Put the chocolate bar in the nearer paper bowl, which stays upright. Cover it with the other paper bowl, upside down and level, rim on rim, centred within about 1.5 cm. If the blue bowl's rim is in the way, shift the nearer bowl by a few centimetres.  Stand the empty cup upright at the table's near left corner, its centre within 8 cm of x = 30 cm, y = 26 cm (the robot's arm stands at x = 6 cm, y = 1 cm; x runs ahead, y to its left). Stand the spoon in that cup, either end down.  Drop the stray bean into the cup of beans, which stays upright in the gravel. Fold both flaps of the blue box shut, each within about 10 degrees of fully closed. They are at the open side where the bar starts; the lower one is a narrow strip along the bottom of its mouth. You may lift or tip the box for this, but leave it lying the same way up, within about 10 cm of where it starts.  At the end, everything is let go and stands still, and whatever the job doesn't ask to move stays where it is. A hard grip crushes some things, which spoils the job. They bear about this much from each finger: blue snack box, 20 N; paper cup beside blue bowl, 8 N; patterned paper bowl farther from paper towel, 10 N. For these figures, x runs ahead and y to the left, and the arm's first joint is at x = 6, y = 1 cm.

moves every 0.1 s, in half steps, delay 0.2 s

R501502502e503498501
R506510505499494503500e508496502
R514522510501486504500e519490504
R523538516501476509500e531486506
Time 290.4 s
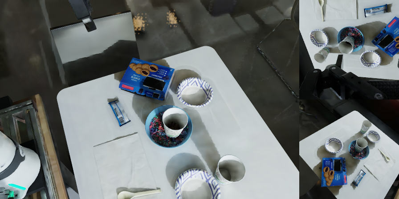C559 R465608367524596482477523595088e363539296

R531554520501466512500e544480508
R536570524501458516500e560476510
R539584529501450519500e572472514
R540596531502444521500e583472516
R541608532502440521500e591472520
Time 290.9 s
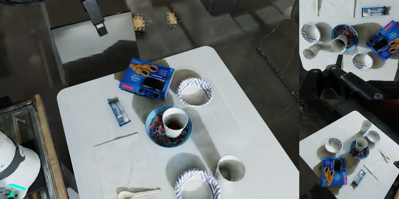C559 R470615370521597486461522590088e368537298

R539620532502436521500e597476526
R535630530504432519500e603480531
R530640526502428518500e607484536
R523646520502426518500e609490539
R516650513503426515500e611496543
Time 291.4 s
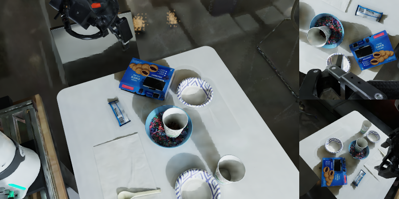C559 R477639376513599494425513565088e386532303

R512652507502426513500e610502548
R506652498502426511500e608508552
R500650490501428509500e605516554
R494646485501430509500e600520555
R490640478500432507500e594526557
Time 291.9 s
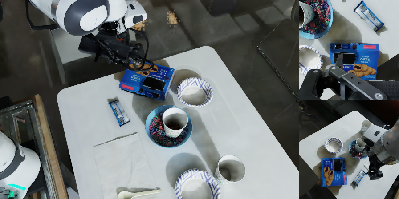C559 R479664377506600500405505530088e403532311

R488632472501434504500e589530556
R485622467499436503500e580534554
R482610464498440501500e571534551
R481598462498446501500e561534548
R484584462499452498500e554532543
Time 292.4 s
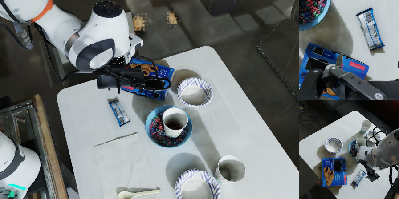C559 R475692371500600501401500486088e421537322

R485572464499456498500e545530537
R487556467499464498500e535526530
R491542472499470498500e526520524
R496526481499478498500e515512514
R502512489501486497500e506506508
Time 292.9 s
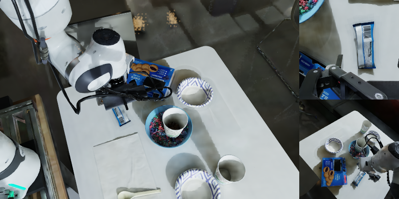C559 R471706365499600500407499462088e430543328

R505502494501490497500
R505496497501494497500
R505494497
R505494497
R505496497
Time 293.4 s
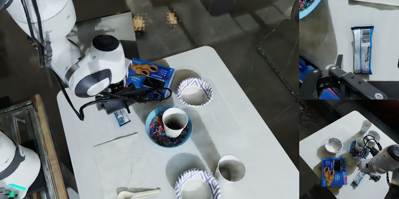C559 R470708364499600499409499458088e432544330

R502496496
R501496497
R499496498
R497496499
R497496499
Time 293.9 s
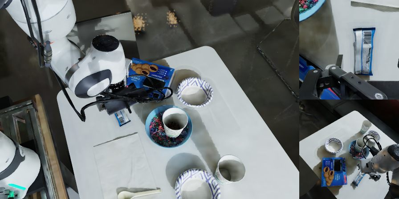C559 R471708363500600500410500457088e432544330

R497496499
R500496500
hold
hold
hold
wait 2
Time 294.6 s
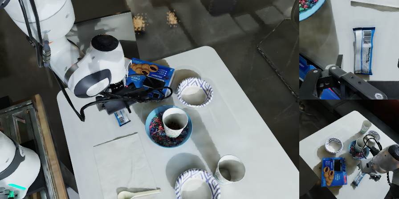C559 R471708363500600500410500456088e432544330

R501530502500498500476
R501560504500494500476
R502566506500494500480
R502590506498494501490
R507604507
R511594509
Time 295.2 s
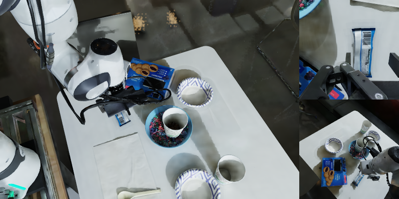C559 R470713363500600500411500455064e435548333

R512584511
R512570511
R512554511500498500491
R511542509500498500491
R508532509500498500494
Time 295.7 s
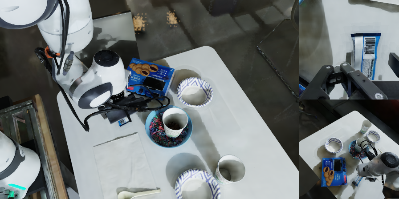C559 R470724363500600500411500455062e442556340

R508524509
R508522509
R507520507
R506520508500498500460
R505518507500498500460
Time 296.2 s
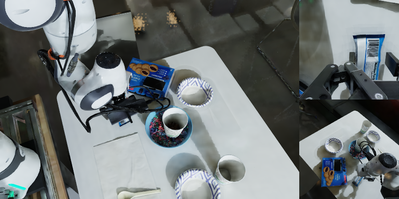C559 R471725363500600500411500455055e444558341

R503514505500498500460
R501510504500498500460
R501510504500498500460
R501510504500498500460
R501510504
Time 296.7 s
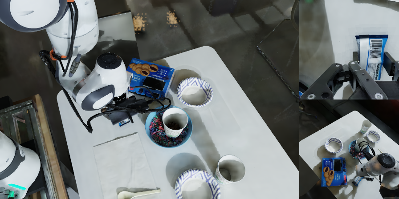C559 R471726364500600500411500454045e444558341

R501510504
R501510504
R499510503
R499484503
R501460504
R499434503
R498412501
R490400478498514501490
R480396456498528501490
R474404433498544501490
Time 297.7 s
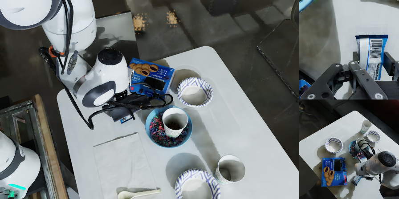C559 R474720366501600500411501454045e441554338

R469416422498554501490
R471426418498558501490
R474434419499560503490
R480442421499562503490
R487446424501562502490
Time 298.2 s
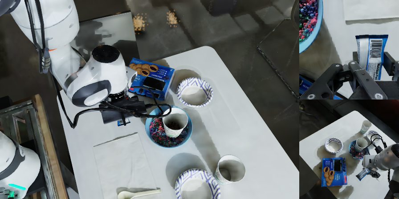C559 R474709354503600499402502481045e433545330

R494450427501562502490
R497454427501562502490
R502458431503562501490
R504462435503562501490
R509466438503562501490
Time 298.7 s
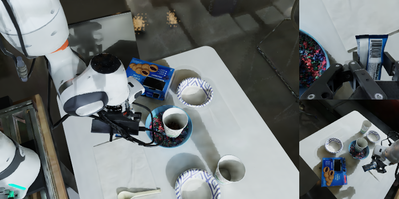C559 R477704340504600497401504514045e428540324

R513470441504562502490
R516474445504560502490
R522478447506560501490
R531480450506562501490
R537484451506562501490
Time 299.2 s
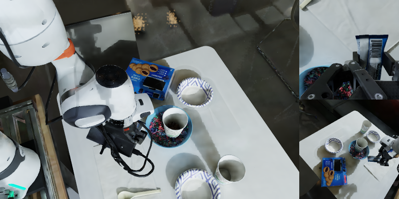C559 R484701326505600495414507551045e427539319

R542488452506562501490
R547492451506562501490
R549500452504562502490
R552504452504562502490
R553508454503562501490
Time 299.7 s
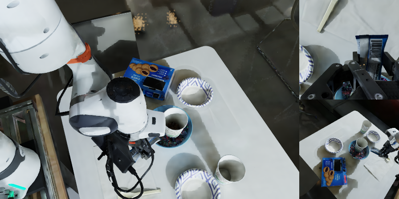C559 R493699316506600496438507578045e430540317

R556512457503562501490
R555514460504562502490
R558516461504562502490
R560518464506562501490
R561518466506562501490
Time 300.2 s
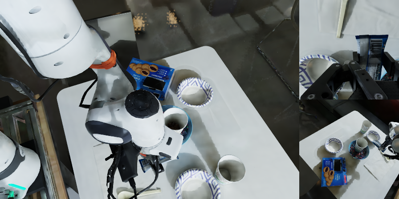C559 R505700307507600495469507595045e436543319

R562520467506562501490
R562522470506562501490
R565524471507562500490
R566528472507562500490
R566530472507562500490
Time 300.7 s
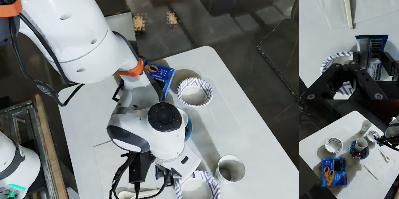C559 R517703300508599493505506600045e444549322

R565532475507562500490
R546524486506546501490
R541524489506544501490
R535524491508542502490
R533522492508540502490
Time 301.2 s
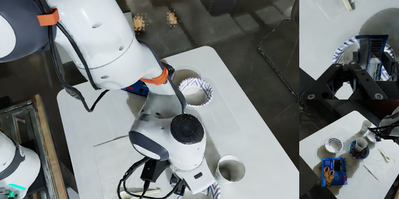C559 R528707295509599492535505594045e452556324

R524518493508530502490
R521518495507528503490
R513518498507526503490
R513518501507526503490
R510518500508524502490
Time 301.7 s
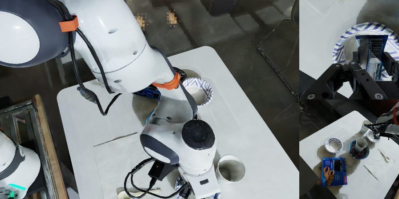C559 R534710293509599491550503587045e456561326

R510518500508524502490
R507516500508524502490
R508516502508522502490
R503512505508518504490
R500508507508514504490
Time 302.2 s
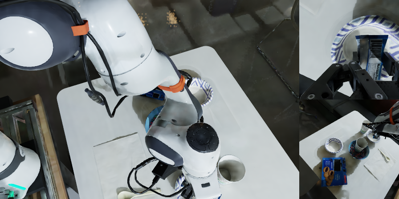C559 R537712291510599491559502581045e458564327

R496506508508510504490
R495502506508508504490
R493502507508508504490
R493502507508508504490
R495500506507508503490
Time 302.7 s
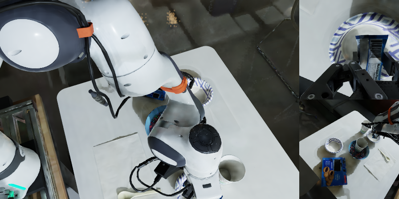C559 R538713292509599491561502579045e459566327

R496500505506506501490
R496498505
R497498507
R497498507
R497496507
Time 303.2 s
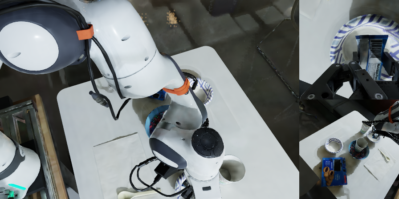C559 R537714292508599493564500577045e460566326

R498496504
R498494501
R500496500
R497496499
R497498499
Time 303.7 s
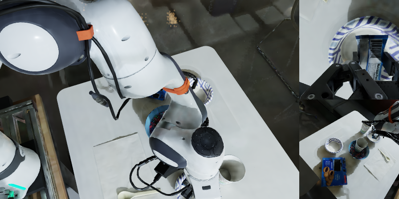C559 R537714292508600494564500577045e459566326

R494500499
R494500499
R494500499
R494500499
hold
hold
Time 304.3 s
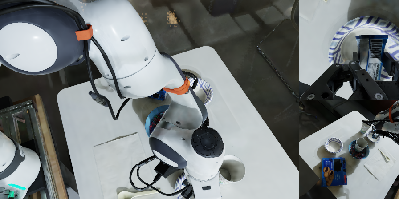C559 R537714292508600494564500577045e459565326

hold
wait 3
R501530502
R498560504497498499490
R498564501
R501562494
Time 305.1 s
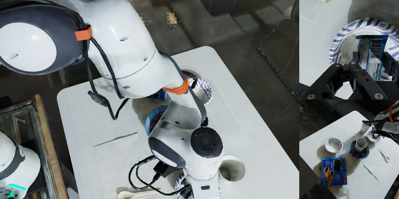C559 R536715294508600495564499577045e460566326

R508554490
R515540490
R520532491
R520526491499498498514
R519524492499498498514
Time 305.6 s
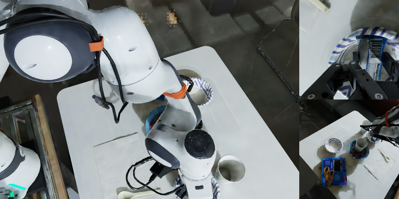C559 R534721294507600494564500577045e462569325

R519522492499498498514
R516522492497500499507
R516498492
R514474493
R503454493506510498500
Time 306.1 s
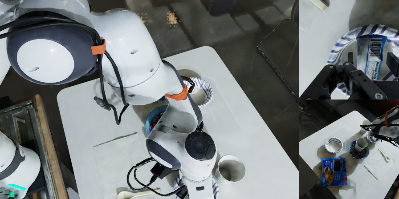C559 R535722294507600494563500578059e462569325

R489440498516522499500
R472438502527534501500
R459440504533540502500
R452444504537544501500
R451450509539544500500
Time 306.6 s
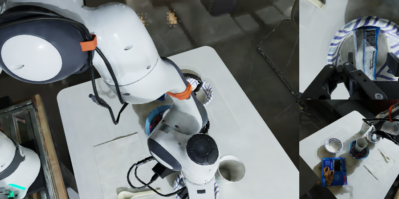C559 R535715293509600501572492569059e460564321

R450452512539544500500
R451452514539542500500
R454452514539542500500
R454452514539542500500
R456452513538542499500
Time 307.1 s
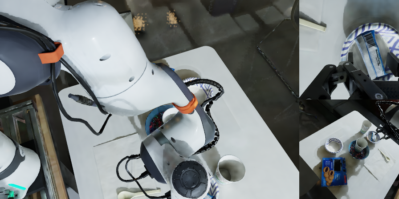C559 R529707292514597520588479542059e454556312

R456450513538540499500
R459448511538540499500
R462446509538542499500
R476446507539542497500
R488446503539544497500
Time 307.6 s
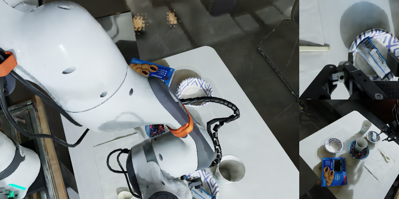C559 R523701293521591535595472515059e449550305

R508458502538544499500
R524468500539544500500
R537484501540546502530
R544494501540546502530
R552506498538546503526
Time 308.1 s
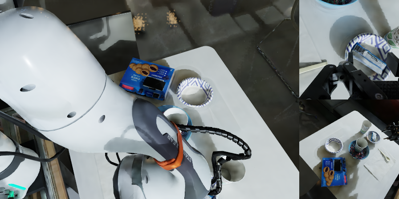C559 R524693292535581547594469484060e444546300

R555516496538544503517
R557524495537544504508
R559530494539544505500
R559532494539544505500
R559534494539544505500
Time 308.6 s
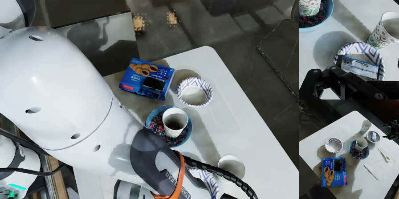C559 R533692292552568552583475450088e448549297

R543528495529532504500
R538528496528530505500
R537526497527528504500
R537524497527528504500
R528522498519520504500
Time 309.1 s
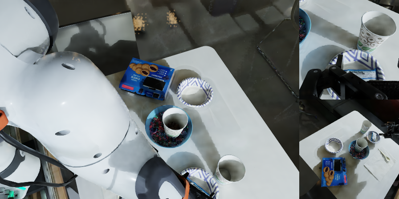C559 R540695291564558551570485430088e453554294

R523524499519518504500
R523524499519518504500
R523524499519520504500
R523526499519520504500
R522526500519518504500
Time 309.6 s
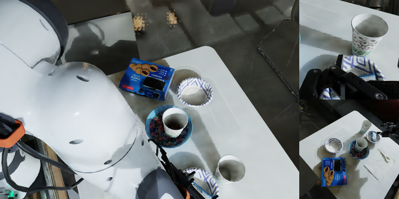C559 R543696291569554549562491422088e455556293

R516524499517514503500
R511520498512508504500
R508516497511506505500
R508514497509504503500
R507512500508504504500
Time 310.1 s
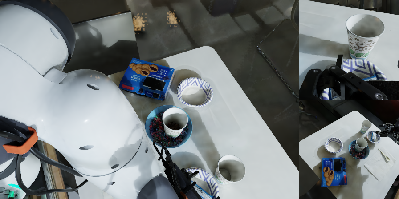C559 R545698291573551546556496417088e457559293

R507514500508504504500
R506514501507502503500
R503510501
R502508499
hold
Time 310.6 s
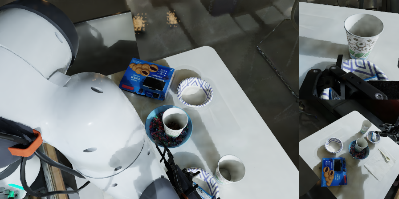C559 R546699291573550547554500416088e458560292

hold
R500496500
R498496501
R498496501
R497496502
R497496502
R497496502
R497496502
R497496502
R516514516
R536532531
R544542536
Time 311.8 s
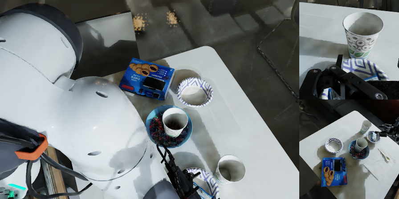C559 R547700291573550547554500416088e459561292

R558560538
R564576537
R561576529495502503500
R567576532493502505500
R573572533493502505500
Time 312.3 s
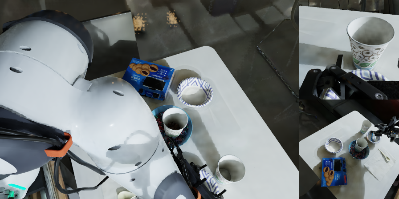C559 R555705299573548549555501416088e464567294

R569562530495502503500
R557550524495502503500
R543538514495502503500
R529530504495502503500
R520524501496504505500
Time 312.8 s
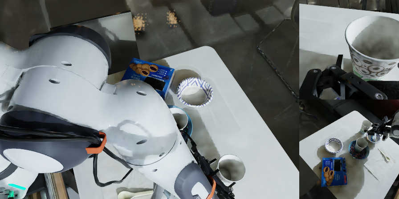C559 R565712306573548549555500417088e469575297

R512522497496504505489
R508520497498504504489
R506520498498502504492
R503522498
R503522498
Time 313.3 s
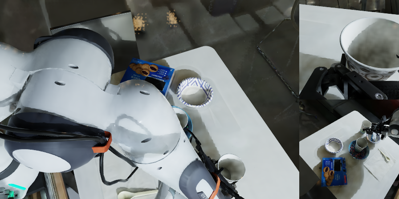C559 R567713306573548548555500417077e470577297

R502522499
R501522497
R499522498
R496522498
R493522497
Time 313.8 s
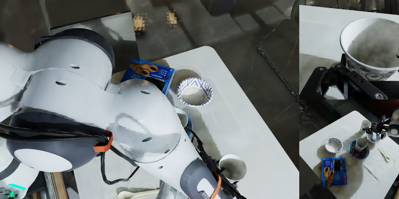C559 R568713306573548548555501416077e470577297

R492512496
R492504496
R491496497
R489488495
R470446506497488502500
R452404518497478502500
R424368535498464501500
R430380526500472500500
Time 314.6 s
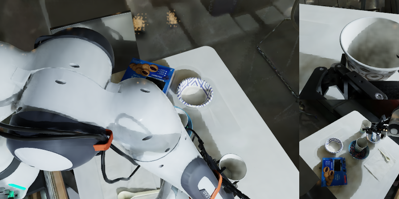C559 R568712307572550549556500417077e469576298

R412372534502468499500
R389376544503462501500
R402402540504468499500
R391394545504466499500
R377392554506462498500
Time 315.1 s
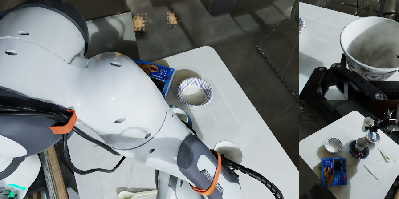C559 R558694313560552561572499431077e460562298

R395410545506468498500
R384404550506466498500
R383412548507466500500
R376416553507464500500
R378418552507466500500
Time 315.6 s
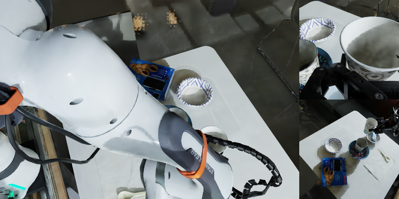C559 R544683321547552571584499445077e450551298

R398432543506474501500
R398436543506474501500
R393440546506472501500
R385440552506468501500
R400446541506474501500
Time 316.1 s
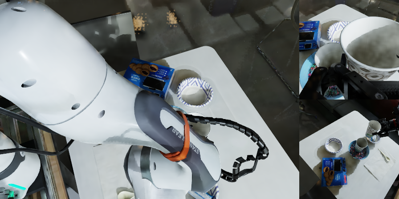C559 R532676327536552577591499458077e442545299

R397448544504474499500
R391450545504472499500
R381450552506468501500
R396454542507474500500
R394458543506472498500
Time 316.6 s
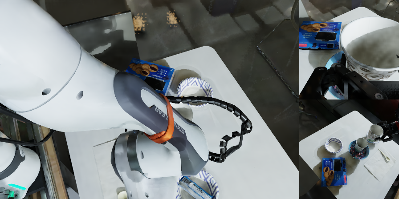C559 R519672334524552582596500472077e435541300

R389462547504470499500
R380466551504468499500
R397468544506472498500
R392472544505472497500
R388476545505470497500
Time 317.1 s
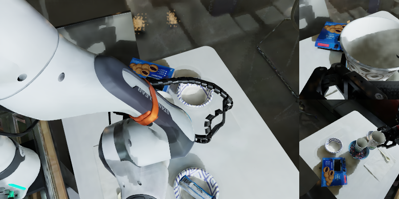C559 R504669343510552585599502487077e429538301

R378478549505466497500
R394478540505470497500
R394482540505470497500
R390486541505468497500
R381490545506466498500
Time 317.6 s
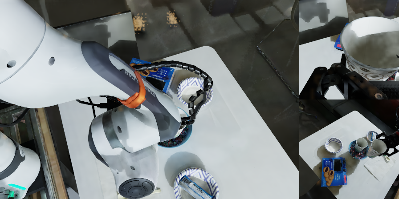C559 R491670350498552585600502502077e426536303

R397488537506472498500
R397494537506470498500
R395498538505470497500
R387502540505466497500
R402500533506470498500
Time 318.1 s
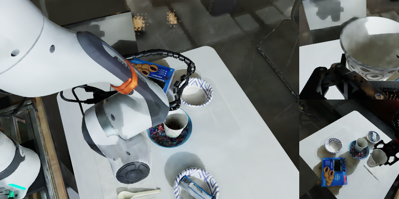C559 R478673357485552584599502516077e425536305

R402508530506470498500
R402516530506470498500
R394526533504466499500
R409524526504470499500
R410530525503470498500
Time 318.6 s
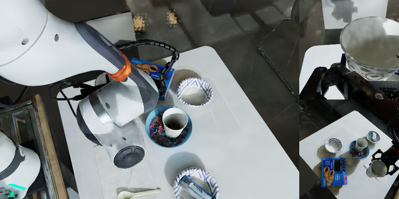C559 R464676365472551582595501531077e426537308

R410536525503470498500
R405542528503468498500
R419534524504472499500
R423538526504472499500
R427542528504472499500
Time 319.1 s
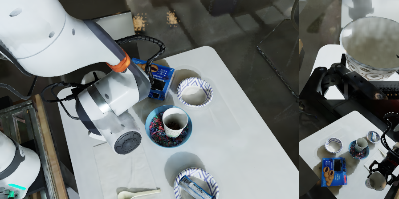C559 R451684371459551575588502547077e432540312

R425550532506470498500
R439540527506476498500
R440548526506476498500
R440554526507474500500
R439558527507472500500
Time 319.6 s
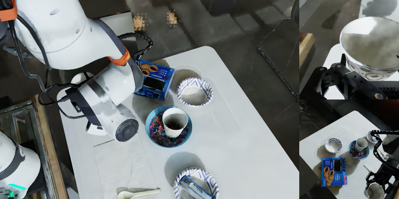C559 R440693375448552568580502559077e440545318

R446550524506476501500
R455548519506478501500
R464542515506480501500
R470536509507482500500
R473530506507484500500
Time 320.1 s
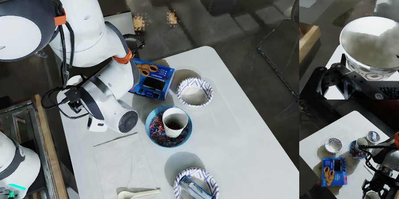C559 R432704380440551561572502569077e448554325

R474524501507484500500
R476516500506486501500
R477512499504486499500
R476508497504486499500
R476506497504484499500
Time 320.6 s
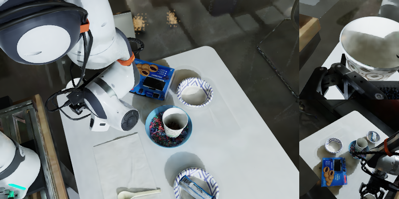C559 R430711382437551558569502573077e453560329

R478504496506484501500
R479500495506486501500
R483498492506490501500
R483496492506492501500
R483496492506492501500
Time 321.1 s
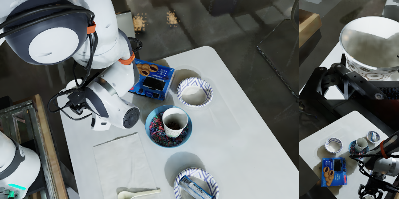C559 R429712382435551556566502575077e454562331

R483496492506492501500
R483496492506492501500
R483494492504492502500
R486494493504494502500
R491494497
R496492501
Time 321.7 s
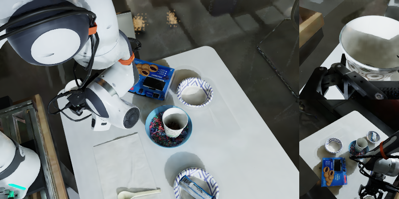C559 R428713382433551555564501577077e455562331

R500492500
R503492501
R503492501
R503494501
R504494499
R504494499
R504494499
R504494499
R504494499
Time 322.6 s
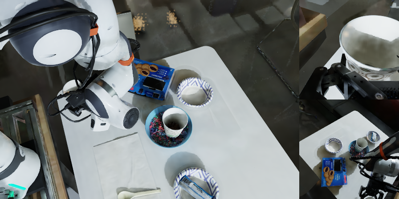C559 R426713382432549554563500578077e455563331

R503496498
hold
hold
hold
R496500498
R496500498
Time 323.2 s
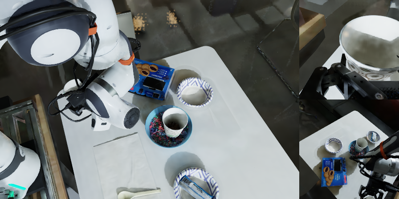C559 R427712382433549555563500578077e455562331

hold
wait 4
R501508502
R501516502
R501518502497500499511
R501518502497500499511
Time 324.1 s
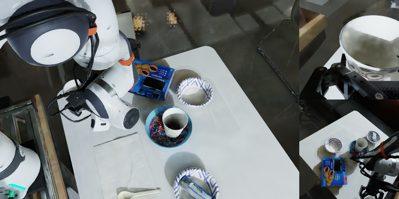C559 R427712381432549555563500578077e455562330

R501518502497500499508
R501518502
R523510484
R545502467
R564494452
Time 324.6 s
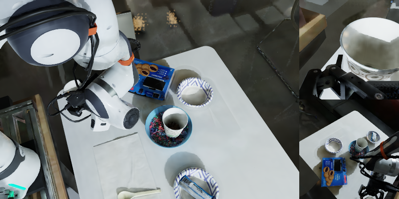C559 R427712381433550555563500578088e455562330

R573482448
R580452458493510500500
R582428468483520497500
R583422497477524494500
R577420518473526492500
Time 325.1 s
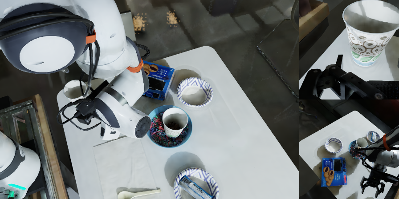C559 R440711372435553555566503575088e454559326

R555436523476520492500
R553454532472522490500
R553470539467524491500
R548482538473522492500
R554486548473526492500
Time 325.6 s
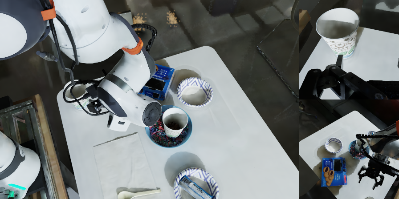C559 R453701375445563555576510565088e445550323

R565490557473528492500
R560492553477526491500
R564496563477526491500
R568498568474528491500
R559500562477526491500
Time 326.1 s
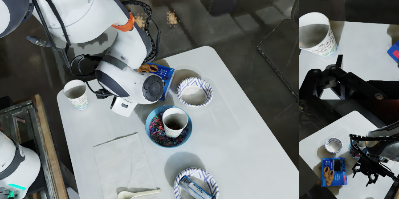C559 R464699383457576549585517549088e439547327

R561504565476526492500
R564508565473526492500
R557512555476522492500
R562518562474524494460
R567526563471526493460
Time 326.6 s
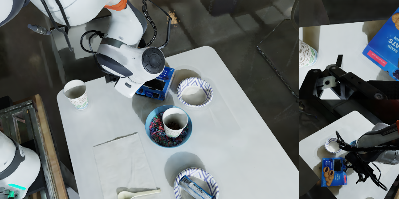C559 R474697393468584544593518533088e436547331

R562528555474522494460
R565530560473524492460
R570532564473526492465
R563530557476522492474
R567532563474522491484
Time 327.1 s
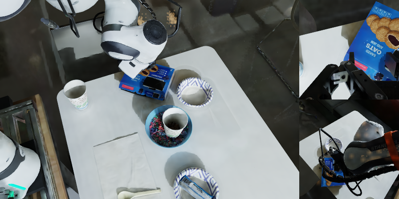C559 R485699403479592532597518514046e436551339

R571536565472524490493
R565534560476522492500
R564536565474524494500
R566540569471524493500
R559536559475520495500
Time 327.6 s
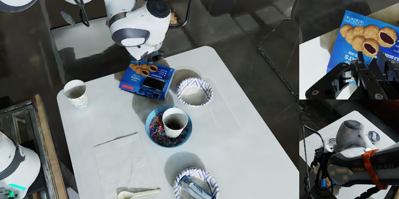C559 R495701412487597521599514498029e435557348

R563540564472522495500
R565542567469524494500
R559540559474520494500
R561548565471522493500
R564558565468524493500
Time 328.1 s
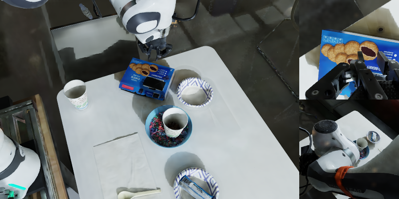C559 R505704422493599507598508480029e434568359

R555554557473520492500
R539568539481510494500
R520580518488504496500
R508566504493500500500
R503562498
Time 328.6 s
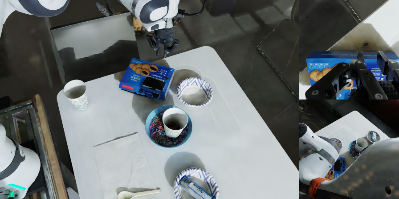C559 R513711430497600494594501467029e436584369

R502554499
R502542503
R502542506
R502542506
R501538509
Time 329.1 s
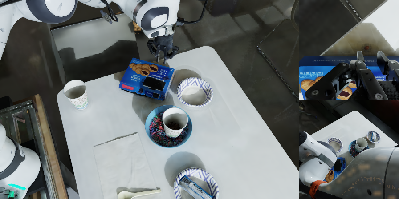C559 R513718428497599490594500467029e437590370

R500538510e500532510
R498538511e500532510
R499532513
R498532511
R498532511
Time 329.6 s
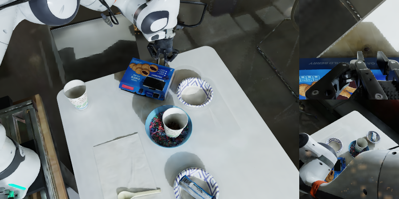C559 R514722427497599490594499466029e437592371

R498532511
R496532512
R496530512
R496528512504496499500
R497526514504496499500
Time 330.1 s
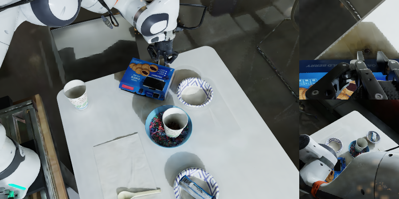C559 R514724426497599490594499465029e437593371

R497522514504496502500
R495520513
R496520512
R496520512
R497518509
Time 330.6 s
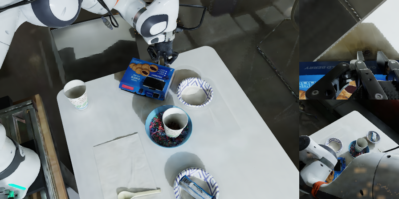C559 R514725427497599490594499465029e437594372

R497514507
R501506504
hold
hold
hold
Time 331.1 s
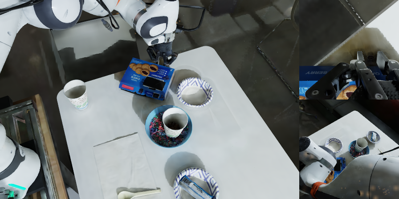C559 R513727428497600491594500467029e437596372

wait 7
R498504497
R498506497
R498504497500500500471
R498504497500500500471
R498506497500500500475
R498506497500500500485
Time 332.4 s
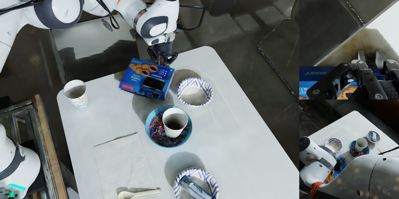C559 R513727428497600492594500467015e437596372

R498506497500500500491
R498506497500500500491
R498506497500500500491
R498506497
R498506497
R498506497
R498506497
R501460502
R503412505
R505380479500486500491
R502354453501474502491
R495362426501466502491
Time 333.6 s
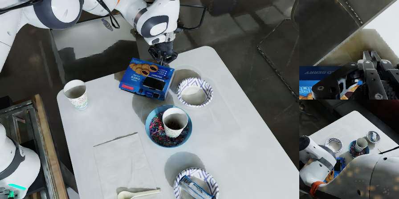C559 R515723429498600492595500468009e437593371

R486382405499462503491
R481404401499462503491
R481420401501462502491
R484428402501462502491
R486430405503462501491
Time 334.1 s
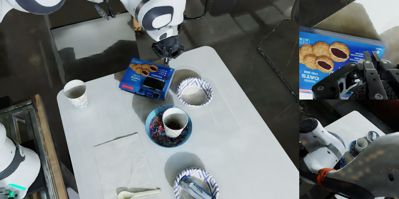C559 R518707416498600493599501489009e435577365

R488430404503462501491
R488430404504462499491
R489432409504462499491
R487434407506462501491
R487434407506460501491
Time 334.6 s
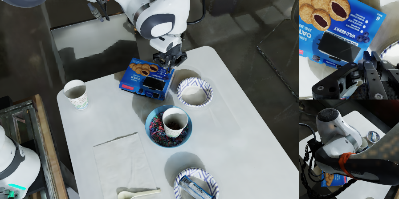C559 R519700399499600493599502512009e435566357

R490436410506462501491
R490438410504462499491
R490440410504460499491
R488444414504462499491
R489446413506460498491
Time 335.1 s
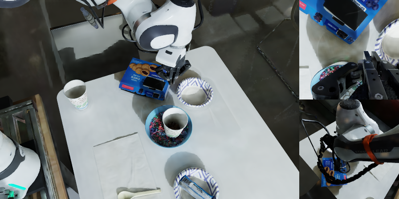C559 R521695381499600494594503534009e436557348

R491446412506460498491
R492448414506462498491
R491450412506462498491
R491454416506462498491
R490458422506464498491
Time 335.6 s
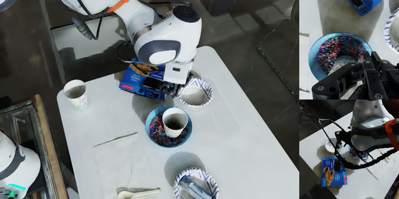C559 R522691364499600496584503554009e436551338

R491462444504470499491
R491470455503474498491
R492478467503476498491
R491482472503478498491
R493484476503480498491
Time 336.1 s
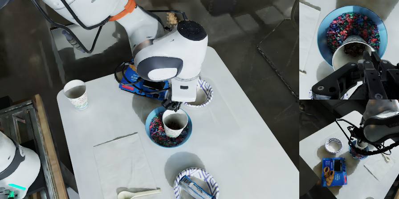C559 R522689351499600498573502568009e436547332

R494482480503484498491
R496480483505486497491
R497480488505488497491
R495480489505488497491
R496480491505488497491
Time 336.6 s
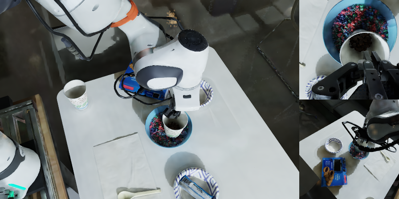C559 R522690346498600498568503574009e437547330

R495478496505490497491
R494476502505494497491
R495474506505496497491
R494474509
R494474509
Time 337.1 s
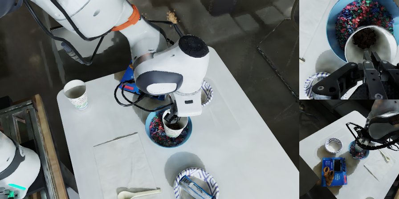C559 R523691343498600498564503577009e438547329

R494474509
R495476506
R495482503
R497490499
R498498497
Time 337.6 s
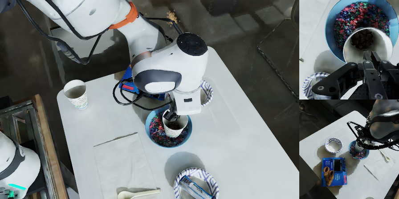C559 R522688345500600501563500577009e436546327

R501504497
R501506497
R503506498
R504504499
R504504499
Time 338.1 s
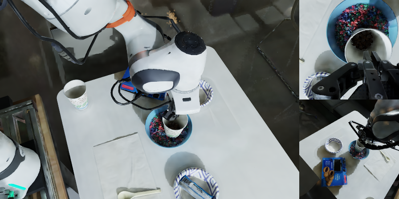C559 R521688344500600501563500578009e435545326

R504504499
R504504499
R504504499
R504504499
R504504499
R506502501
R506500501
R504498502
R504498502
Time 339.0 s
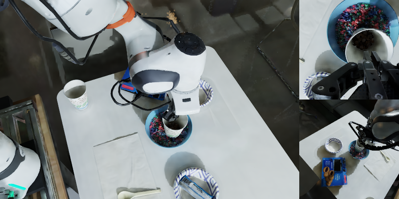C559 R521688344500600500563500578009e436545326

hold
hold
hold
hold
hold
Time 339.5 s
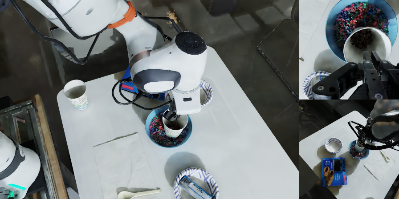C559 R522688344500600500563500578009e436546327

R498524504
R497550507
R498554508
R501550509
R505532507502502499514
R507516507503502498512
R507506507503502498511
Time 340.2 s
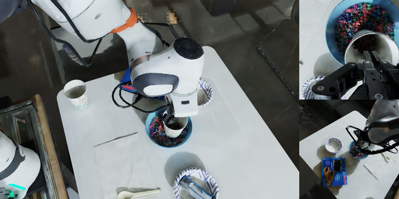C559 R521695344499600498563502578009e439548329

R506500508
R503468508506502498500
R503436508
R479414483515494497500
R452398455523484494500
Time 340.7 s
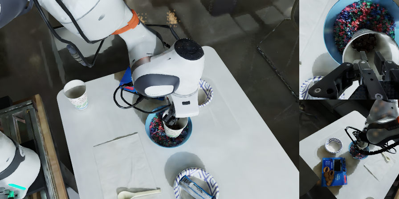C559 R523695345500600498563501578020e438547328

R427412431529478493500
R409434419532474490500
R405452422533474487500
R406474426529474485500
R408488432526474482500
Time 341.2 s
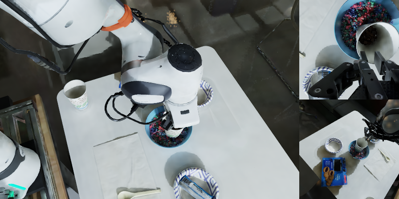C559 R517682334504599512555488583020e430540317

R412496434524474481500
R431496452518480483500
R436502452512482482500
R438508448511482480500
R433518437510480479500
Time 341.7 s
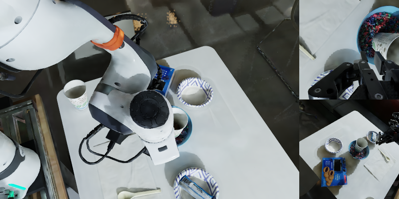C559 R506683323509596525544474586020e423536308

R444514446508484483500
R447520444502482482540
R447526444499482477540
R443534437496480476540
R451530446495484482537
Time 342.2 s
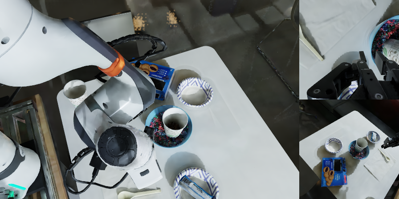C559 R497688313516594531531465589033e422535306

R452540441488482482529
R454548439484480480520
R449560433480478477510
R457550444483484485500
R459556443478484486500
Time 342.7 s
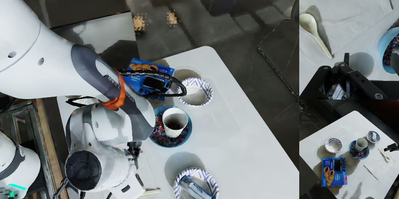C559 R489695305525592530517466592071e426537307

R463560445476482482500
R468560447476480482500
R469570441470478481500
R472576441466478482500
R477568448468480485500
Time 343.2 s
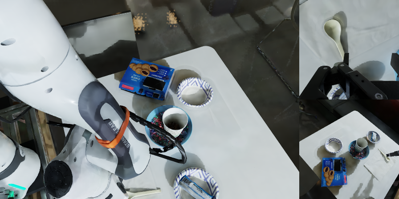C559 R482705297532592522505476597071e435542311

R481568455468480488500e572560553
R487562463470480489500e564560558
R492556467472482490500
R490548468476486492500
R491540472477488494500
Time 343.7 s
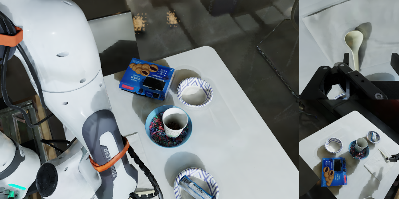C559 R479717292540591512493490599071e447550319

R493524476482492495500e518540563
R494518477486494497500e510536561
R495514482490496500500
R494516485493498500500
R494514485494502499500
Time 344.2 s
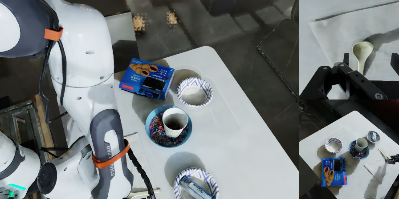C559 R479723290541591507487498599071e452558328

R495514482494502499500e507528539
R494514485494504499500e505530540
R494510487494502499500
R492506488496502501500
R494500487496502501500
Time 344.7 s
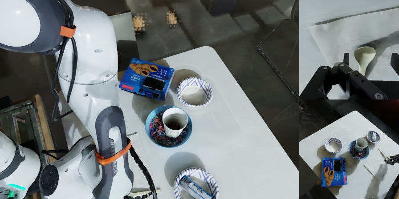C559 R479725290542591507487498599071e454562332

R496496483494504499500
R497494485494504499500
R495494486
R493494490
R491496494
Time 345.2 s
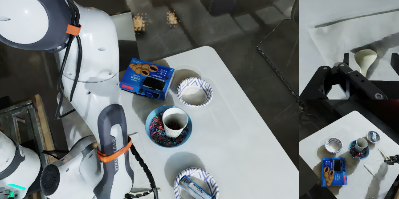C559 R479726289542591506487499599071e454564335

R491496497
R492498498
R494498499
hold
hold
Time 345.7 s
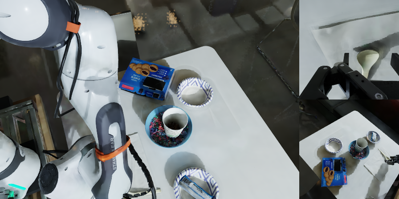C559 R478726288542591505488500599071e454564336

hold
hold
hold
hold
hold
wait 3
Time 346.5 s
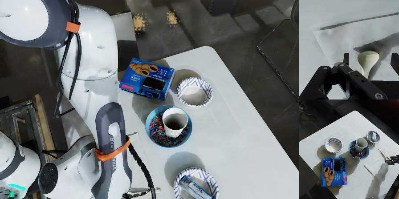C559 R478726288541591504488501599071e454564336

R502496499502500499488
R501496497502498499488
R499496496502498499460
R499496496502500499460
R499498498503500501460
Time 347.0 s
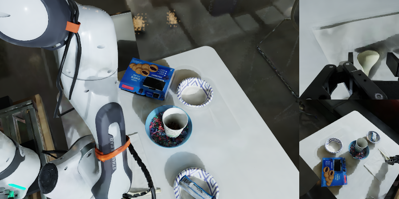C559 R478726288542591504488501599057e454564336

R499498498503500501460
R499498498503500501463
R499498498503500501466
R499498498503500501466
R498498501503498501466
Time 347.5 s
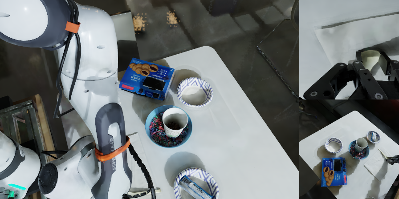C559 R478726287542591504488501599035e454564335

hold
hold
hold
hold
R499484503
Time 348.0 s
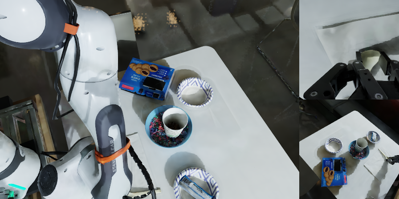C559 R478725287541591505487500599035e453563334

R501468502
R493438512508498512490e446430464
R485414525514496524490e421398430
R479404543521494534490
R477402559524492539490
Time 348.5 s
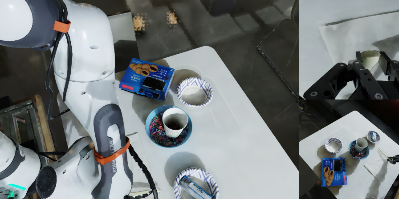C559 R476721287536593509485497599035e449557329

R474406568527492540490
R466410574526490542490
R459414581526488542490e372422386
R451414589526486545490e368434384
R444412599524482549490e365444384
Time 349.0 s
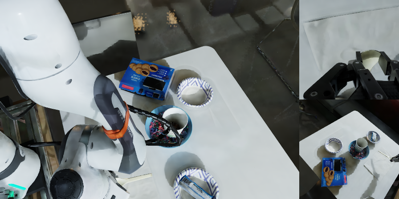C559 R471706297509596526479476595035e433541314

R438408608525478551490e371456392
R427402620522474553490e378466406
R420398627518470555490e395476424
R421408619510472547490e414484445
R436424604500476536490
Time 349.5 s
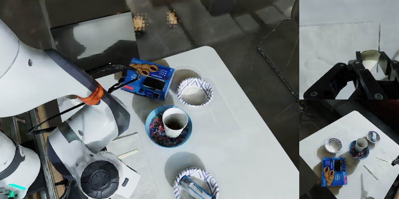C559 R462693313477589538472456586035e417534300

R450440590496480529490
R463460566493486522490
R465464562487486521490
R465464565484484518490
R461458575480480521490
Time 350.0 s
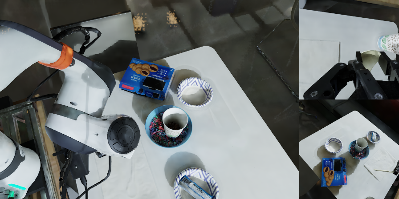C559 R451681329457583536466449579035e406532294

R469464565482484517490
R467464566477484516490
R466464567471484515490
R460460573467482515490
R470470559472486512490
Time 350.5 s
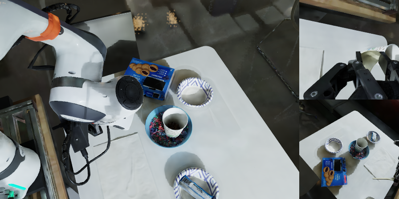C559 R443675340447582523460452578035e404532295

R470472562468486510490
R465472565463486510490
R463472566461486510490
R460472576455484509490
R458476580449484510490
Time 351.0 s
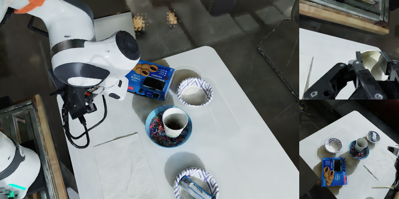C559 R437668351442581505453462580035e404532299

R465484570453486510490
R465490570452486508490
R467496566452488508490
R468498563454490507490
R474502554461494507490
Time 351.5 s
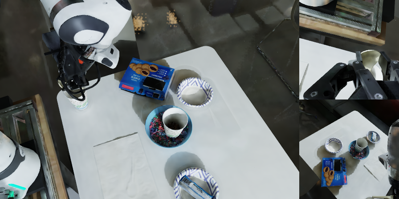C559 R430663362440578482446477581035e407532307

R476508550464494508490
R478512542466496506490
R478514539467496505490
R478516539471496503490
R479514536473496504490
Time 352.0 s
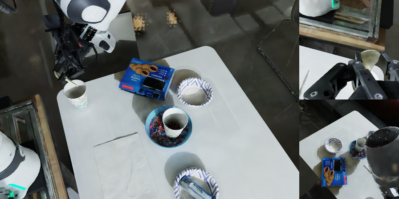C559 R426662369439573469444488582035e411534318

R478514535473496504490
R476512533475496502490
R476514533475496502490
R479514529478498503490
R481512522482498502490
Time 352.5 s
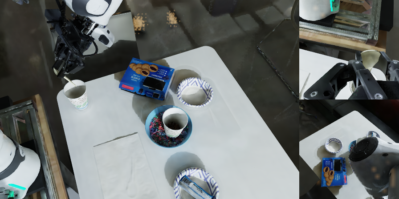C559 R425662372439569462442494582035e413536325

R484512518484498501490
R484510516487498502490
R481508515487500502490
R481508515487500502490
R483510514488500501490
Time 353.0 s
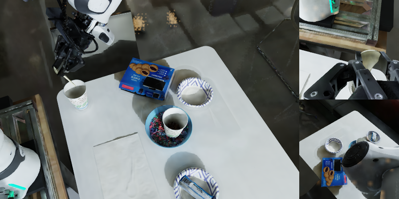C559 R425663373439568460442496581035e414537328

R489510512491500501490
R495506506
R499502503
hold
R500496500
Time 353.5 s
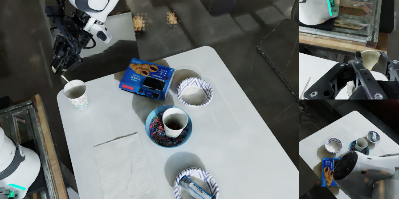C559 R422665375439565455441501581035e416539332

R499494498
R499496498
R499496498
R499496498
R497496499
R497496499
R496496498
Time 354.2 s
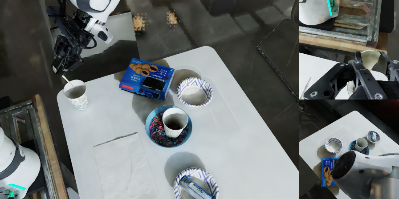C559 R423664375439565455442501581035e416539332

R496498498
R496500498
R497502495
R497502495
R498502497
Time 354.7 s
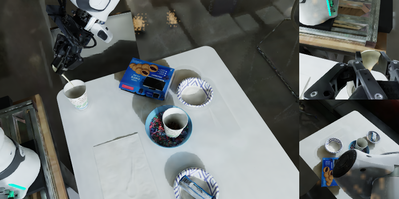C559 R423664375438565456442501582035e416539331

hold
hold
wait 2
R502532503
R505562504
R506572505
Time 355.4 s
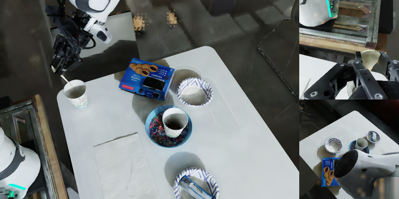C559 R422664375438565456442501582035e416539332

R506590505
R507602507
R507592507
R508596509
R511600512
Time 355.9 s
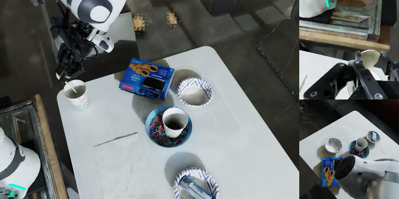C559 R423677375439566457443501582035e419542338

R510588515
R508572516
R508556516
R507542517
R506532515
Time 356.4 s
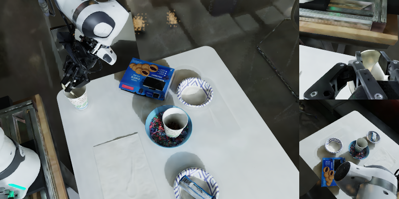C559 R423689374438566457443501582035e422548345

R505526514501496502519
R505522514501496502519
R502520513501496502519
R502518513501496502511
R516496523
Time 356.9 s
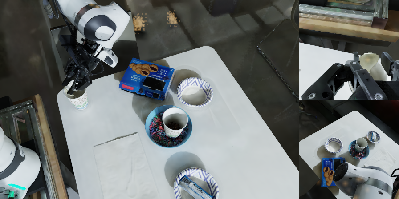C559 R424692375438566456443501582051e424550347

R530476533
R540456538
R548440538
R568444526505490497500
R588454515512484489500
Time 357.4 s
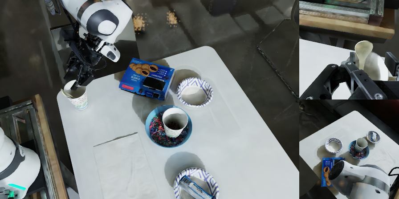C559 R427688379439566457443499582054e424550347

R577466503509484489500
R581484495514480485500
R586500492519476482500
R576510491518478483500
R580518489519476482500
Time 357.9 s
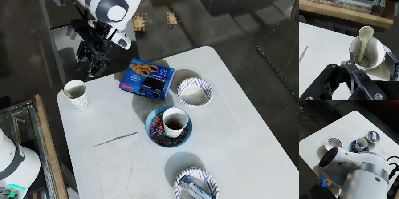C559 R441683384447575460437496577054e424548344

R584524489523474480500
R570522486519476482500
R574524484521476481500
R579526485523474480500
R566520484519476482500
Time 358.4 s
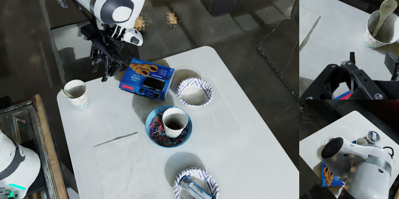C559 R454686385458584465428493569054e424547343

R569524484521476481460
R575528485523474480460
R563524486519476482460
R568528485519474482460
R574532488523472480470
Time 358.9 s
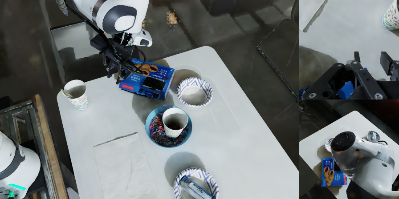C559 R469693385474593475419493558030e426547341

R561528490518476483480
R563534489518476483489
R560538493518476483500
R560542496518476483500
R541534496512482489500
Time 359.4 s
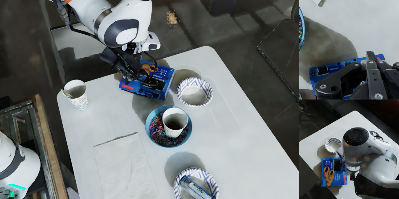C559 R481697385487598487412495547000e428547340

R530534501510484490500
R524530510510484493500
R519530514510484493500
R516530513508486494500
R514528510509490496500
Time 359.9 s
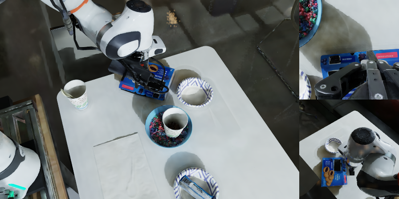C559 R489701385495600493408499540000e431549341

R511526509508490497500
R511524509508490497500
R510524510508490497500
R507522510508492497500
R503518508504492499500
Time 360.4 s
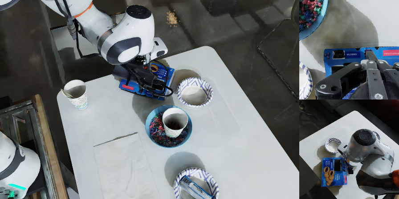C559 R492704386499600498407500536000e433551341

R499516506503494501500
R496512505
R497510507
R497510507
R496510505
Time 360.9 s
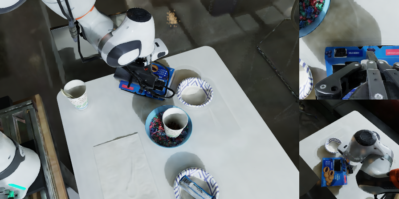C559 R493705386500600499406500535000e434552342

R496510505
R499508503
R499504503
hold
hold
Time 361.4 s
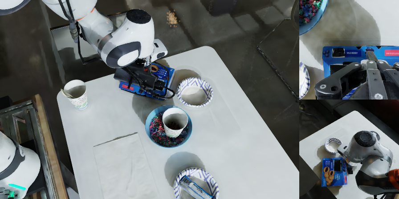C559 R492707386499600500406500533000e435553342

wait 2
R501528497
R500558493
R500568490
R502572492
R503564498
R508550512
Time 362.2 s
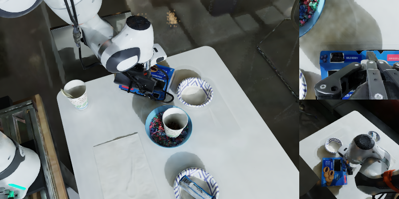C559 R492714385499600500406500533000e438556344

R511540524
R515528536
R516518542
R514512534
R509508523
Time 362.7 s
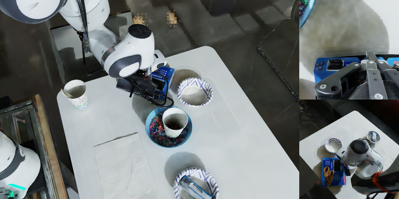C559 R493721389500600500405500532000e442562348

R495508496
R486508473
R480508460
R480506453
R481504455
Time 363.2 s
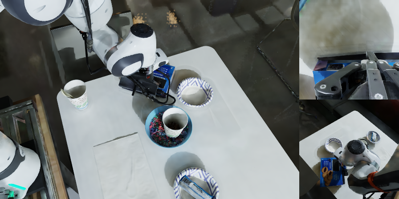C559 R494722390500600501405500532000e443564349

R485500467
R485502479
R487504487
R487506492
R490510492
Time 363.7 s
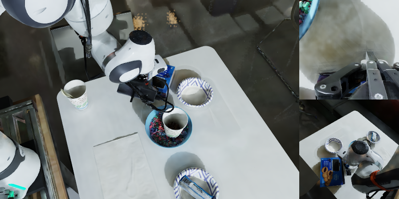C559 R493724384500600500406500533000e444564348

R491512494
R493512493
R494512495
R495510496
R498508497
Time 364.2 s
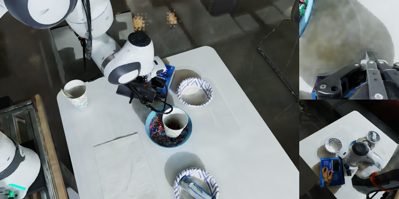C559 R492726384499600500406500533000e445565349

R498506497
R499504498
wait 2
R498496501
R498490501
R504494509
R508496516
R510496525
R510498529
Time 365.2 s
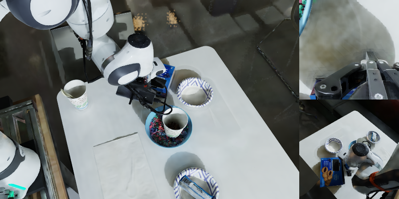C559 R492727384500600500406500533000e445566349

R506498527
R503498522
R500496522
R501494523
R502492525
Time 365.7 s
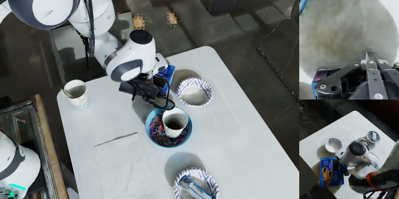C559 R495726389501600501405500532000e445566350

R505494525
R504496519496504501500
R501498512496504501500
R493492486494504502500
R486486461494506502500
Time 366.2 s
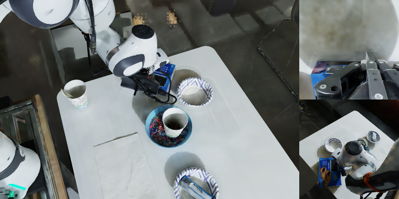C559 R496725394501600502405500531000e444567351

R491462458491492501500
R496438459490478500500
R504420471488462501500
R509410477486452500500
R512412485486446500500
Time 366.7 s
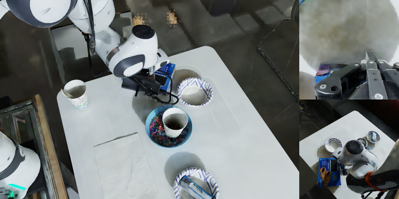C559 R497722391501600500403501524000e443564349

R515418487484444501500
R520426491484444501500
R527432494482444502500
R537436497482444502500
R542438498482444502500
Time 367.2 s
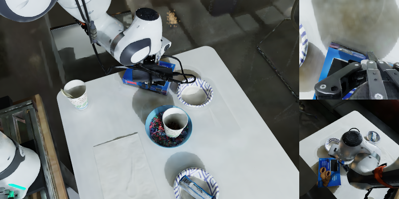C559 R500709392501600495401501489000e440558345

R546442500482444502500
R549446501482444502500
R549452505483444504500
R552456508483444504500
R557464512482444505500
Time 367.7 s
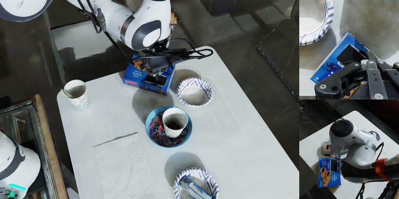C559 R507701394502599489409498459000e440557344

R561474514482446505500
R564486519482446505500
R567496520482446505500
R568506519481446508520
R570512520481446508520
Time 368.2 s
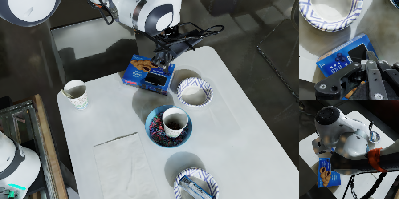C559 R517694399504599484432490428000e443561345

R571518519481446508517
R572522521481446508507
R568528519480446509500
R567534520480446509500
R564538519480446509500
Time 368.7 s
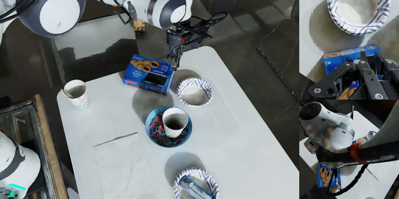C559 R527697403504597478462481410020e449571349

R563542518480448509500
R548532511485464506500
R544530508485468506500
R541526503486468505500
R538524503485468503500
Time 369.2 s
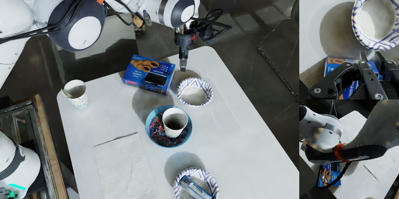C559 R534704407505596473489473404020e454583352

R532516500487478502500
R526516499487480502500
R524512496488482501500
R523512494488482501500
R520512494488484501500
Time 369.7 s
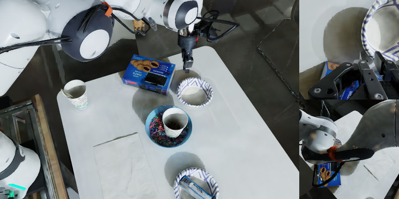C559 R539709408505595470508470405020e457592354

R520512494488484501500
R520512494488484501500
R517508493488488501500
R514502493490492500500
R512498492491496497500
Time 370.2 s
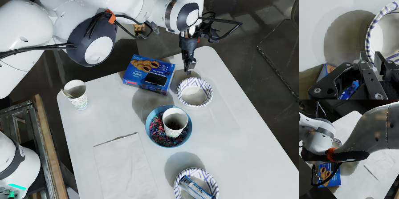C559 R540712408506595468517468407020e458596355

R512494492492498496500
R509492492492498496500
R509492492492498496500
R507494493493500497500
R504498495
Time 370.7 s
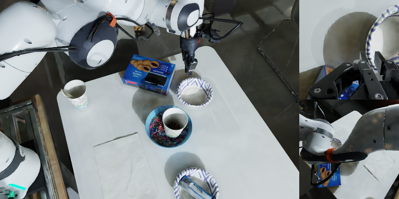C559 R541712408507594466520466408020e458599355

hold
hold
hold
hold
hold
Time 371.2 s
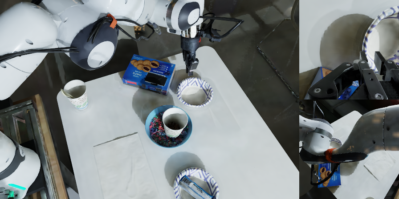C559 R542712407507593465520464409020e458600356

hold
R507522495
R513548491
R514556485
R516554484
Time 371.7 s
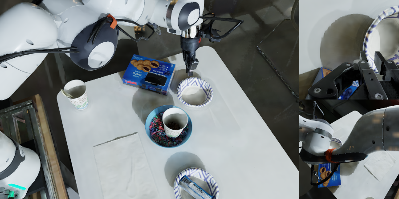C559 R542714407507593465519464409020e458601356

R515538487
R517520493499498496500
R517508493497498495500
R518504490497498495500
R511504478488488493500
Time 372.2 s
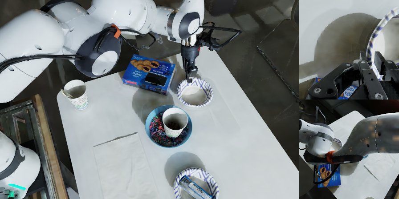C559 R542721404506593463518463409020e459606355

R505504465483480492500
R498504458477474491495
R493504454477470491495
R491500451478466493500
R491494448478466493500
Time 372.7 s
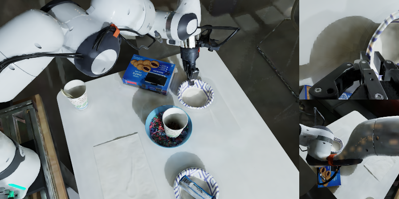C559 R544723400514588455524453415015e458607357

R492488445476468492500
R493484444476470492500
R492484457482478495500
R493486458485482496500
R496486462485484496500
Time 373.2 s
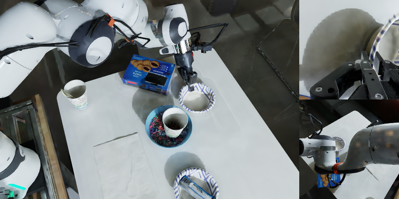C559 R544724393527579446534439428015e455604360

R499486462486486493500
R497488468489488495500
R498492475493492497500
R497496478499494498500
R501500480
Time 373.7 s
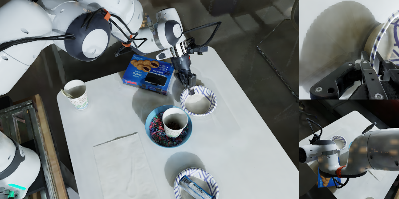C559 R544724389534573441537432437015e453603362

R501502480
R500500483
R498498487
R497498488
R497498488
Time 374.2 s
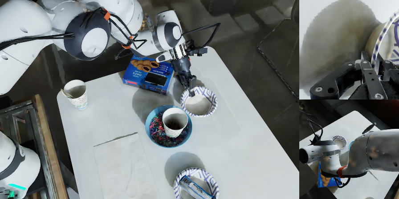C559 R545725388534573441537431437015e453603362

R497498488
R497498488
R494498487
R492498488
R490498490
R492498496
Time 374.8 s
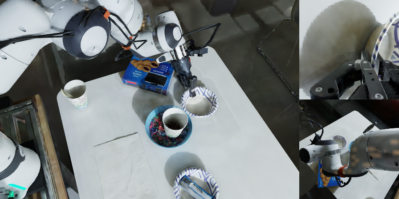C559 R545725387536573442537432437015e452602362

R494498499
hold
hold
hold
hold
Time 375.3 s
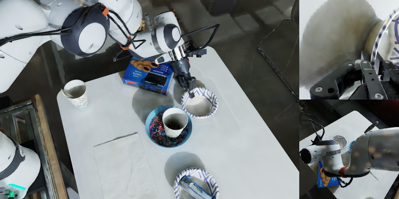C559 R544724386535573442538432437015e452600362

hold
R503502501500500500494
R501502502500500500494
hold
hold
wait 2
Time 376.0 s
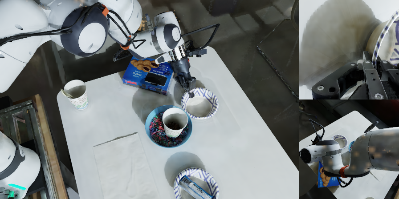C559 R544724386535573442538432437009e452601362

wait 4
R503498501489500495500
R503496498482502491500
R507480493470502484500
R510468493463500477500
R515448490460498474500
R520432486460498474500
R525416454461496475500
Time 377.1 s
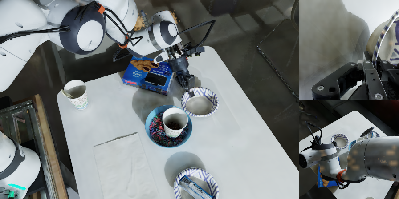C559 R544720384540561431531420448009e448604366

R528404423463494474500
R526396395463492474500
R515390376461492475500
R501380374461494478500
R490372379461492478500
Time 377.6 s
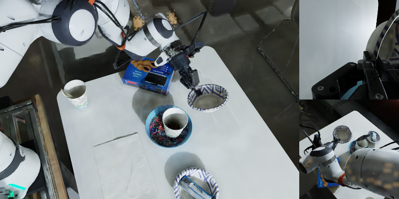C559 R550704373551535422518407470009e443603369

R482366389463492477500
R478364394461492475500
R474362402461492475500
R475360406460490474500
R469358419459490472500
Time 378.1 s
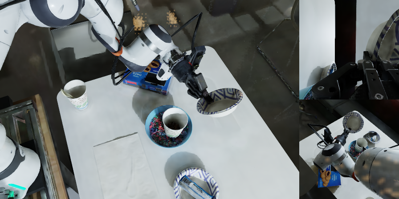C559 R552681353558506419503400495009e436593371

R467358430459490472500
R461360447459490472500
R459364460458492470500
R457366476460492469500
R455370487460492469500
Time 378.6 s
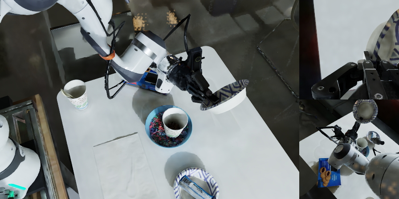C559 R548656341559473424483404521009e428587374

R453374505460492469500
R451380517457492469500
R447388536456494467500
R446396549455494465500
R443404563455494465500
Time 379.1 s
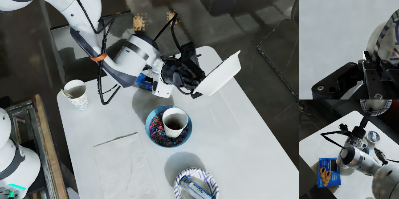C559 R540632341552444435464417543009e420587376

R443408573452494465500
R439414580452496465500
R436420584452498465500
R455446565463500477500
R477470545474500486500
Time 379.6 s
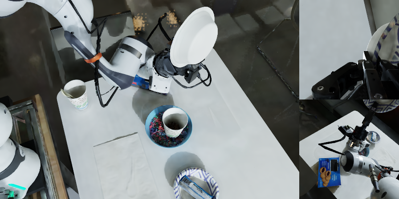C559 R528615352538420453447440560009e414592380

R492486527484500494500
R500490517489502498500
R503492515492502498500
R503492515492502498500
R502496511494502499500
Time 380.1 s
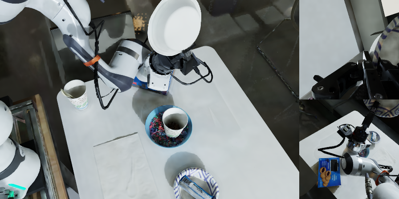C559 R525612356533414460443448564009e411596381

R503500508
R502502503
R503502501
R503502498
R503502498
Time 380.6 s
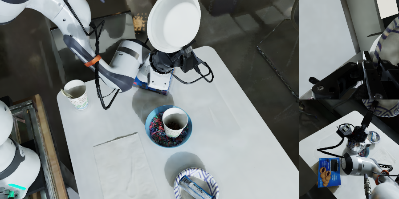C559 R525611357532413463443451566009e411596382

hold
hold
hold
hold
hold
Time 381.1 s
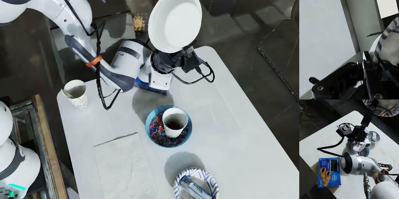C559 R525611357532413462443451566009e412597381

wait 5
R499500496505486494500
R498502494509472489500
R497502492516458484500
R497504488516452482500
R495504486518450480500
R496504483518450480500
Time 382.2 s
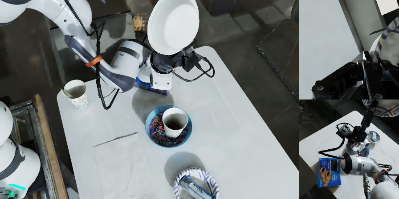C559 R525612357532413462433451556009e412597382

R495504482518448480500
R495506479518448480500
R495506479520448479500
R495506479521448481500
R494506477521448481500
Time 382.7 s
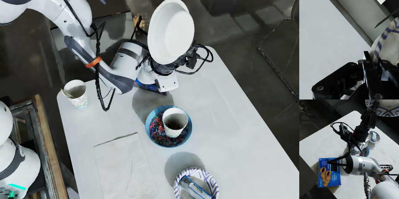C559 R525612356532413463413457525009e412597382

R495504475521448481500
R494504473521448481500
R492502474521448481500
R491500472523448480500
R490500471523448480500
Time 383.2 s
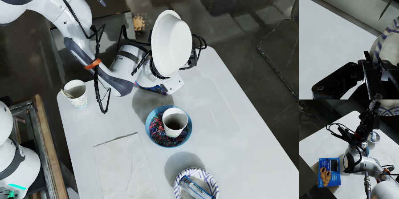C559 R525613354533413464406467493009e412597382

R490500471523448480500
R489500469523448480500
R489500469523448480500
R490500468523450480500
R492500464524450479500
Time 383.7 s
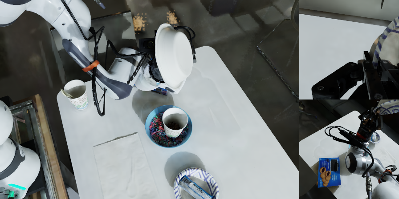C559 R525614351534413465410481460009e411598382

R493502458525450480500
R496504455528450481500
R496506455529450483500
R496506455529448483500
R496506455529448483500
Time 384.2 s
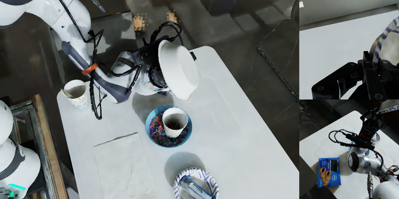C559 R525615346535414464425497434009e410599382

R497510449530450484500
R499512445533452485500
R503514440536452485500
R504516439537454487500
R505518436539454486500
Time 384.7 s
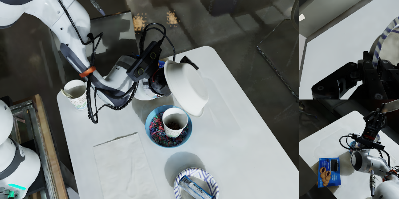C559 R526619339540417462449514415009e410599382

R507518435539454486500
R510526430543456488500
R513532426545458491500
R516536421548462492500
R518538420549462493500
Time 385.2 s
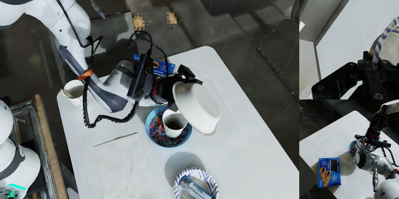C559 R530624331547422458475535409009e410599382

R520540419552464494500
R521544418553466493500
R523548419555468496500e508478494
R524554421557470498500e512474492
R524556421555470499500
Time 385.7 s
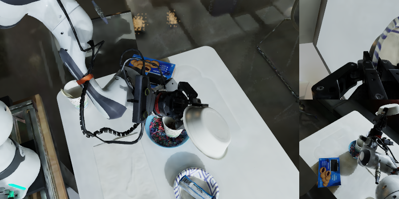C559 R534634319555433450496558419009e413599382

R523556424555470499500
R521562425556474501500
R520568426558480504500
R511552442547486505500
R509552443547488505500
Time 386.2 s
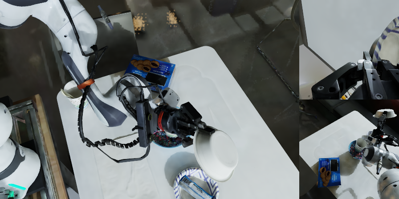C559 R540647307565449444509579439009e417598381

R509560443549488505500
R507550449544490504500
R506556448545492506500
R503566447547494509500
R500560454543496510500
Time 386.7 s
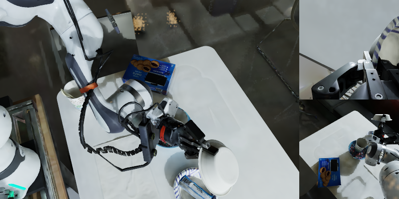C559 R543657301571463440511590457009e421596379

R498564451543496510500
R496568455544498511500
R494568456543498510500
R490560461538500510500
R487552467533502509500
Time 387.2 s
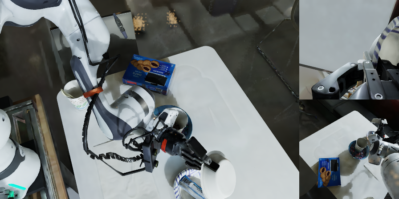C559 R545671293577483438506598480009e427595377

R488544475528502510500
R486538480523502509500
R488530482522502507500
R489526483519504506500
R489524483519504506500
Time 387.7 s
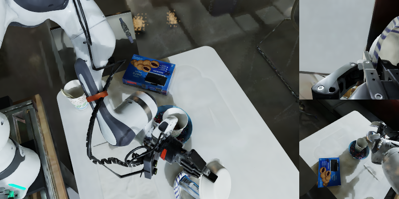C559 R545679290578494438501600492009e431594375

R489522483516504506500
R490522485516504506500
R490518485515504504500
R490514490515504504500
R492508491512504504500
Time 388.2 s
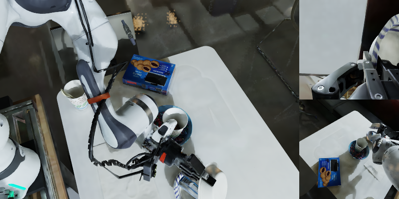C559 R545683288579499438498600497009e432594374

R492506491511504502500
R492504491511504502500
R492504491509506503500
R492500491508504502500
R493496493506504501500
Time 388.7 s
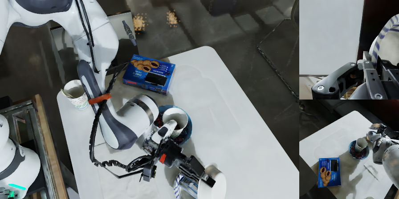C559 R545684288578502438497600500009e433593373

R494496495
R495496496
R496496498
R497496499
hold
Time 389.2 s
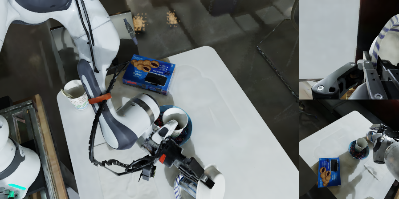C559 R544685287577504436497600503009e434591372

hold
hold
hold
hold
hold
hold
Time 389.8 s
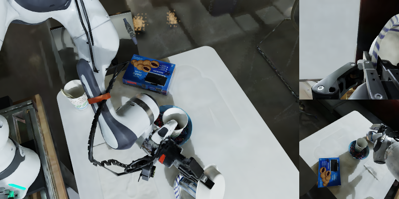C559 R544684287577504437497600503009e434591372

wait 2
R503516501497502502500
R505532504495506503500
R505538504494506502500
R505542504496504501500
R498542504
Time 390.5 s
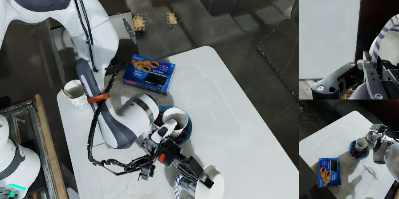C559 R543685288577504436496600502009e433592373

R489538505
R481536508500504500500
R479534512501504502500
R476534514505502507508
R472534516505500511508
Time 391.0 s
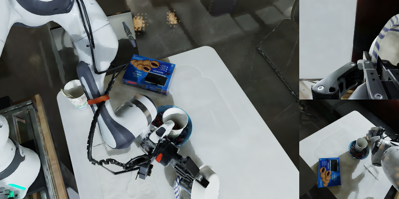C559 R541691289576506436493600502009e433594374

R468536517510496515514
R466538518514490520509
R468538517516486520514
R469534514519484521508
R475526510522488521513
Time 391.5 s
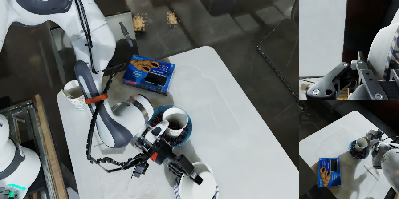C559 R537698292578517440483598505029e432593374

R483520507523492523507
R489514505524494525510
R494512502524496525505
R496512501526498524511
R496512501527500525506
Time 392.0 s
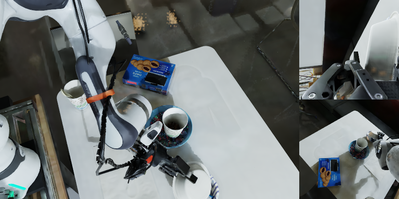C559 R533703294579533449468594512044e433588372

R497512502527500525509
R499512506525500526500
R502514511525500526507
R505516514527500525500
R505518518527498525507e557434398
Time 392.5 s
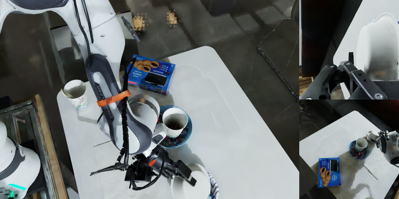C559 R531705293571555456450584522057e441577361

R505520518527498525500e557436388
R504520519523500520506
R502518521517500515500
R511514517512500507500
R519516514508498504500e528486449
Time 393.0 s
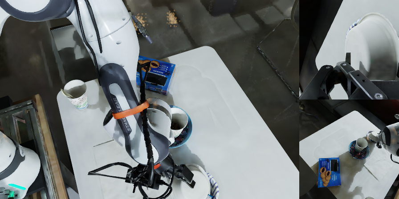C559 R529709293562570464438572532068e448569349

R521514513e526490453
R522510507
R508500512
R492498520
R491498523e498476475
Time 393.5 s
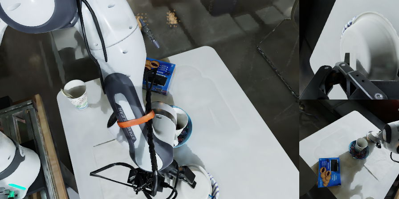C559 R530711294560572466436569533068e451567343

R481498525e493472476
R479496522
R480494516
R485492510
R488492511501502494500
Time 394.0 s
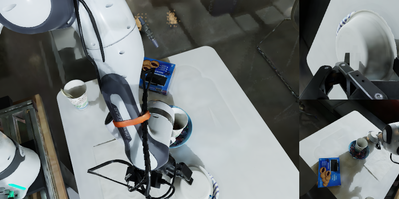C559 R527711297559573467434568533068e451565342

R489492512501502494500
R488494515500502493500e492478481
R487494516500502493500e492478481
R486494515
R491492508
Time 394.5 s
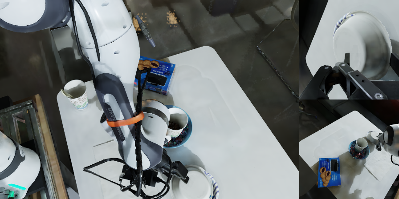C559 R524711299560573467435568533068e449563341

R498492504
R502492503
R504492502
R504494502
R504494502
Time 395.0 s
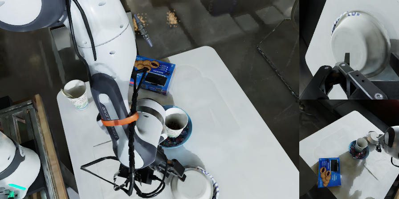C559 R522711299560573467435568533068e449562340

R504496502
hold
hold
hold
hold
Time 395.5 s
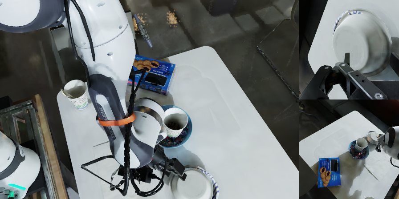C559 R523710300561572467437570534068e449561339

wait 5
R518498488
R536496478
R544496475
R545498477
R538504481e524512479
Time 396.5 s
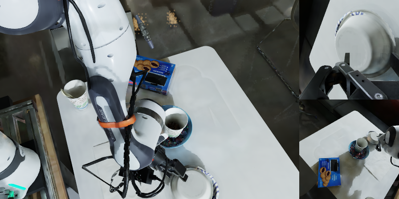C559 R526709298562571466438571535068e449561338

R533510487502496506500e525514480
R530512491502496506500
R530512491502496506500
R524512496500494507500
R516516499500494507500
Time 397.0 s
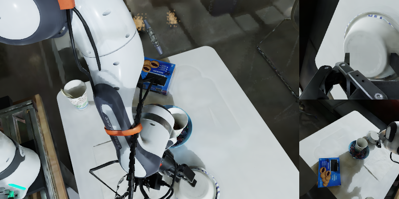C559 R531708294562570465439571535068e452561334

R492508510500494507500e501498494
R471500522500496507500e488484496
R467462523502496506500
R467424520
R472392516
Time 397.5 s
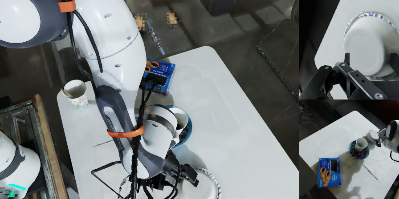C559 R531708295562571466437570533068e450559332

R473374514
R475404512
R476442511
R481476508
R485494503
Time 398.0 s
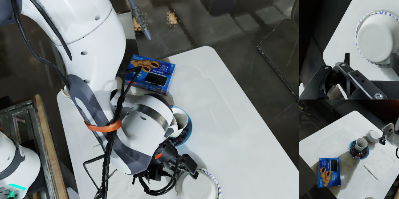C559 R529692297562571466437571533068e441549328

R492500503
R495500503
hold
hold
hold
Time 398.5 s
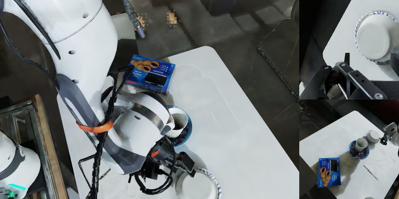C559 R527690298561572467436570534068e438546326

hold
hold
hold
hold
hold
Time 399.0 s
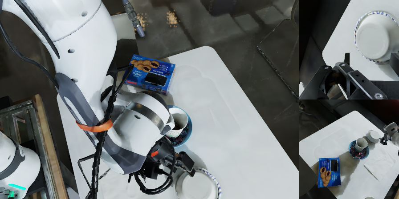C559 R526690298561572467436569534068e438546327

hold
hold
hold
hold
hold
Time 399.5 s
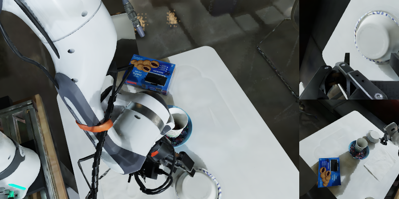C559 R526690298561572467436569534068e438546327

hold
hold
hold
hold
hold
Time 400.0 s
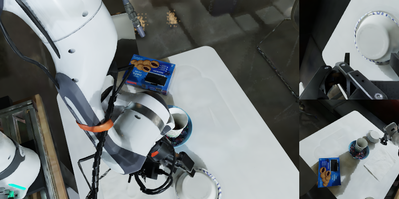C559 R527690298561572467436569533068e438547327

done
